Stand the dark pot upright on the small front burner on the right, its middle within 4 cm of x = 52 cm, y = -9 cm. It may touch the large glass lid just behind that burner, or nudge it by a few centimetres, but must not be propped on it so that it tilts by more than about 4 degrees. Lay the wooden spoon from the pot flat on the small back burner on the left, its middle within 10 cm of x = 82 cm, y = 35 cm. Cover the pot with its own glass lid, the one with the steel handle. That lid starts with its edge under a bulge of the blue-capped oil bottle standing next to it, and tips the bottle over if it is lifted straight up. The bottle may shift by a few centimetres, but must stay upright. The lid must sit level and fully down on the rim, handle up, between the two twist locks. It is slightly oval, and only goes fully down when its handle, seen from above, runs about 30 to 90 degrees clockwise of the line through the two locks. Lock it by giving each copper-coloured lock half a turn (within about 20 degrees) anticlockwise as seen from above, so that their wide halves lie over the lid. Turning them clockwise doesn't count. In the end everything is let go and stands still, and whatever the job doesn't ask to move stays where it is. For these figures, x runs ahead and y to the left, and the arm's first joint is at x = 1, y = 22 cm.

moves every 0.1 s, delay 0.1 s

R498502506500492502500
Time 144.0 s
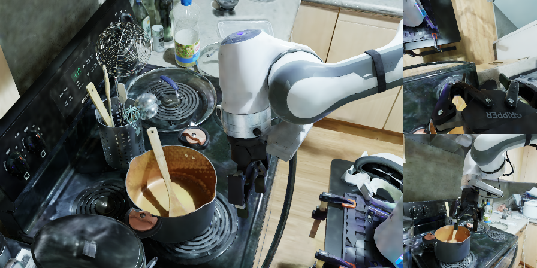C547 R529691378511593464453473416087e640613409

R496503512501485504500
R494504518501478505495
R492505522502475505495
R491504523502474505493
R492504523502473504500
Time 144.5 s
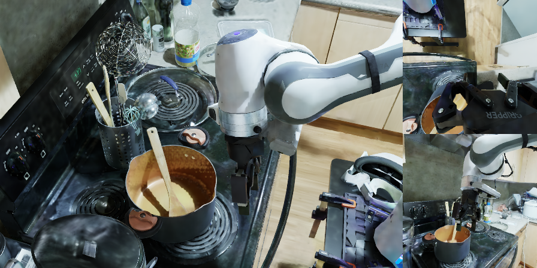C547 R527692382512594467473471408082e638613409

R493503522502473504500
R494502522502473504500
R494501522502473504495
R494501523502472504495
R494501523502472504494
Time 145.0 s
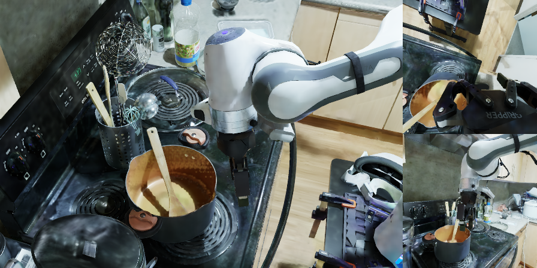C547 R524695390514595474506473404077e634613410

R494502523502472504500
R494502522502472504500
R494502522502473504500
R494502522502473504495
R493502523502473504495
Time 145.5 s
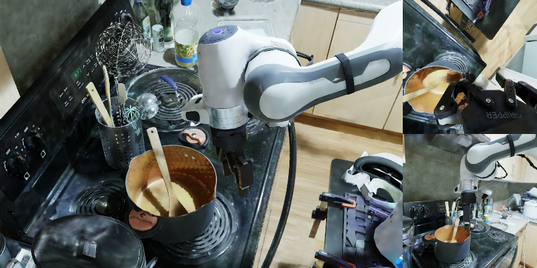C547 R522696397514597480539476411073e631613411

R492502523502472505494
R491502523503472505500
R490503523503473506500
R489503522502473506500
R488504522502473507500
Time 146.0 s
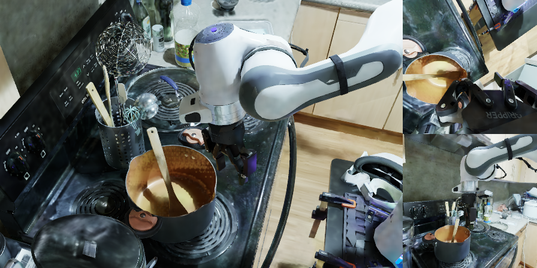C547 R520698404514598487568481429066e629614411

R488504523502473507500
R488505523502473507494
R489505523502473507494
R490506523502473507493
R491507523502473507500
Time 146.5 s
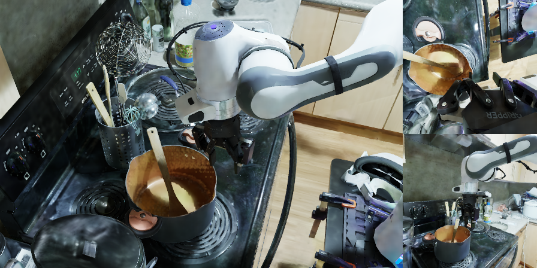C547 R516699412510599493589488455059e629614412

R492507523502473507500
R493507523502473507500
R493507524502473507495
R493507524502473507495
R494506523502474507494
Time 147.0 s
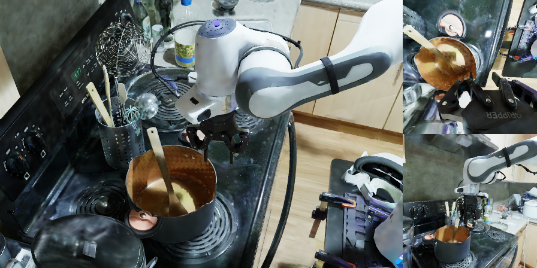C547 R513701419504600496599496487054e628614412

R495505520502477507500
R496505517502481506500
R499503512502487504500
R500502511502488504500
R500502511502488504500
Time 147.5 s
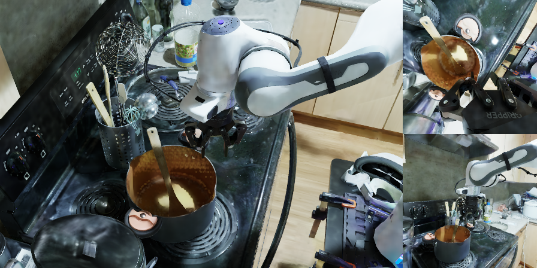C547 R510703424499600497599501511050e628614413

R499502513502487504500
R500502514502487504500
R501501512501490504500
R501501509501493503500
R502500506501496503500
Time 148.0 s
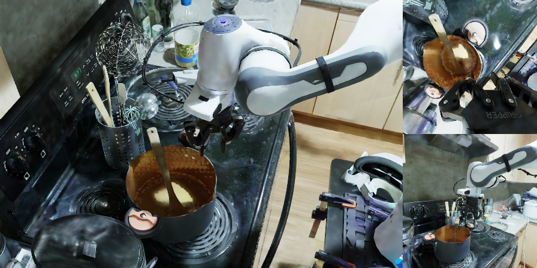C547 R509704427496600498597504524050e629614414

R503500504501498502500
R503499503
R503499503
R504499503
R504498502
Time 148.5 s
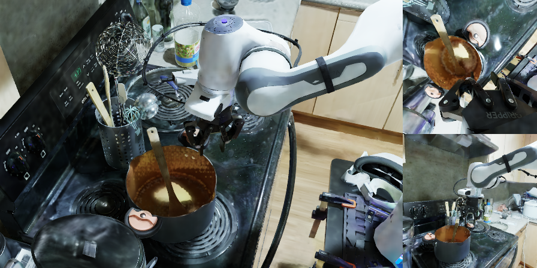C547 R509704428495600498596505526050e629614414

R503499501
R502499501
hold
hold
hold
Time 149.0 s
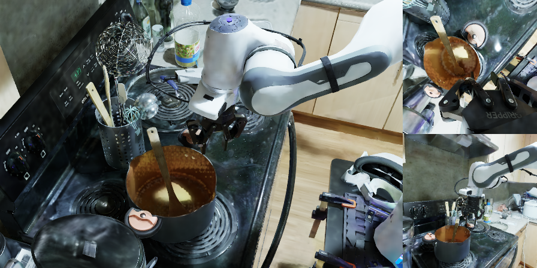C547 R510703429494600499596506526050e631614413

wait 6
R501515498500499500500
R503530497
R504534496500498500500
R504541496
R503544495499498500500
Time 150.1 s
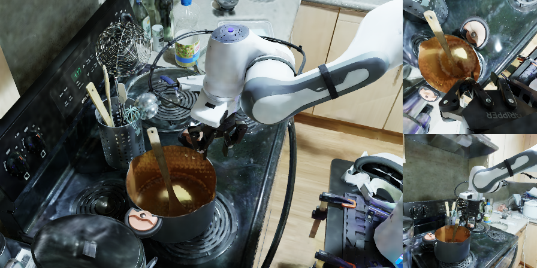C547 R511710428494600499596506527050e630614414

R502538495
R500540495
R498542495
R497536495
R497529495
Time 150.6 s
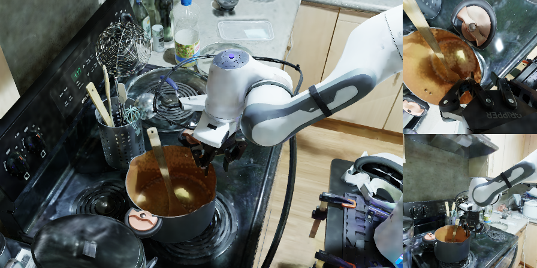C547 R512726428494600499596506529050e626614414

R497521495
R497511495499500500460
R498506495499500500460
R498502495499500500460
R498501495499500500463
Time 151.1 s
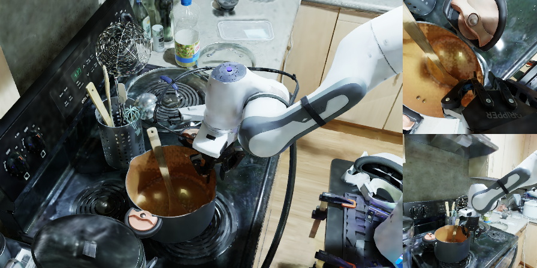C547 R511731428494600500596506529032e622615414

R498501494499500500472
R498501494499500500481
R499501495498500499490
R500501495498500499495
R500501495498500499495
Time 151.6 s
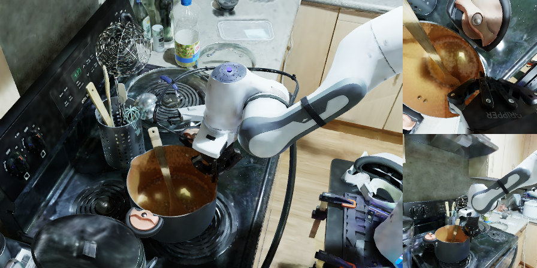C547 R511731428494600500595506529005e622615414

R500501495498500499495
R500501496
R500501496
R500501496
R499501497
R500494498
R500487498
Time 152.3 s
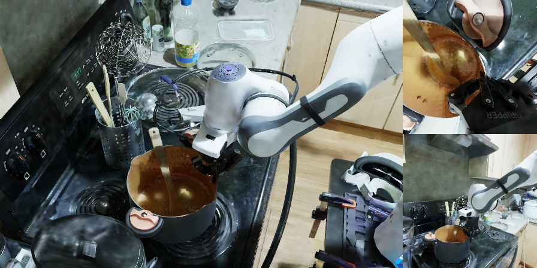C547 R511731427494600498595506529005e622615414

R507476497
R514465498
R525457500
R535450503502501503495
R529453506502501505495
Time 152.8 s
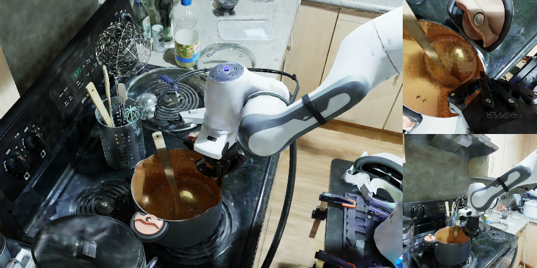C547 R515730424500600496595501530004e624615414

R520458507503501507495
R511464509503501507495
R505470510503501507495
R502473510503501506495
R500473511503501506495
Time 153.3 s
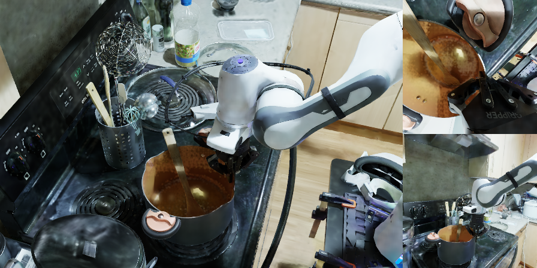C547 R522725423500600496595502530004e632613413

R499474511503501506495
R499477510503501505495
R500483508502501504495
R501491504
R500498501
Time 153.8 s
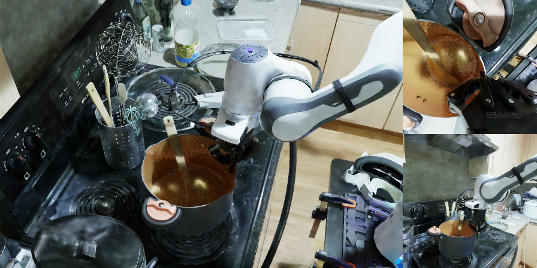C547 R522718426494600498595506530004e637613413

R499503499
R498505499
R497504499
R495502499
R495502499
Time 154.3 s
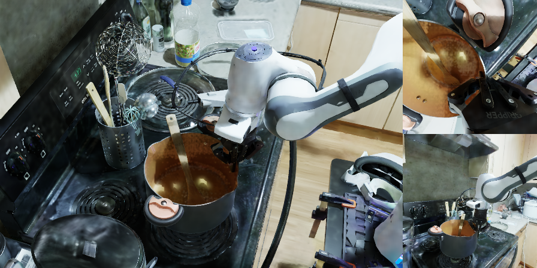C547 R523718426494600498595506529004e639613413

R494501499
R494501499
R494500500
R494499500
R495498500
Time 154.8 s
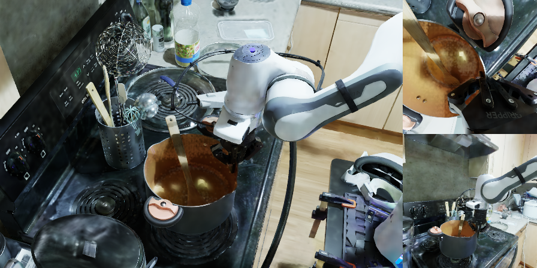C547 R522719426495600498595505529004e638613413

R497499500
hold
hold
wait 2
R513500508500506500495
R525499517500511500495
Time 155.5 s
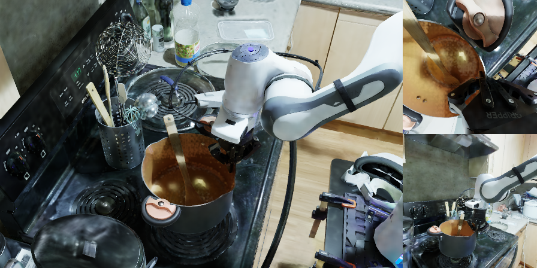C547 R521719426494600498596506529004e638613413

R536499525500515500495
R546498532500518500495
R551496534501519501495
R551495531501518501495
R548495531500520501495
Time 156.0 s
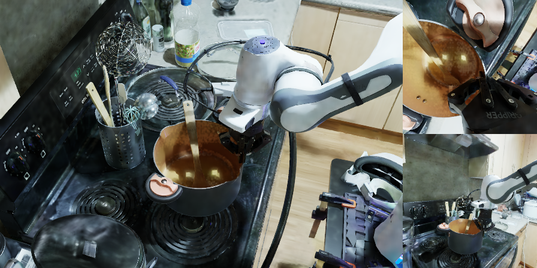C547 R530719436495600499599505510004e643613413

R546496532500521501495
R537497526500517501495
R531499529500519501495
R526500532500521501495
R523501538501524501495
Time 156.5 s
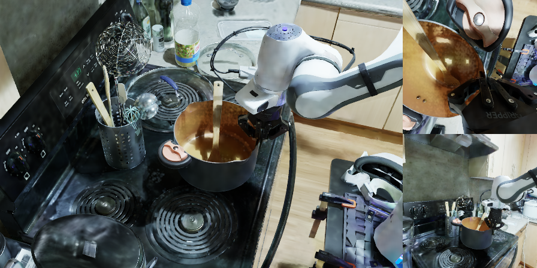C547 R541719447495600500599505485004e651613412

R521501543501526501495
R519502546501527501495
R516503546501527500495
R514504546501527500495
R512504547501526500495
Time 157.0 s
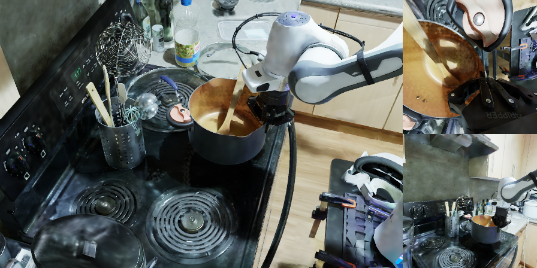C547 R547720463494600502588506453004e651613412

R510503548501526499495
R510502549501526499495
R510502550501527499495
R509503549502526499495
R507502537502519499495
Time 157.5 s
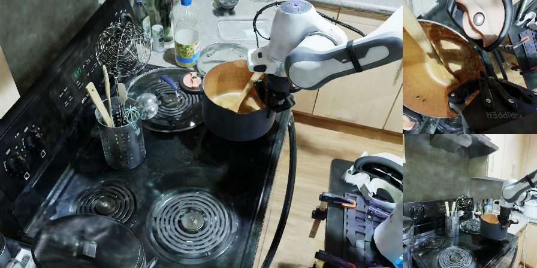C547 R551721479495600503567506426004e647613414

R506508531502515499495
R505512525501512499495
R504512520501509499495
R504515515501506498495
R503515510501503499495
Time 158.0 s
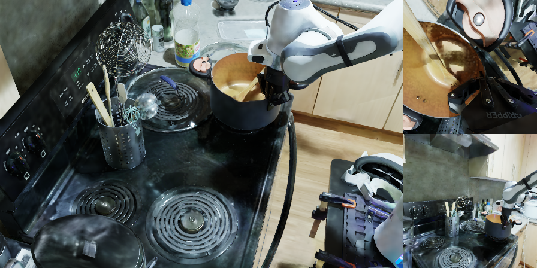C547 R552725488496600504552506415004e642613417

R503514507
R503512505
R504511504
R505508503
R506509502
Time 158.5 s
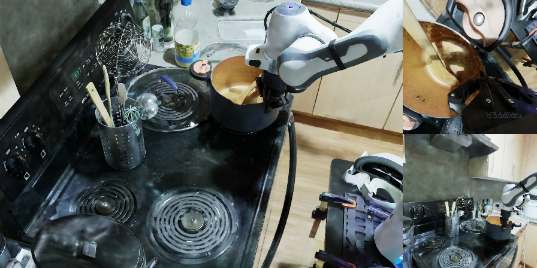C547 R551729490496600505550506414004e638613419

R506509501
R507510501
R507508500
R507506500
R507503500
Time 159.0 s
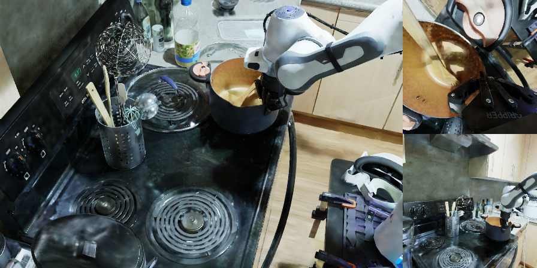C547 R551732490497600505550506414004e636613420

R507502500
R507502500
R507502500
R507502499
R507501499
R506501498
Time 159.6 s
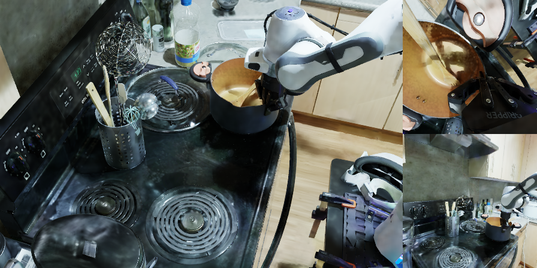C547 R551732491496600505550507414004e636613420

R506501498
R505501498
R504501498
R502501498
hold
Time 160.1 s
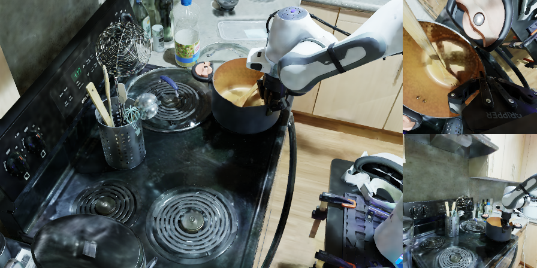C547 R552732490496600506550507413004e637613419

hold
R500501500500499499540
R500501500500499499540
R500501499499500499538
R501505497498500498529
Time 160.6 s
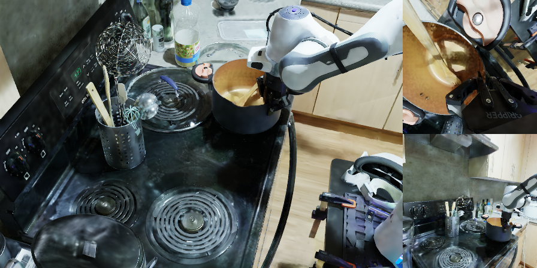C547 R552730491495600507551509414019e638613419

R502508496498500498520
R502509496498500497511
R502509497498500497500
R501507497498500498500
R500504498
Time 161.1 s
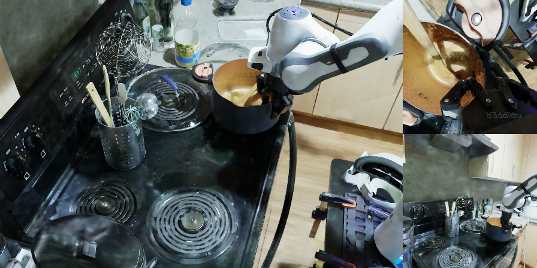C547 R553732490496600506551508414043e638613419

hold
R498498500
R498497500
R498497500
R498498500
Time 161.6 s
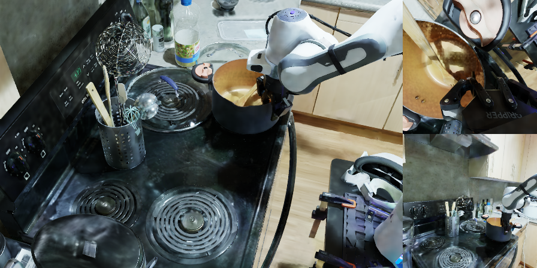C547 R553733490497600506551506414043e638613419

R499479499
R500459498
R501442498
R502432497
R503436505501500500500
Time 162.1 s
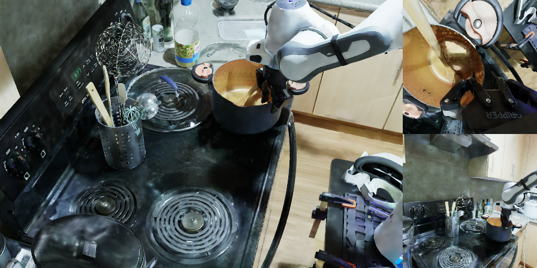C547 R552723490498600505551505414043e640613418

R503445513501499499500
R502462528501498497500
R501476540501497496500
R501488541501497495500
R500496548501497494500
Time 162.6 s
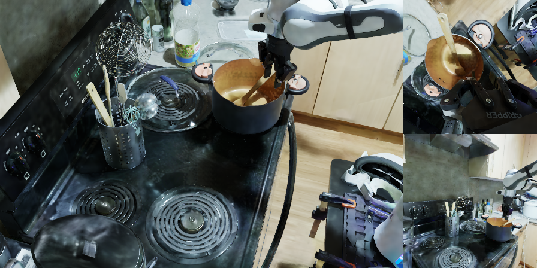C547 R552704495498600505553505415043e643613416

R498499550501497494500
R498499550501497494500
R498500540501498495500
R498500535501498495500
R498500530501498496500
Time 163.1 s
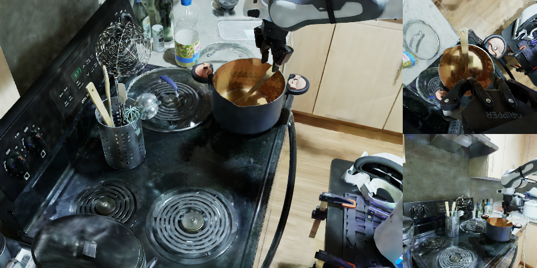C547 R552702509503600505557502418043e634614422

R499499528501499496500
R500500527501499497500
R501500524
R501501522
R501501519500500498500
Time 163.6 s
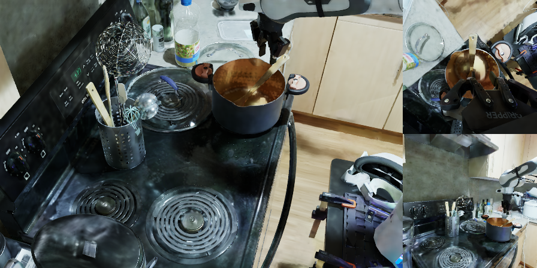C547 R551701516506600505559501419043e629615426

R501502518
R500502517500500498500
R500502516
R500503513
R501503510
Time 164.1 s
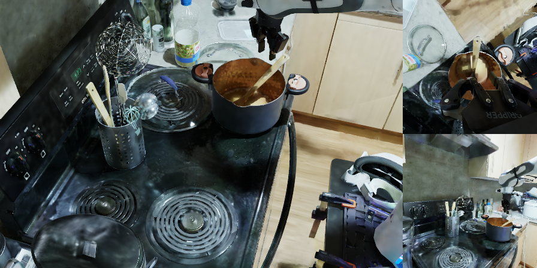C547 R551700520507600505560500420043e626616428

R502503508
R502503507
R502503507
R502503506
R501502504
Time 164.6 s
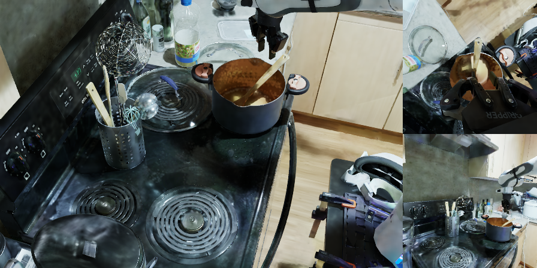C547 R551701521508600505560500420043e625617429

R500501502
hold
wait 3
R500515501
R501530502
R501532502
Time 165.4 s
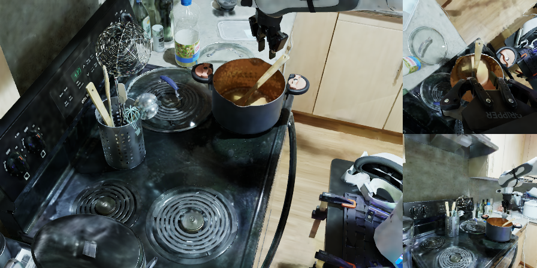C547 R551702522508600505559499419043e624617430

R502541503
R502545504
R502537503
R503540502502501502500
R503543502
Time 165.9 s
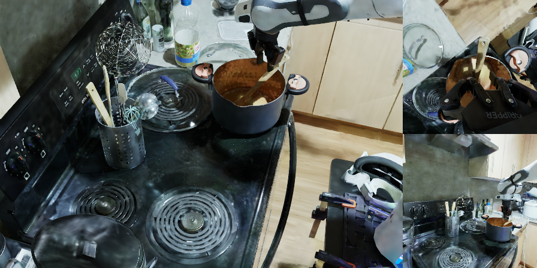C547 R551715523509599504559498419043e621619432

R503535501
R503528500
R502520500
R501513499
R501509499
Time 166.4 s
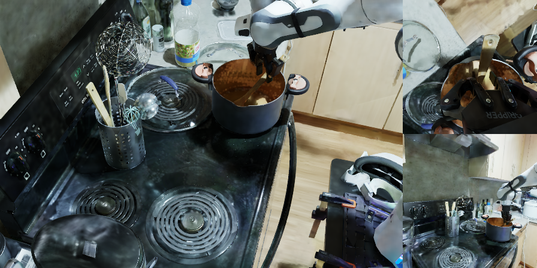C547 R552726524509599505558498419043e618620434

R501506499501500502460
R501504499501500502460
R501504499501500502460
R501504499501500502469
R501504499501499501477
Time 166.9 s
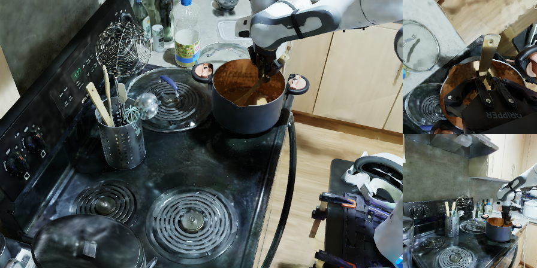C547 R552727524509600505558499419023e618620434

R502504498501499501477
R502503498501499501477
R503503497
R503503497
R504503497
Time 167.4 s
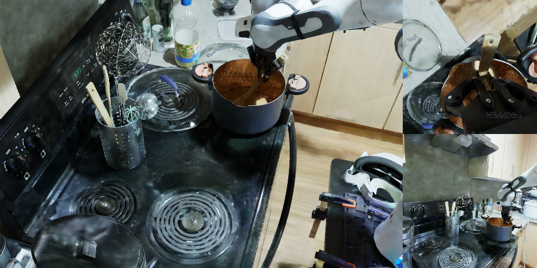C547 R552727525507600506559500419023e618620434

R504503497
R506481498
R508459500
R509443501497501502490
R507430503495500505490
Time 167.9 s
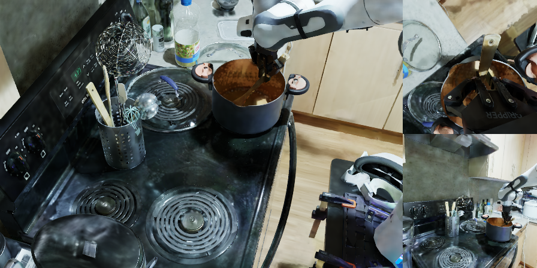C547 R553725524507600506559501419023e620619433

R503430503491500511490
R499436501487500516490
R497444500485500519490
R495448500485499520490
R494461500489499514490
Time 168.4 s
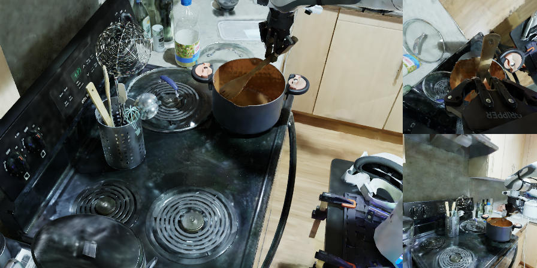C547 R555706525489599494557501418023e627617431

R493471500493498508490
R492480499496498503490
R491484498498498501490
R492485498
R492485499
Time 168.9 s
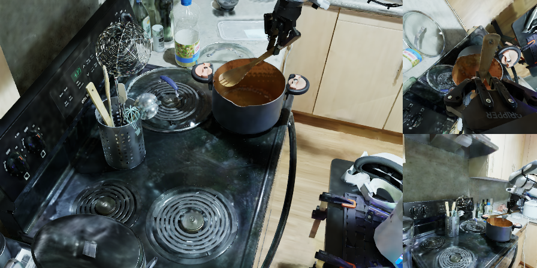C547 R555701525480597487557501418023e629617431

R492487499
R494490501
R496495502
R498500502
R499502502
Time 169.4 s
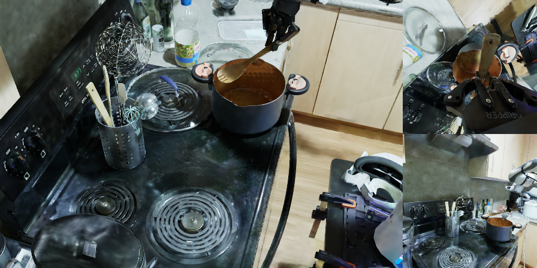C547 R554697524480597486559501419023e628617431

R500503501
hold
hold
hold
R494500486500502501490
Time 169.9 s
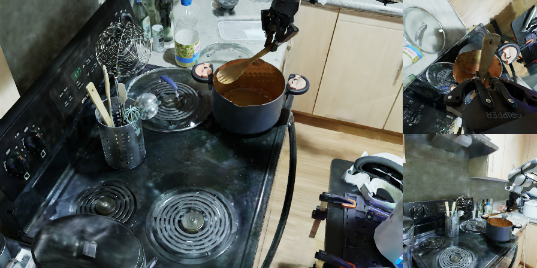C547 R553698525480597486559500419023e628617432

R488502473499503502490
R483504460499505502490
R487504463499505502490
R488505460500505503490
R489505458501506504490
R487506453501507505490
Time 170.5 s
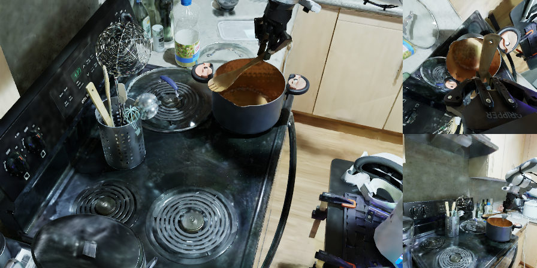C547 R547699514480596483557497418023e629616429

R491505461501506504490
R490505459501506505490
R490505458501507505490
R487506453501507505490
R491505461502506504490
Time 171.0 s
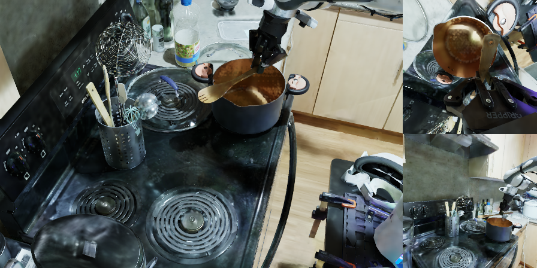C547 R541701501476595482552498415023e634614423

R491505460502506504490
R490505459502507504490
R488506455501507505490
R492505463501506504490
R492505462501506504490
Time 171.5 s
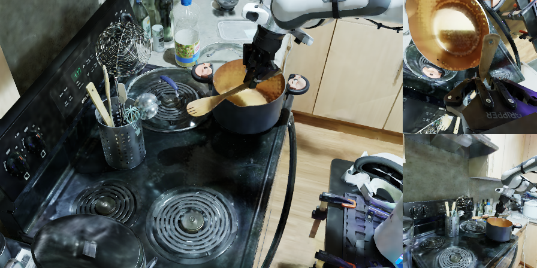C547 R534703485472595483548498412023e639613418

R491505460501507505490
R488506455501507505490
R492505463502506504490
R491505463502506504490
R490506462502507505490
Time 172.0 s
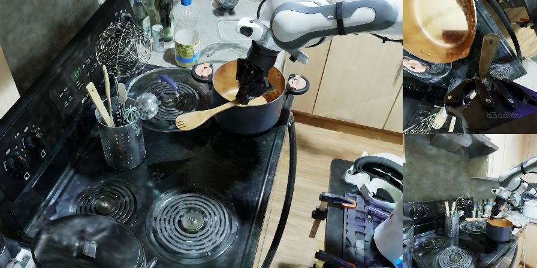C547 R529705472469594483543498410023e642613414

R487507458501508505490
R492506467501506504490
R490507467501506504490
R487507468502507504490
R483509465502508504490
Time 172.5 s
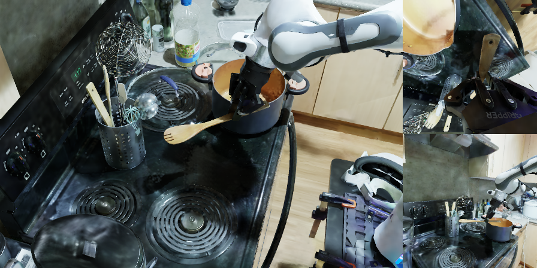C547 R523707460466592483539498408023e644613412

R479512463502508504490
R475514464501508504490
R474516468501508503490
R470519473501508502490
R467521476502508502490
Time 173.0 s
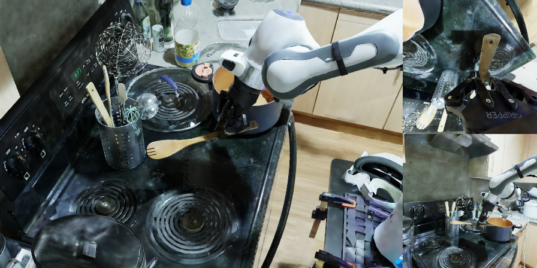C547 R513710446462591486532498405023e641613411

R464522478502508502490
R460522481501508502490
R457521484501508502490
R454521487502508502490
R464516493502506501490
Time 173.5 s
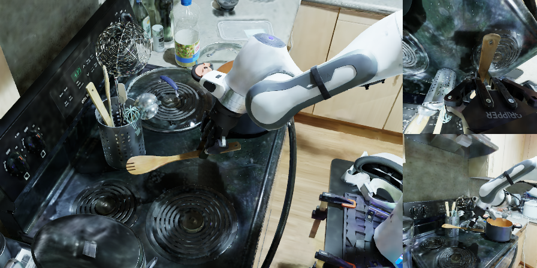C547 R500719436460591489523498403023e629614413

R464517493502505501490
R462517492502506501490
R457519490503506501490
R465515491503505501490
R462517490502505502490
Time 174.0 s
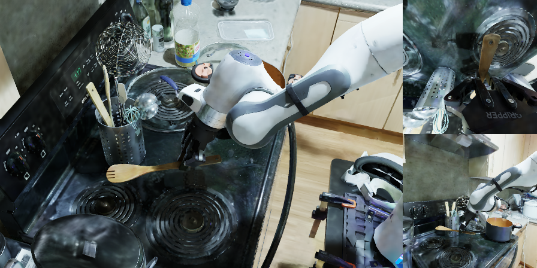C547 R487725432460591491516498401023e617617416

R460518490502506502490
R456519488502506502490
R464516490502505502490
R462517490502505502490
R461518491502505502490
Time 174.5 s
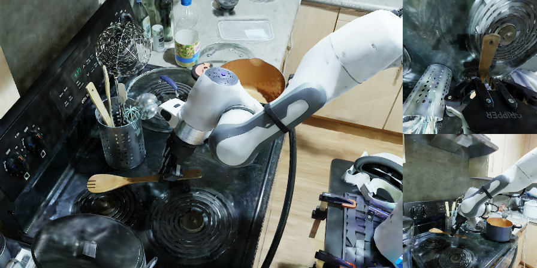C547 R476731427460591494511498401023e606622418

R456519490503506502490
R464515492503504502490
R463520492502504502490
R465522494502504502490
R466522496502504502490
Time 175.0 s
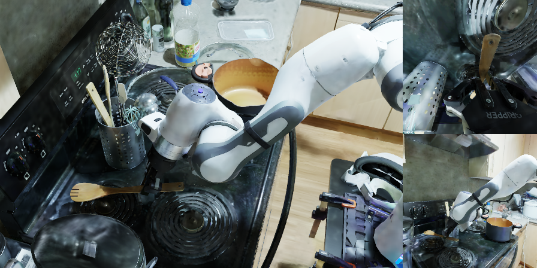C547 R465737423460592496505498400023e595628417

R470523498503502503490
R475522499503501503490
R481520501503500503490
R485516501502500502490
R487512501502500502490
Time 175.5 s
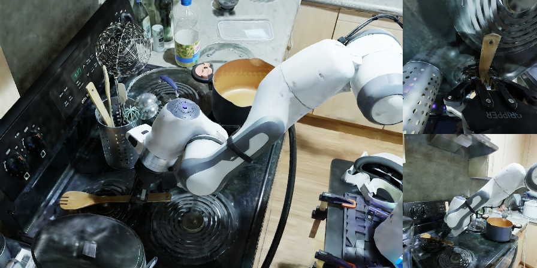C547 R457747422460592497503498400023e586635417

R489507501502500502490
R492507501502500503490
R494507501502500503490
R496509501502500502490
R497509500502500502490
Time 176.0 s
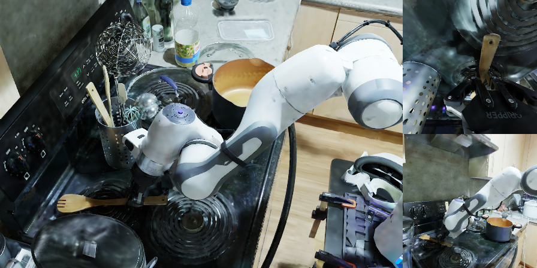C547 R455749422460591497502498400023e583638417

R497506500502500502490
R497503500502500502490
R498502500502500502490
R498502500502500502490
R499502500502500502490
R499502500502500502490
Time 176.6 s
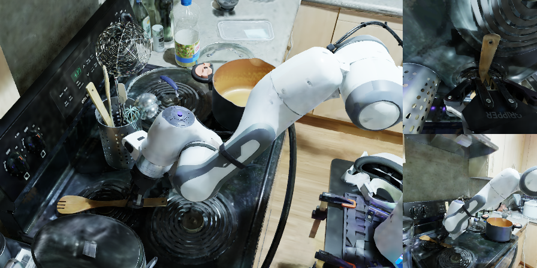C547 R454751422459591497502498400023e582639417

hold
hold
hold
R503499500
R503499501
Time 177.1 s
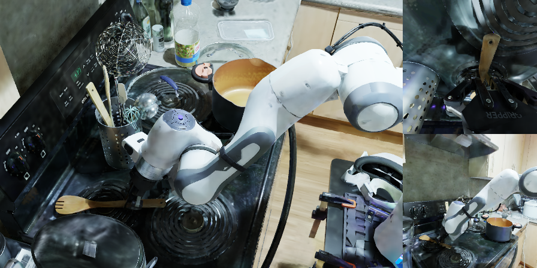C547 R453752422458591499502500400023e582639417

R503499501
R503499500
R503499500
R503499500
R503499500500500500521
R503499500500500499521
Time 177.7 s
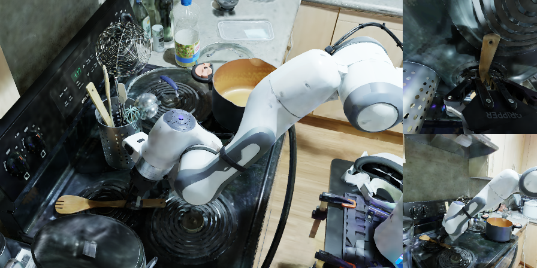C547 R453752422458591499502500400023e582639417

R503499500500500499521
R502499500500500499514
R501498500500500500505
R501498500
hold
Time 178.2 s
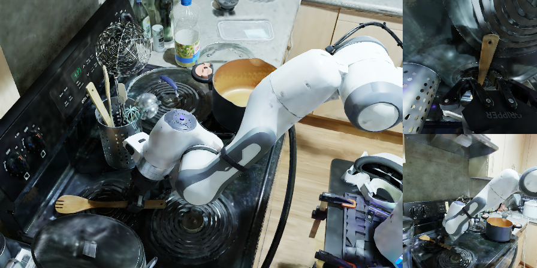C547 R454752422458591499502500400044e582639417

hold
hold
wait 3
R510479500
R520458500
R533444507500500498500
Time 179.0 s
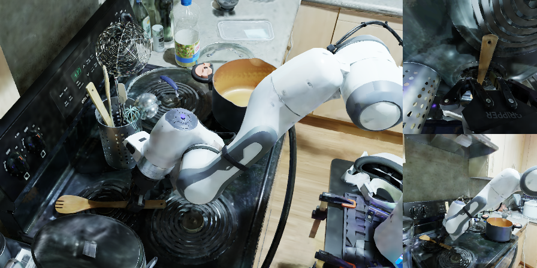C547 R455750422457590499502500400044e584637417

R545439514500500496500
R551449522500500494500
R552462526500500493500
R549473527500499493500
R536485519499498494500
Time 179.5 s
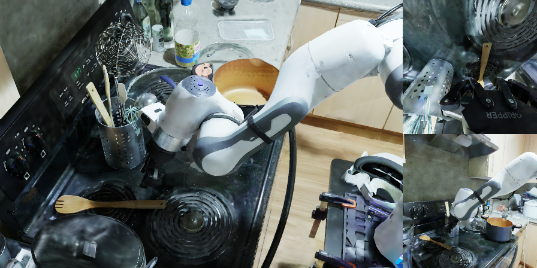C547 R467731429460592501500501400044e599626417

R533486518499497494500
R533485518498497494500
R535481521498498494500
R528483517498498496500
R529481517498498496500
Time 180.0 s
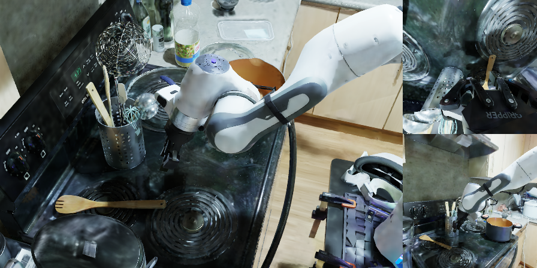C547 R479725438467594502500502400044e608620418

R531480517498497495500
R534478520498497495500
R527481516498497496500
R528480517498498496500
R529480517498497496500
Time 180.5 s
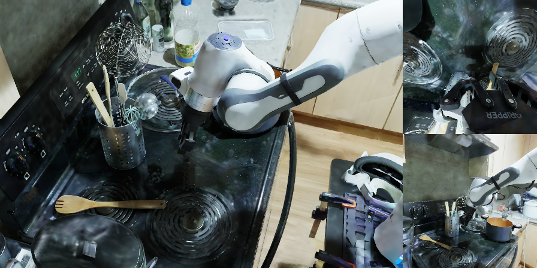C547 R490719446472596502500502400044e617617418

R532478520498497495500
R526481516498497497500
R526481518498497497500
R527481520498497497500
R529479524499497496500
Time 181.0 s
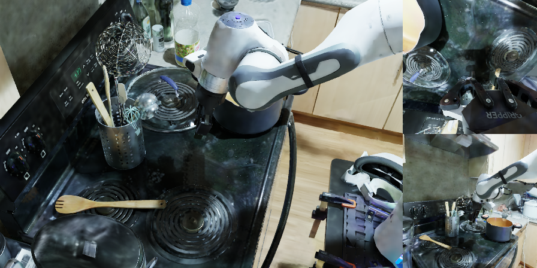C547 R502712455478598502499501400044e625615417

R521483518499497497500
R520483522500497497500
R520484526500497497500
R522484531501497497500
R521483539501497497500
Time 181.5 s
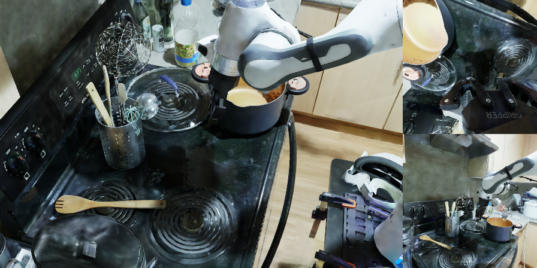C547 R511708463482598501499501400044e630614417

R518483542502497497500
R514483543502497497500
R509485545503497498500
R506487547503497498500
R504490549503497498500
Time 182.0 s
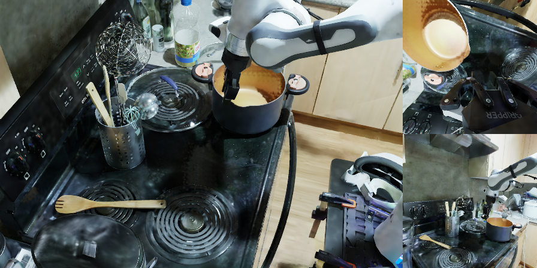C547 R520704478485599504498504400044e632614418

R500493552504497499500
R496495554504497499500
R494497555504497499500
R490498544503497499500
R489499545504497499500
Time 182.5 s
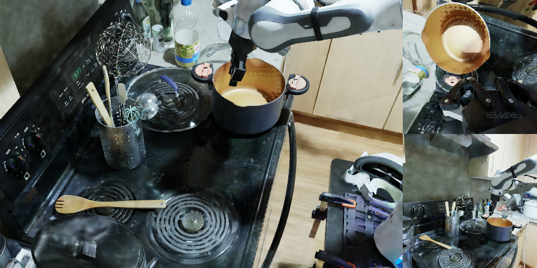C547 R524702495485599508497508400044e630614421

R489499548504497499500
R490498554505497500500
R489498546504497500500
R489498549504497500500
R488499551505497501500
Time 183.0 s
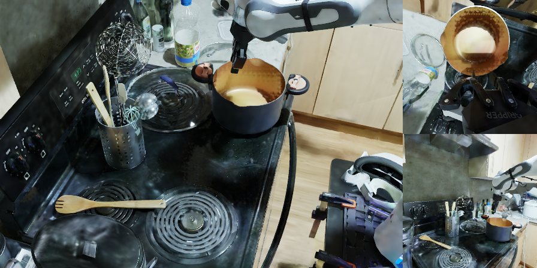C547 R526702509486598511496511401044e625616425

R488499556505497501500
R487499547504497501500
R487500549504497501500
R486500551505497501500
R486500556505497502500
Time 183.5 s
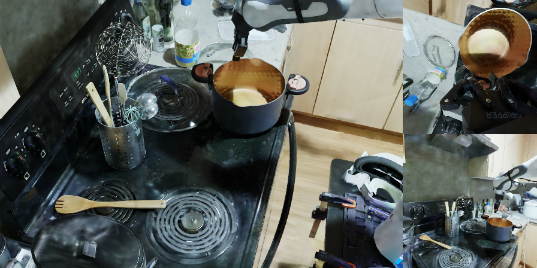C547 R528702524487598516496515401044e620618430

R486500547504497502500
R486502549504497502500
R485503550504497502500
R485503556504497502500
R484503546503497502500
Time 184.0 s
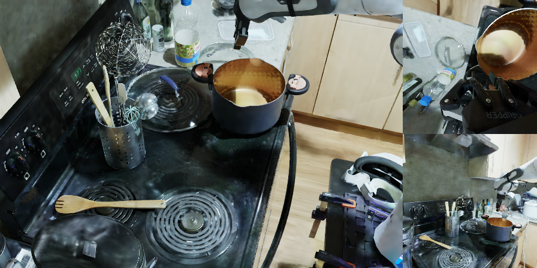C547 R530702539488597520495520402044e616621435

R484508547503497503500
R484513548502497503500
R485516553503497502500
R486522556502497502500
R485527556502496502500
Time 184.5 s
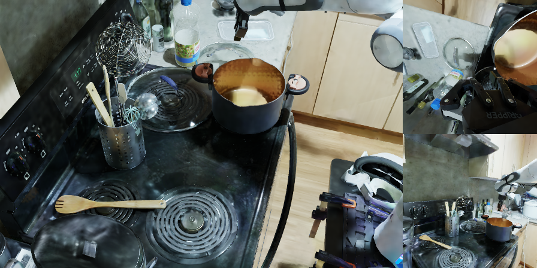C547 R531705553488597523494522403044e610626442

R484531555502496502500
R482525543502496502500
R482527542502496503500
R482528542501496503500
R483530544501496503500
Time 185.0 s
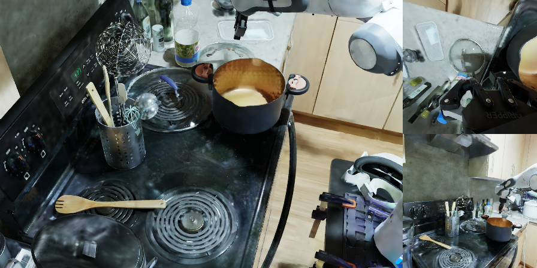C547 R532713567489596524494523403044e604635451

R484527539501496503500
R483527536500496503500
R482524532500496504500
R482521529500496504500
R484519525500496503500
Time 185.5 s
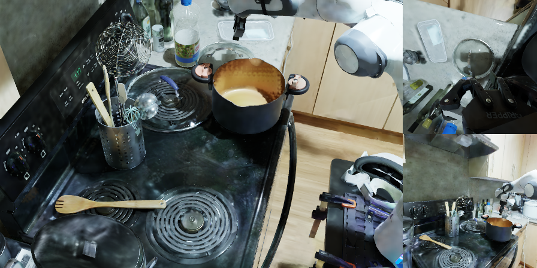C547 R532721577489596525494524403044e601643459

R485517522500496503500
R485515518499496503500
R485514515499496503500
R486514514499496503500
R487514512498496503500
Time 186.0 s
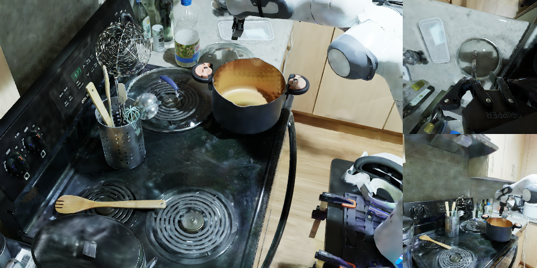C547 R531725583489596526494526404044e599649463

R487514512498496503500
R488512510498496503500
R488511507498496503500
R488509504498495503500
R488508503497495503500
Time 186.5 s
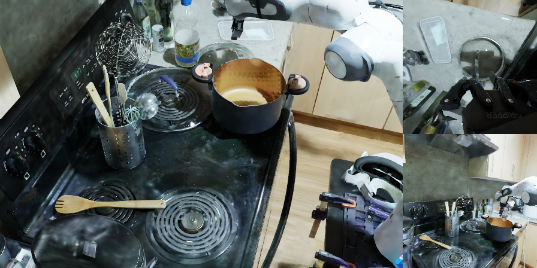C547 R531727586489596527494526404044e599652465

R488507502497496503500
R488507502497496503500
R490506504499497502500
R492503504
R494499503
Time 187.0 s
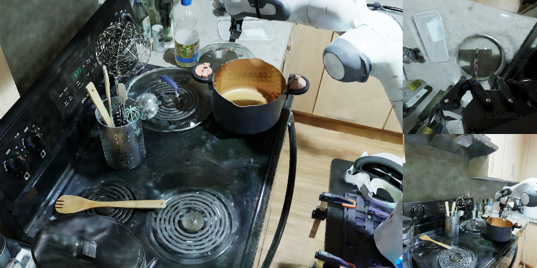C547 R529730586486596524497524403044e599654467

R497496501
R499496500
R501497499
R502499499
R502500498
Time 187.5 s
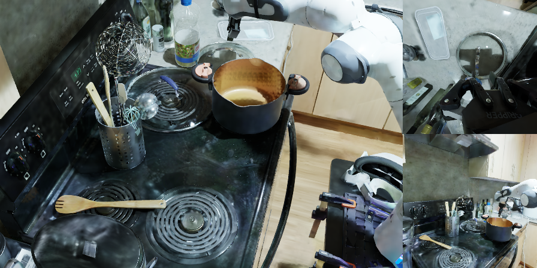C547 R527729587485596524497524403044e598656468

R502500498
R502500498
R502500498
R502500498
R502500498
R502500498
R502500498
R501500498
R501499498
R501499499
R501498499
hold
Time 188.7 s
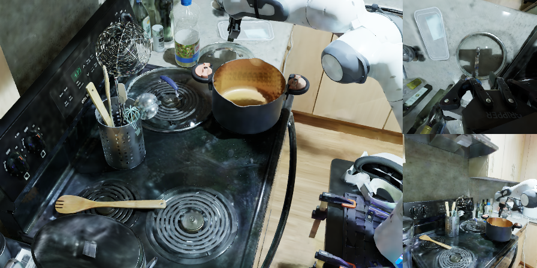C547 R528729587485596524497524403044e598656468

hold
hold
hold
hold
hold
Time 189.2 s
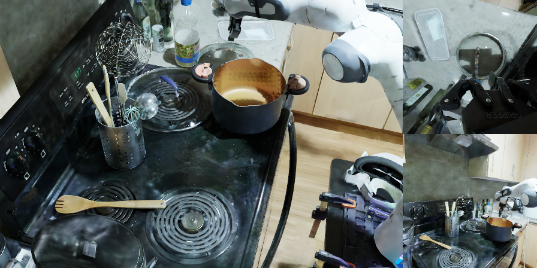C547 R528729586485596524497524403044e598656467

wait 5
R498515506
R496529511
R495542516501499500500
R494536517
R491539521
R489540523502499502500
R487544525503499503500
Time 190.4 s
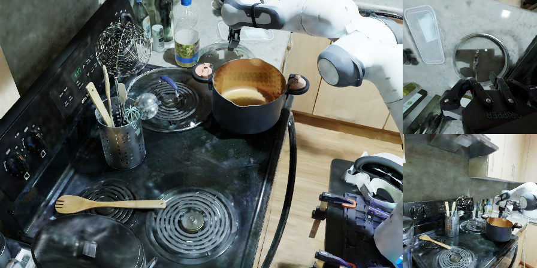C547 R528740587488597523498523403044e597661469

R487534523503499503500
R488527520502499503500
R489518517502499503500
R490510515502500504500
R491506513501500504500
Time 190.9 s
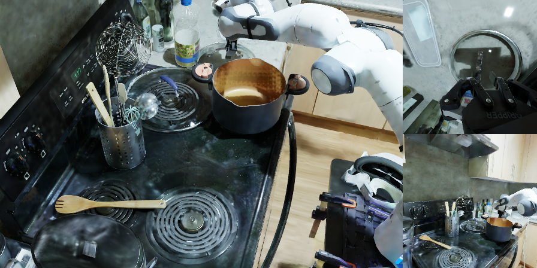C547 R527751591488596524498524403044e595670473

R492504511501500504500
R493503510501500504500
R493504509500500503460
R493504508500500503460
R494503508501500503460
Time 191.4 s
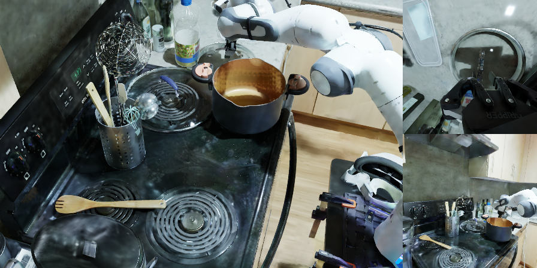C547 R526752592487596524498524403036e595672474

R495500506501500502469
R496500502500499501478
R496500500500499500485
R497500499500499500485
R498500498500499500485
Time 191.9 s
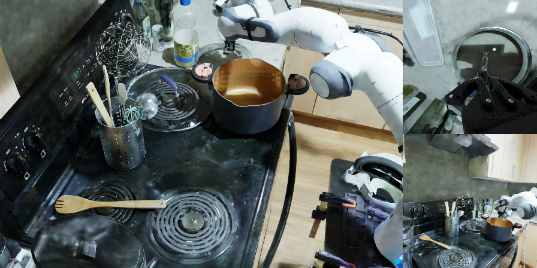C547 R525752594485596525497525403015e596675475

R499500498
R499500497
R499500497
R500500498
R501497498
R503495498
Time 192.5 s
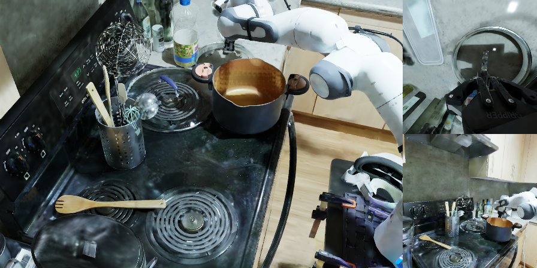C547 R525752594485596525498525403015e596675475

R509493497
R515492497
R522490497
R528488496
R531482495
R531475493
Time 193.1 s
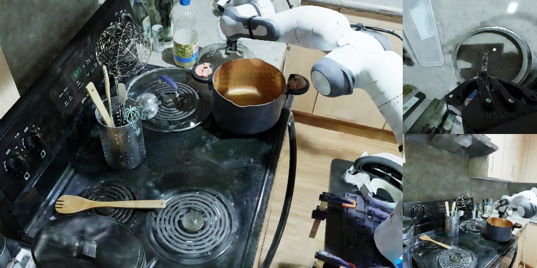C547 R528752594484596525499525403015e597672475

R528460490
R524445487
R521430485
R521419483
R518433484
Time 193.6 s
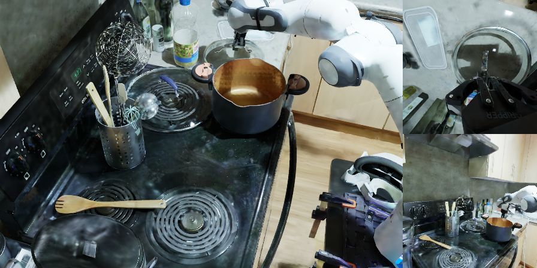C547 R534742593484596525498525403014e600662472

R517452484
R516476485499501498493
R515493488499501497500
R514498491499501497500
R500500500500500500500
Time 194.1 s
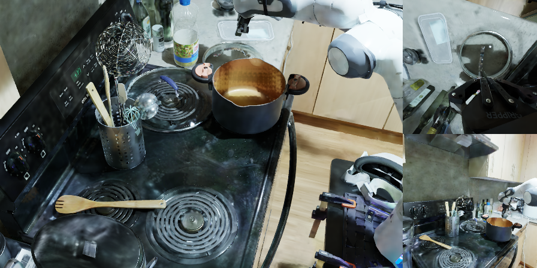C547 R535731590482595525498525403000e602653469

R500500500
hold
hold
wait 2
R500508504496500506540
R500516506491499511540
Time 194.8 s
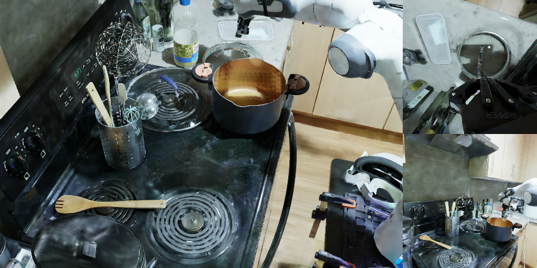C547 R535732589482595524498524403001e602654469

R500524508487498516540
R502529511485498518531
R497531513488499515523
R491530513492499511514
R488523511495499507505
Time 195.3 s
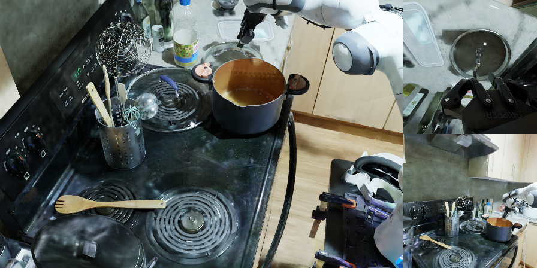C547 R537740590467594511496510401041e607658475

R484519508497499505500
R486515507498499503500
R489513507498499503500
R491512508
R493511507
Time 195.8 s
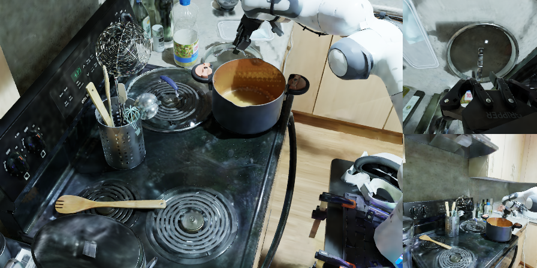C547 R533747591463593508497508400044e607666478

R494509507
R495509506
R495509506
R495509505
R496507505
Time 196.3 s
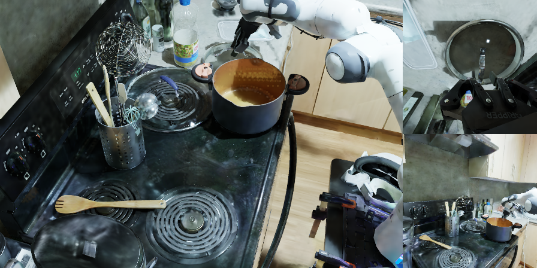C547 R531751592463592508497508400044e606669479

R497505505
R497502505
R498501504
R498501504
R499501503
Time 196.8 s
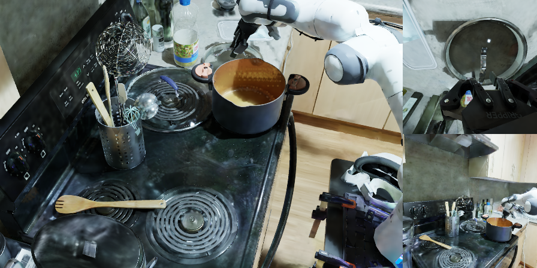C547 R531752592463592508498508400044e606671480

R499501504
R499499505
R499496505
R498496503
R499497501
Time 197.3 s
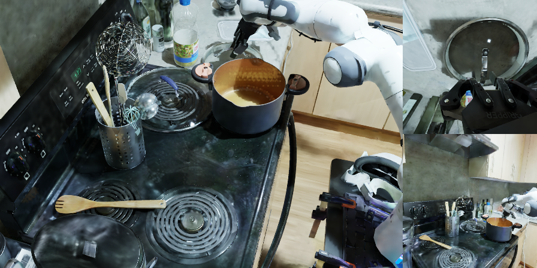C547 R531753593462592507498506400044e606674481

R499498499
hold
hold
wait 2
R501500499500501499460
R501500499500501499460
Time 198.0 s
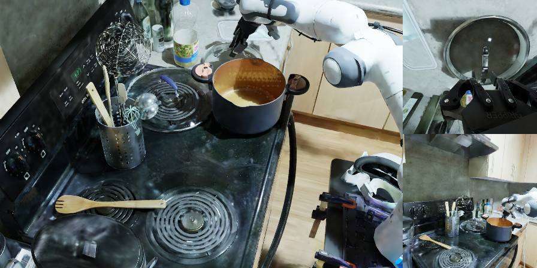C547 R530752593461592507497506400042e606674481

R501500499500500499460
R501500499500500499469
R501500499500500499478
R501500499500500499485
R501500499500500499485
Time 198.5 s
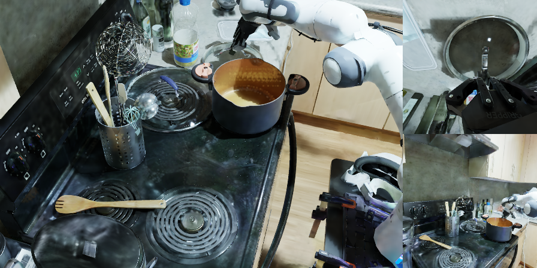C547 R530752593461592507497506400015e606674481

R501500499500500499485
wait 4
R502497499
R503494499
R506490497
R509486496
R511481495
R512476496
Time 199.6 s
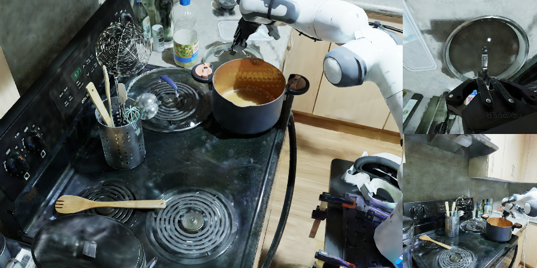C547 R531752592462592506496505400015e606673480

R509477497
R505479499
R503482499
R502485500
R501487501
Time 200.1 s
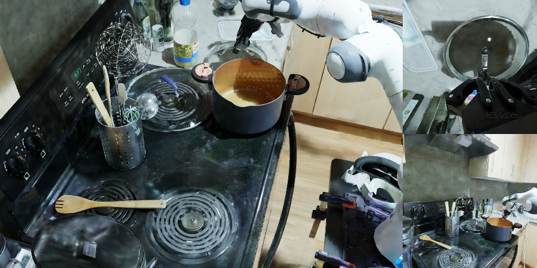C547 R534749591463593506496505400015e607668479

R500487502
R500487503502499502490
R500490502
R500495502
hold
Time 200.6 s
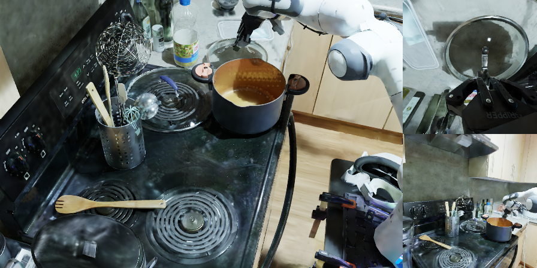C547 R534746591463593507496506400015e607666479

R499502501
R498502501
R497501502
R496500502
R496499502
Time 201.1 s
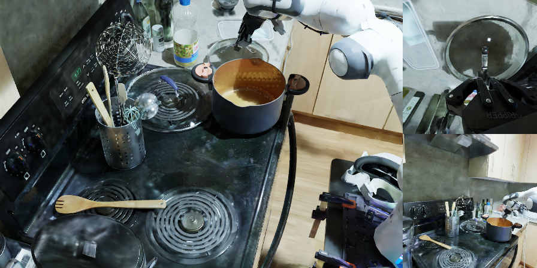C547 R534746591463593507497506400015e608666479

R497499501
R499500501
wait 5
R499483495500503499490
R498465489500507499490
R498448482500510499490
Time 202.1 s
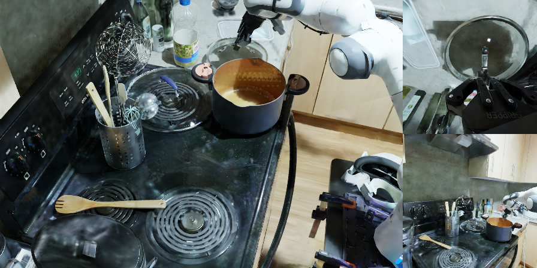C547 R534745592461592507496506400015e608664478

R499437476499513498490
R502434472499514497490
R505436471498515497490
R508440471498515496490
R510442471498515495490
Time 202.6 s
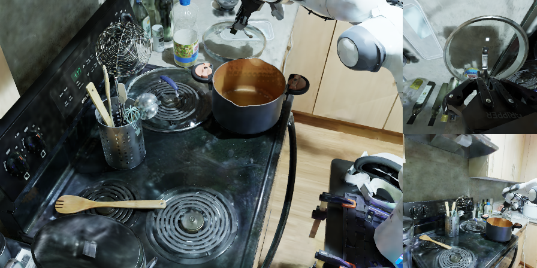C547 R530722586460591513483506402015e608651470

R511444471498515495490
R510444471498515495490
R511450465498516495490
R512456461497518495490
R513470453497520495490
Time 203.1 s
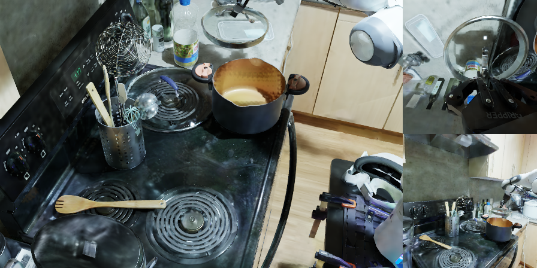C547 R529701578463591519467507406015e610638459

R515480448498522496490
R515490455499519497490
R515495454500519497490
R516497453500520498490
R515497457501520498490
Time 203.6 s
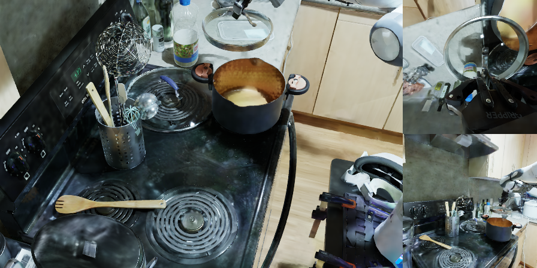C547 R530695561471593524446505416015e614626445

R514496454501520499490
R513494452502521499490
R513493457502519499490
R513492455502520499490
R513491455502521500490
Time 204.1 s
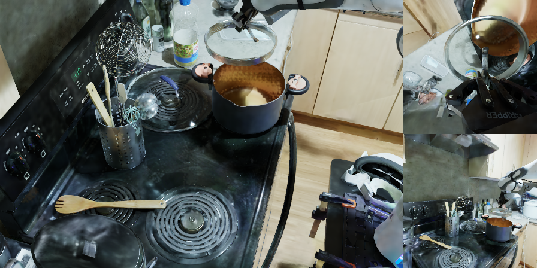C547 R532696546478593528430505428015e620619434

R512491460503520500490
R512490459503520500490
R511490461503519500490
R510490463503519500490
R509490474502514500490
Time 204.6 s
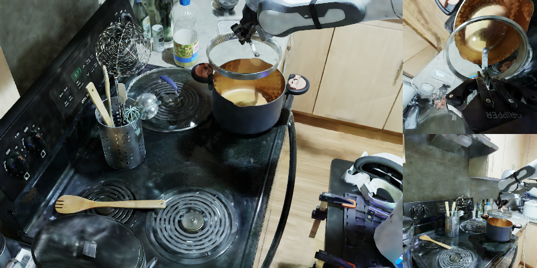C547 R534696529485593533416506446015e628615426

R510490478502513499490
R511490483502512499490
R511489485502511498490
R510489486502510498490
R509488488502509498490
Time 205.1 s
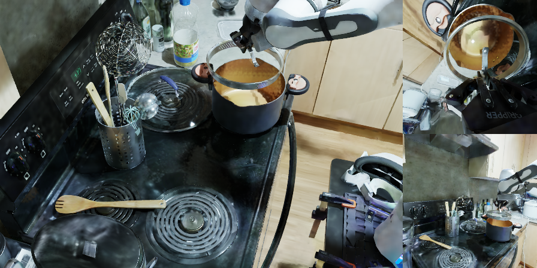C547 R534696520488593534410504456015e632614422

R509488491502508498490
R509488493502508498490
R509488494502508498490
R509488494502508498490
R508488496502507497490
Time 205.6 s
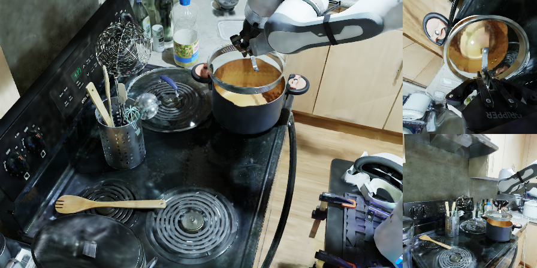C547 R535696515490593535408504462015e634614420

R508488499503505497490
R507488502503504498490
R507488504503504498490
R507488504502504498490
R507488505503503498490
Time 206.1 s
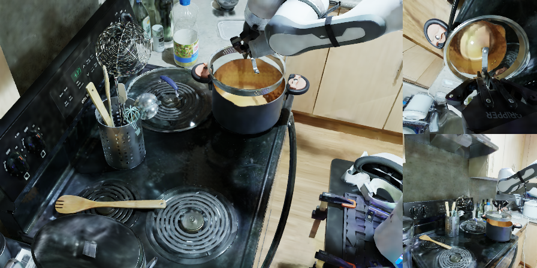C547 R536696514491593535407504465015e635613419

R505489504502503498490
R503491504
R500495503
R498498504
R498500503
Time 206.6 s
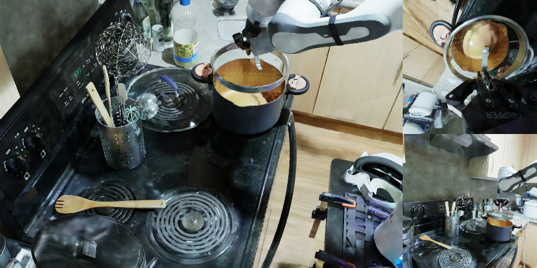C547 R538693514493593537406507467015e636613418

R498502503
R498503502
R497503502
R497502502
R498501502
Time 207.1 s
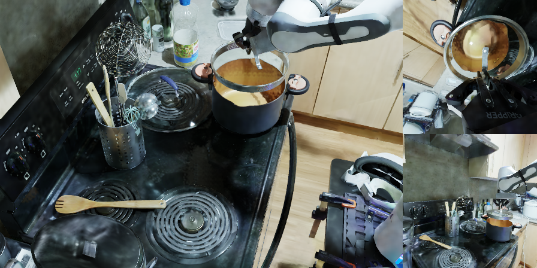C547 R538693514494593537406507468015e636613419

R498501501
hold
hold
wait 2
R502514501506501503490
R504529503512503506490
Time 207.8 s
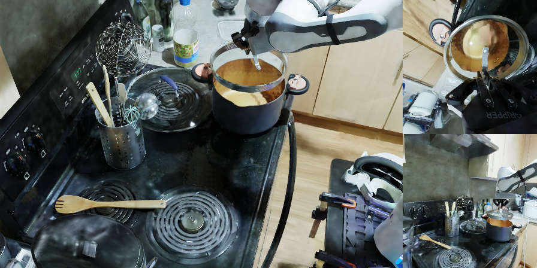C547 R537693515494592538406507468015e635613419

R503533502512503507490
R504535497508502506490
R504530495503500504490
R505521491502500504490
R505514488501499503490
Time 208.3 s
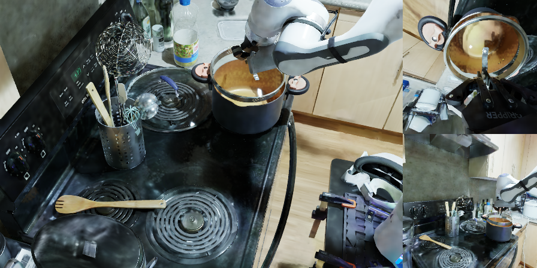C547 R538703516493588547404508472015e635614419

R505510487500499503490
R505508486498499502490
R504509490495499501490
R503510493492500501490
R503511495491499500490
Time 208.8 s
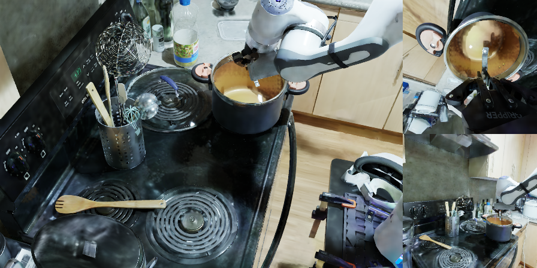C547 R538707514493589546404507472015e635614419

R502512499492499499490
R500511502494499499490
R499510503495499499490
R499507502496499499490
R500506503496499499490
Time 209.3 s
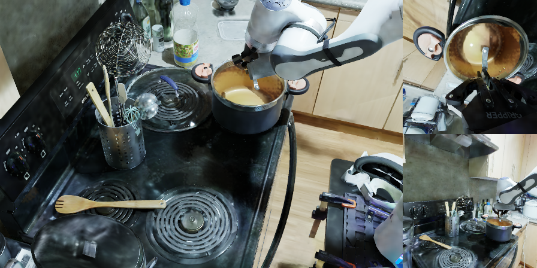C547 R538711514494591540404506472015e633614421

R499506502497499500490
R499504501
R499503500
R499502500
R499502500
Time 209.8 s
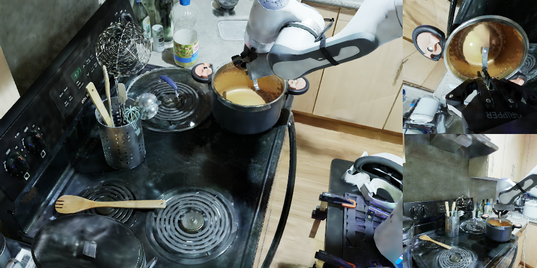C547 R538712515495592539404507472015e632614422

R499502500
R499502500
R499502499
R499502499
R499502499
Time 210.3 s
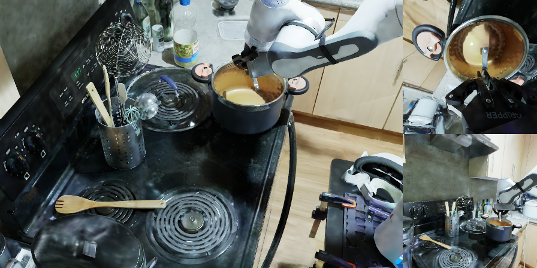C547 R539712515494593538404506471015e632614422

R499502499
R499502499
R499502499
R499502499
R499502499500500500522
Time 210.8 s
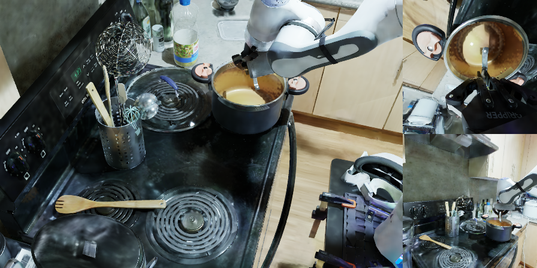C547 R539712515494593537405506471015e632614422

R499502499500500500522
R499502499500500500522
R501503499500500500514
R503504500500500500505
R504503501
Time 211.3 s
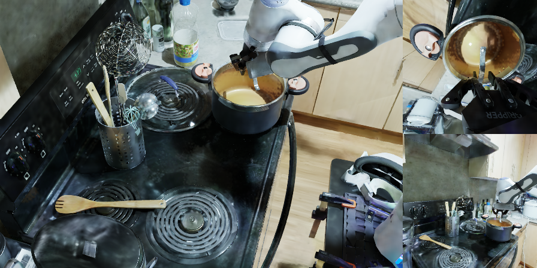C547 R537712515493592538405505470037e631614422

R504503500
R503502500
R503501499
R502501499
R502501499
R502500499
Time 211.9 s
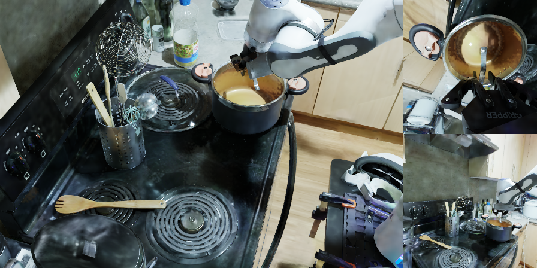C547 R538712515494592537405505470037e631614422

R503479499500501500500
R504458498499502500500
R514457496496508500500
R524463492492514500500
R533478489489518500500
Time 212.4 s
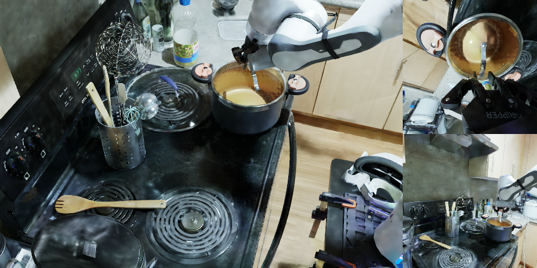C547 R539705516493593537404504474037e634614421

R538490488487522501500
R539497488486524501500
R540499488486525501500
R540499486486526501500
R540499485486526502500
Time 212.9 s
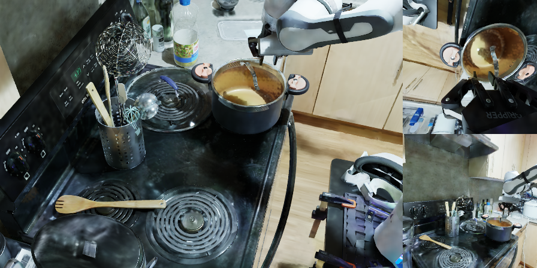C547 R552703514499597523400499498037e639613418

R537498484487525502500
R534498484488522501500
R529498484490519501500
R520497486492513500500
R517497486493511500500
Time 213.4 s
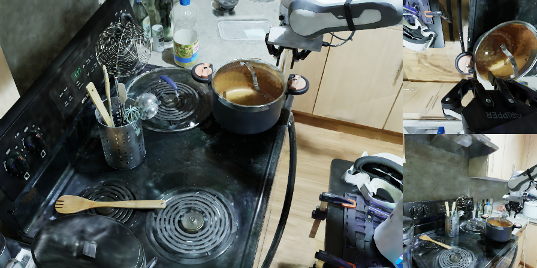C547 R564704512500599510403498524037e642613417

R515497487494511500500
R514497487494510500500
R514497488494510500500
R514496488494509500500
R514496488494509500500
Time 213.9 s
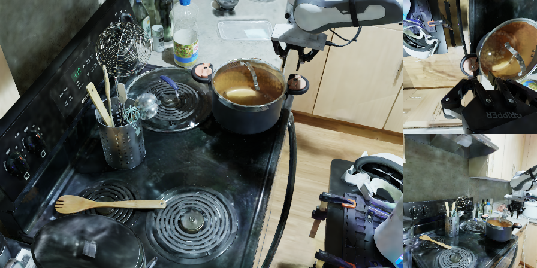C547 R568705511500600505406498533037e644613417

R514496488494509500500
R510496489496507499500
R507495489497506499500
R505495489497504499500
R504495489497504499500
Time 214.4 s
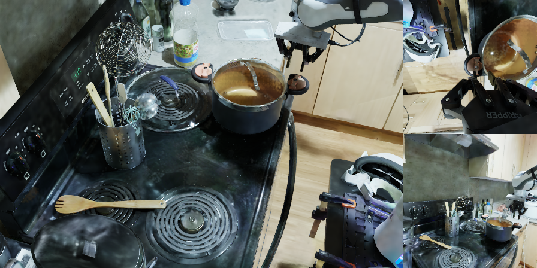C547 R571705510499600502408498538037e645613417

R504495490497503499500
R504495490497503499500
R503495492498502499500
R501496495
R499497497
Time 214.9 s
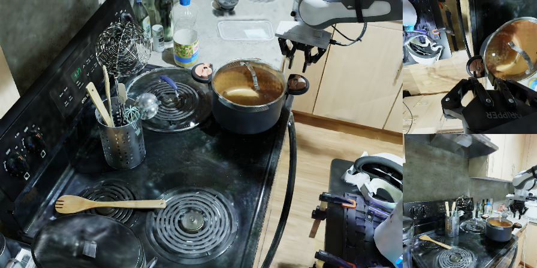C547 R572704508500600500409500541037e645613416

R498499499
R498500500
R498501501
hold
R499501502
R499501502
R499501502
R499501502
R499501502
R499501502
R500511502
R500518502
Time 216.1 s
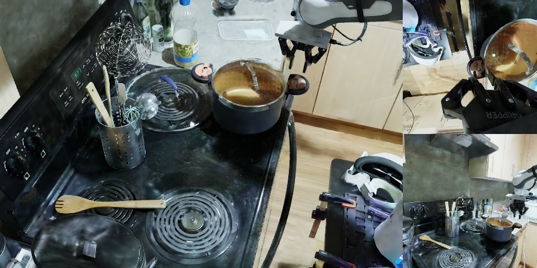C547 R572704507500600499409500541037e646613416

R500523502
R499525502
R499523503
R500519503
R500516503502500503500
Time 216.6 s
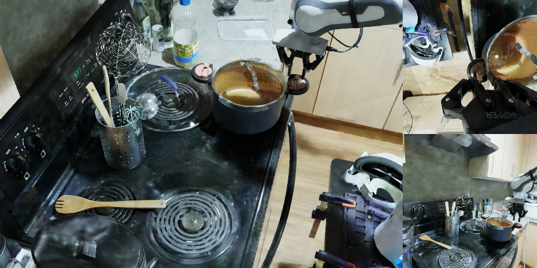C547 R572710507502600498409503541037e643613417

R500511503502500503500
R501510503502500503500
R501510503502500503500
R501512503502500502500
R501511503
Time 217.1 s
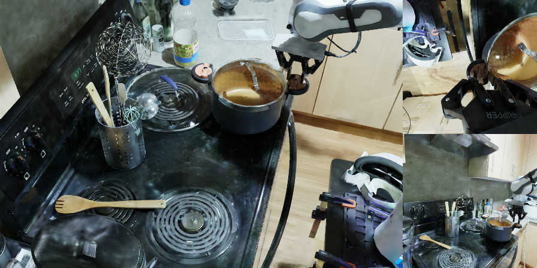C547 R572714507502600498409503541037e643613418

R501509503
R500506503502500502500
R500504503502500503463
R501503503502500503463
R501503503502500503466
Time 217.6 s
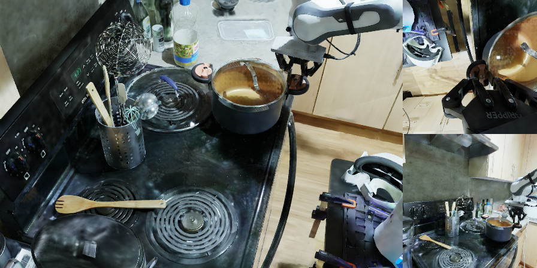C547 R572715507502600499409502541024e642613418

R502503502501500502476
R501501501501500502485
R500501500501500501487
R500501500501500501487
R500501500501500501487
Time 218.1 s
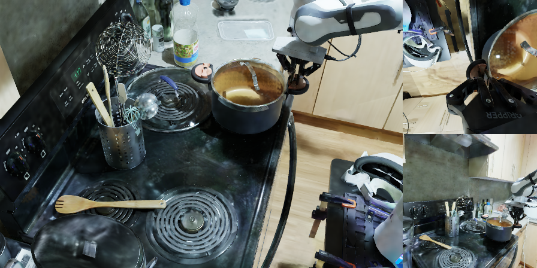C547 R572716508501600499409501542013e643613418

hold
hold
hold
hold
R500501500500477499490
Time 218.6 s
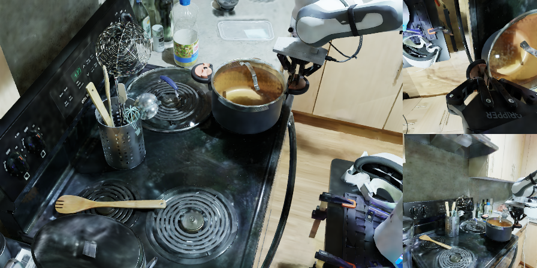C547 R572716508500600500409499542013e643613418

R500501500500454499490
R500501500500436499490
R500501500500427499490
R499501500500424499490
R499501500500422499490
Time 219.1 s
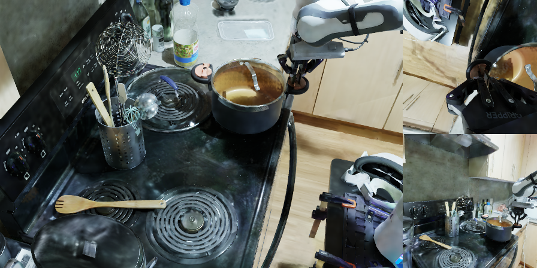C547 R572716508499600500402499481013e644613418

R499501499501421499490
R498501499501420499490
R498501499501420499490
R498501498501419499490
R497501498501419498490
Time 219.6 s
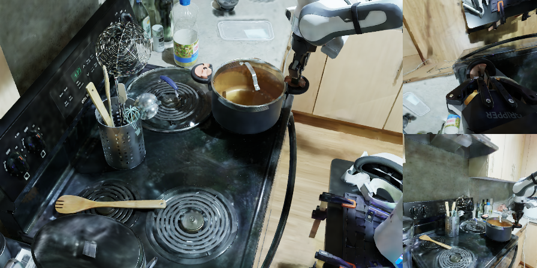C547 R573716508498600499460499408013e646613419

R497501498502419498490
R497501497502419498490
R497501497501419498490
R497501496501419498490
R497501496501419498490
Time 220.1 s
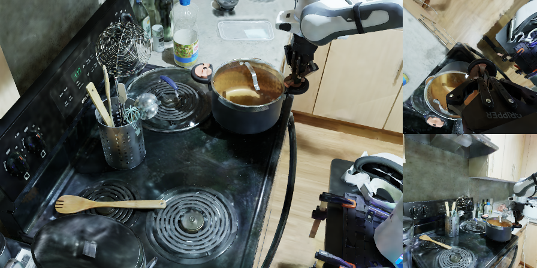C547 R573716509498600500556501417013e647614420

R498501496501442497490
R498501496500465497490
R498501496500483497490
R499501495500491497490
R499501495500495497490
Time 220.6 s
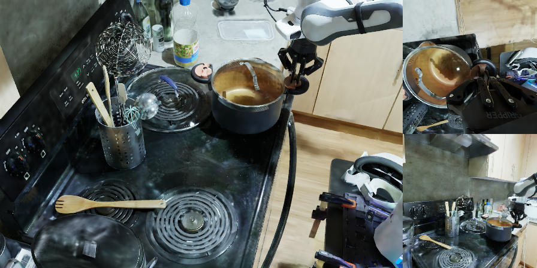C547 R572716509498600500592502461013e648614421

R499501495499496497490
R499501495499497497490
R499501495499498497490
R499501495499498497490
R499501495499498497490
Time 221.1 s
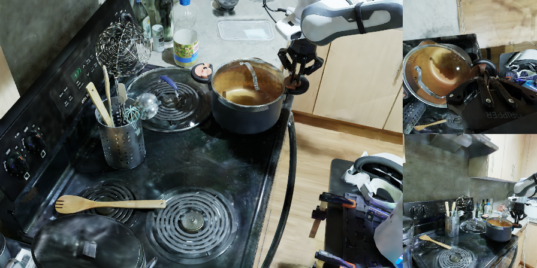C547 R572716509498600501592502462013e648614421

R499501495499498497490
R499501495499498497490
R499501495499498497490
R499501495499498497524
R499501495499498497524
R499501495499498497524
R501500497500499497516
R504500500500500497507
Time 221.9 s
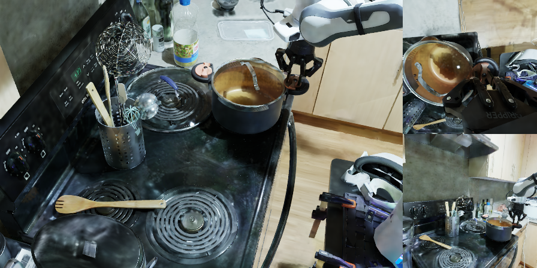C547 R571716508498600500593502464034e648614421

R506499501
R506499501
R506499502
R504499502
R504499502
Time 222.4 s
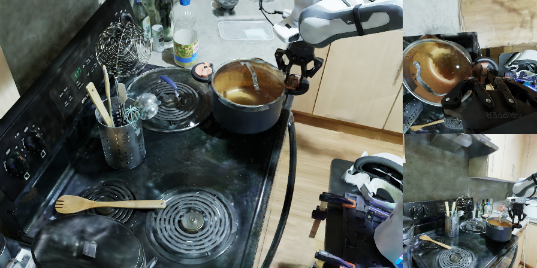C547 R571716507499600500593501464037e648614422

R502499501
R502499501
R500477501500508500500
R499455501500516500500
R490447503500521501500
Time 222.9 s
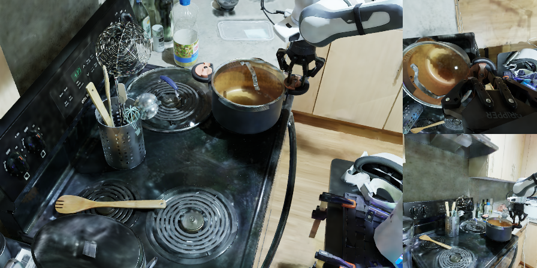C547 R573715507501600499592498460037e648614422

R481446505501524502500
R471461505502525503500
R463477505501526503500
R458489505500526502500
R455496507500526502500
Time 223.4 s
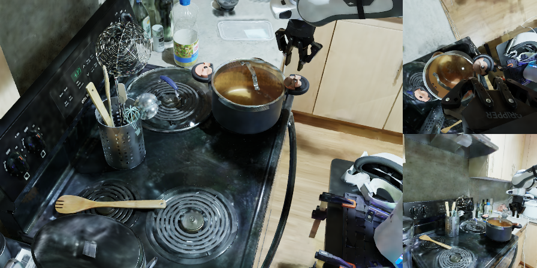C547 R568702509501600500575499434037e647614421

R453498509500527501500
R451497510500527502500
R450496511500527502500
R450495511500526503500
R451495511500526503500
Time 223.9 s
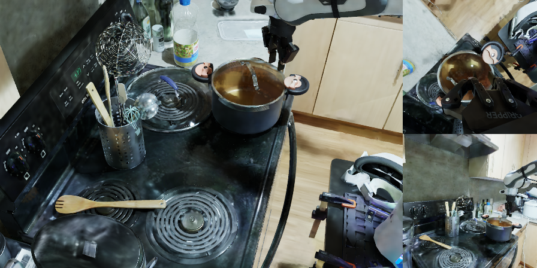C547 R556703511502600500549499413037e635614424

R452495510500526502500
R452496510500527502500
R451496509499527502500
R451497509499527503500
R451497509499526503500
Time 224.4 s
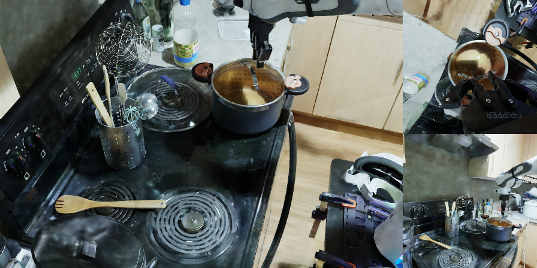C547 R543703514502600501516500401037e623617428

R451497510500526502500
R451497509499526502500
R450498509499527502500
R450498509499527502500
R451499510500526502500
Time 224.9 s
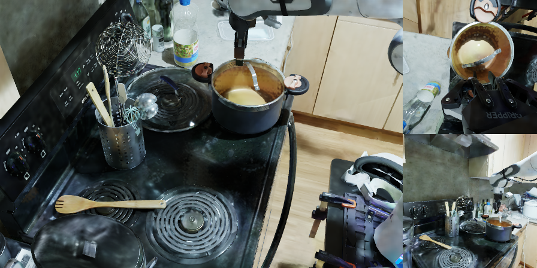C547 R529703516502600501482501402037e612621431

R451499510500526502500
R453500509499525503500
R456500508499522503500
R462500508499518503500
R471499507499512502500
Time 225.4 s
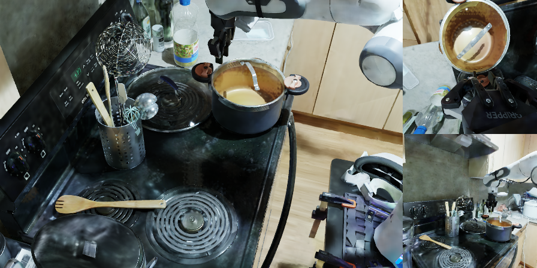C547 R517703519502600501452502412037e601627434

R475499507499510502500
R478498506499509503500
R479499505498509503500
R479499505498508503500
R480500505498508503500
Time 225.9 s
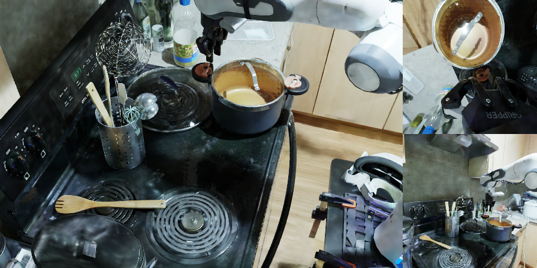C547 R511703520503600502441503419037e596632435

R479500505498507503500
R481501505498506503500
R484501504499524504500
R487501503499543504500
R489500502499556504500
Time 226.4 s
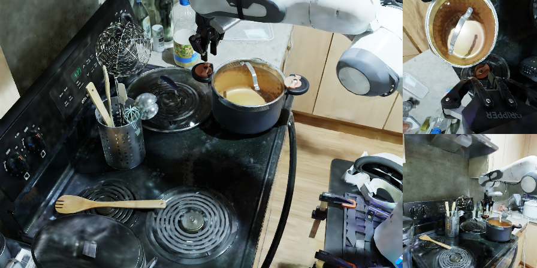C547 R508703521503600502427503431037e593634437

R489500500499562503500
R489500499499565503500
R489500499499566503500
R489501499499547503500
R489501499499527503500
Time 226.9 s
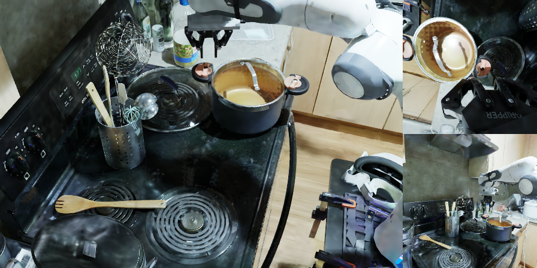C547 R508703521503600501400503503037e591636436

R490501499499512503500
R490501499498505503500
R491501499498502503500
R491501499498501503500
R492502500
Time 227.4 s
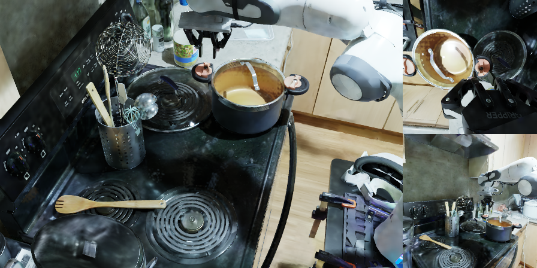C547 R507703521502600501402502520037e590636435

R495501501
R497501501
hold
hold
hold
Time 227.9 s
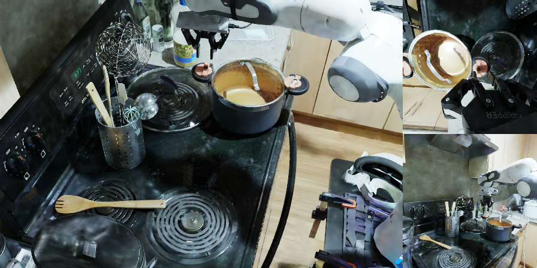C547 R505704521500600500402500520037e590637436

hold
hold
hold
hold
hold
hold
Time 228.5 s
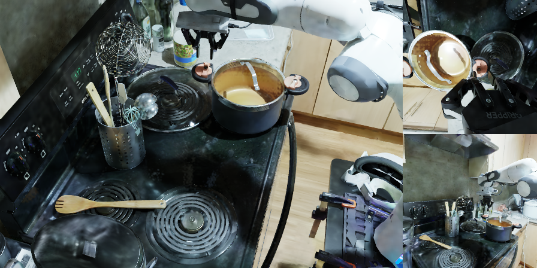C547 R505704521500600500402500520037e590637436

hold
R501509500500498500500
R501517500500497500500
R501523501500496500500
R501526502501497500500
R500524504502497501500
R499521504502498501500
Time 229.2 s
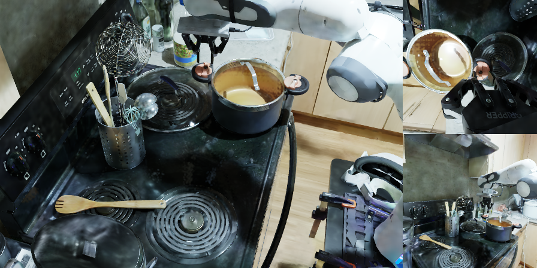C547 R505708520502600498402502517037e589638436

R500518503502498502500
R499512503502498502500
R499512503
R499512502
R499513502
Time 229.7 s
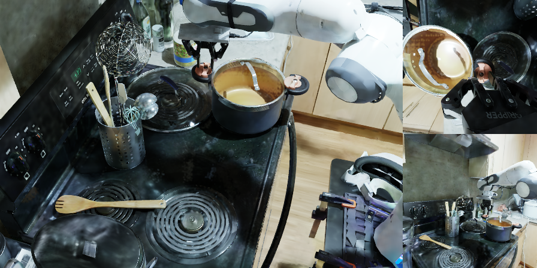C547 R506713521502600498401502516037e589638436

R499512502
R499510502
R499507502
R499506503502500502463
R499505503502500502463
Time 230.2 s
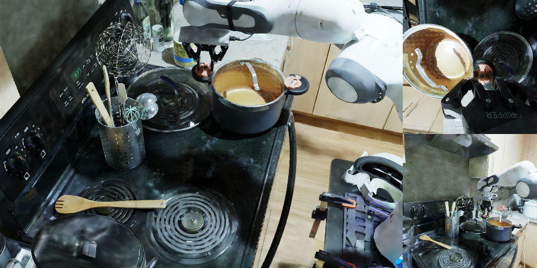C547 R506715521502600498401502516035e589638436

R499505502502500502466
R499504501501500501475
R500502499501500501485
R499502498501500501487
R499502498501500501487
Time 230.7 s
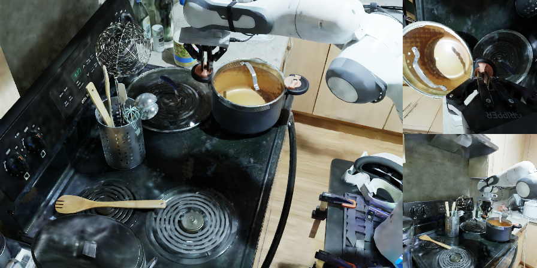C547 R506715522500600500401500516013e589638436

R499502499500500500487
R499502498
R499502498
R499502499
R500502499
R500502499500477499490
R500502499500454499490
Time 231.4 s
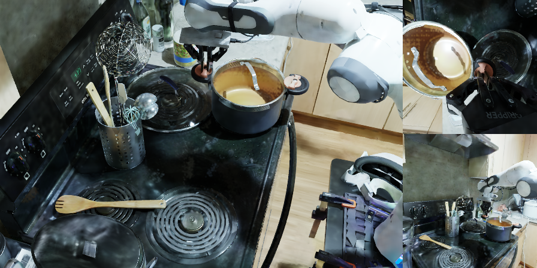C547 R505715522500600500401500513013e589637436

R500502499500436499490
R500502499500428500490
R501502500499425500490
R501502500500424500490
R501502501500423500490
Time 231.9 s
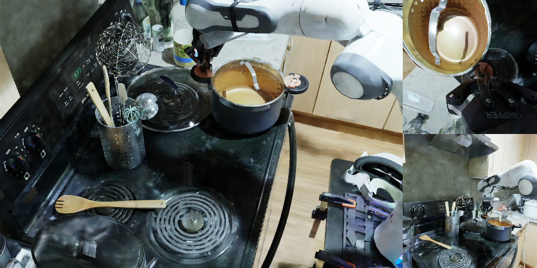C547 R505715521500600500422500438013e591637437

R502502501500423500490
R502502501500423500490
R502502501500423500490
R502502501500423500490
R502502501500423500490
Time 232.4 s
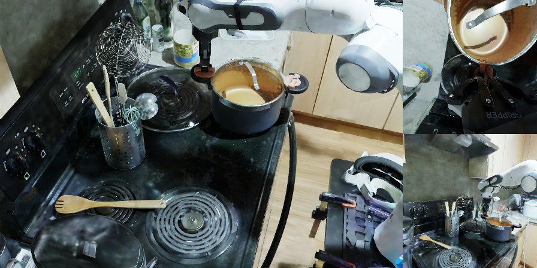C547 R505715521500600500520500402013e594636441

R502502502500423500490
R503502503500423500490
R503502503500423500490
R503502504500423500490
R503502504500446500490
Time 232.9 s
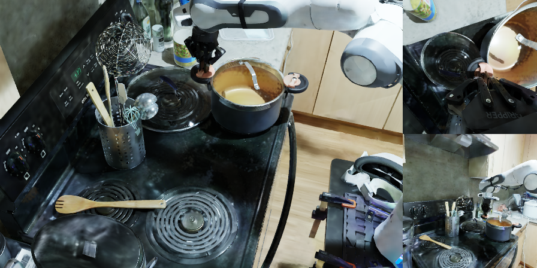C547 R505715520500600500589500454013e596635443

R503502504500469500490
R503502504500487499490
R503502504500494499490
R503502504
R503502505
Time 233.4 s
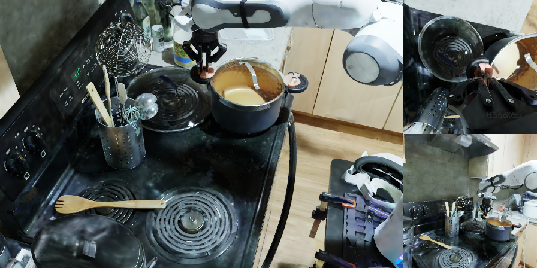C547 R505715520500600500599500489013e597635444

R504502505
R504502505
R504502505
R504502505
R504502505
R504502505
R504502505
R504502505500501499535
R504502505500501499535
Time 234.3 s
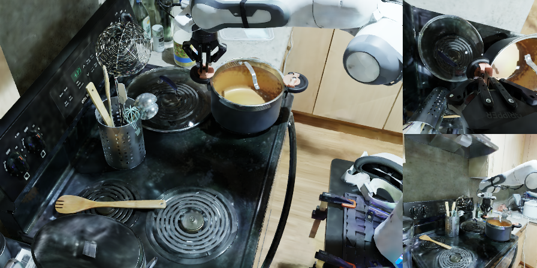C547 R505715520500600500600500491013e597635444

R504502505500501499535
R505500507500502499526
R506500508501502499517
R506499508501502499508
R505498507
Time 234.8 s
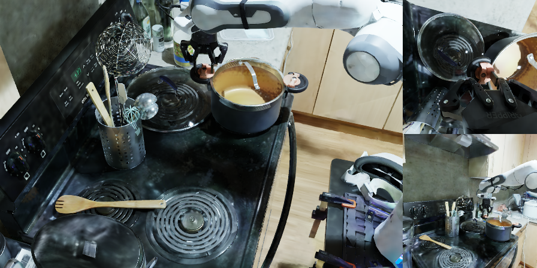C547 R504716520499600499600501491048e597635444

R505498507
R503498505
R501498502
R500498500
R499498499
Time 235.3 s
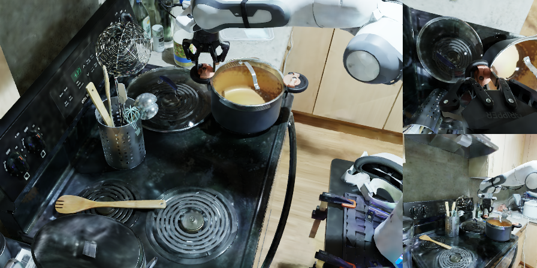C547 R506716522500600500600500490048e597635445

R499498499
R500476498
R502455497
R509437492
R517426486
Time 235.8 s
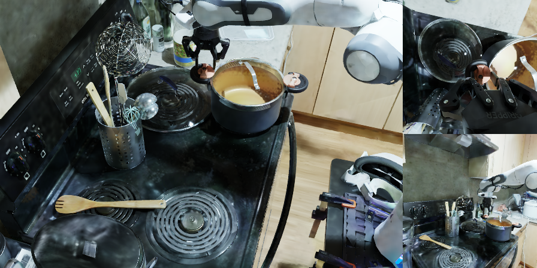C547 R506712522500600500599500490048e598635444

R525423481
R530424478
R524446482
R516468487
R509487492
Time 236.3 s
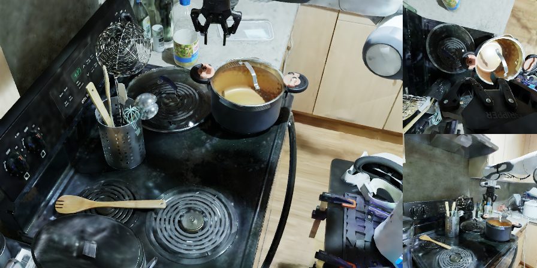C547 R513688517500600501599500489048e604628440

R505498495
R504501495
R503499496
R503498496
R502497497
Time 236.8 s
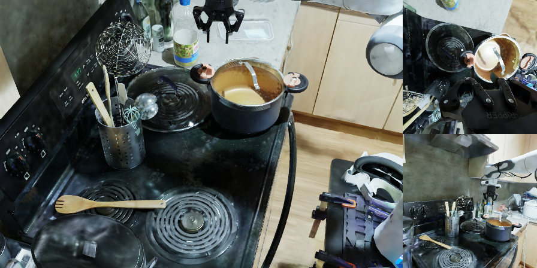C547 R514687516500600501599500489048e605627439

R502497497
R501497498
R501497498
R501498498
hold
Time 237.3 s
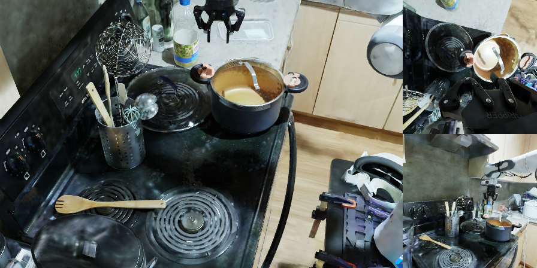C547 R514686516500600500599500489048e606627439

hold
hold
hold
hold
hold
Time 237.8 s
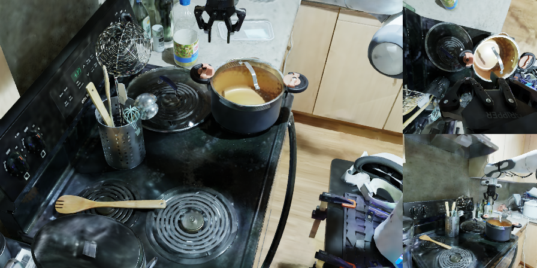C547 R515686516501600500599499489048e606627439

hold
hold
hold
hold
hold
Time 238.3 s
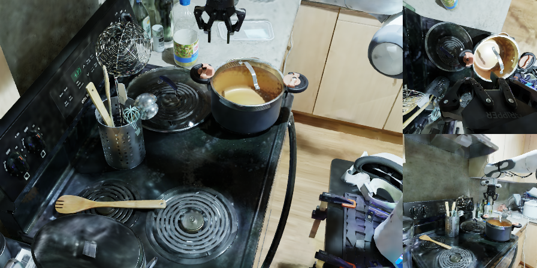C547 R515686515501600500599499490048e606627439

hold
hold
hold
hold
hold
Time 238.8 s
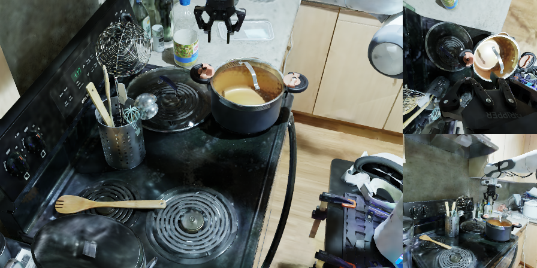C547 R515686515500600500599500489048e606627439

done
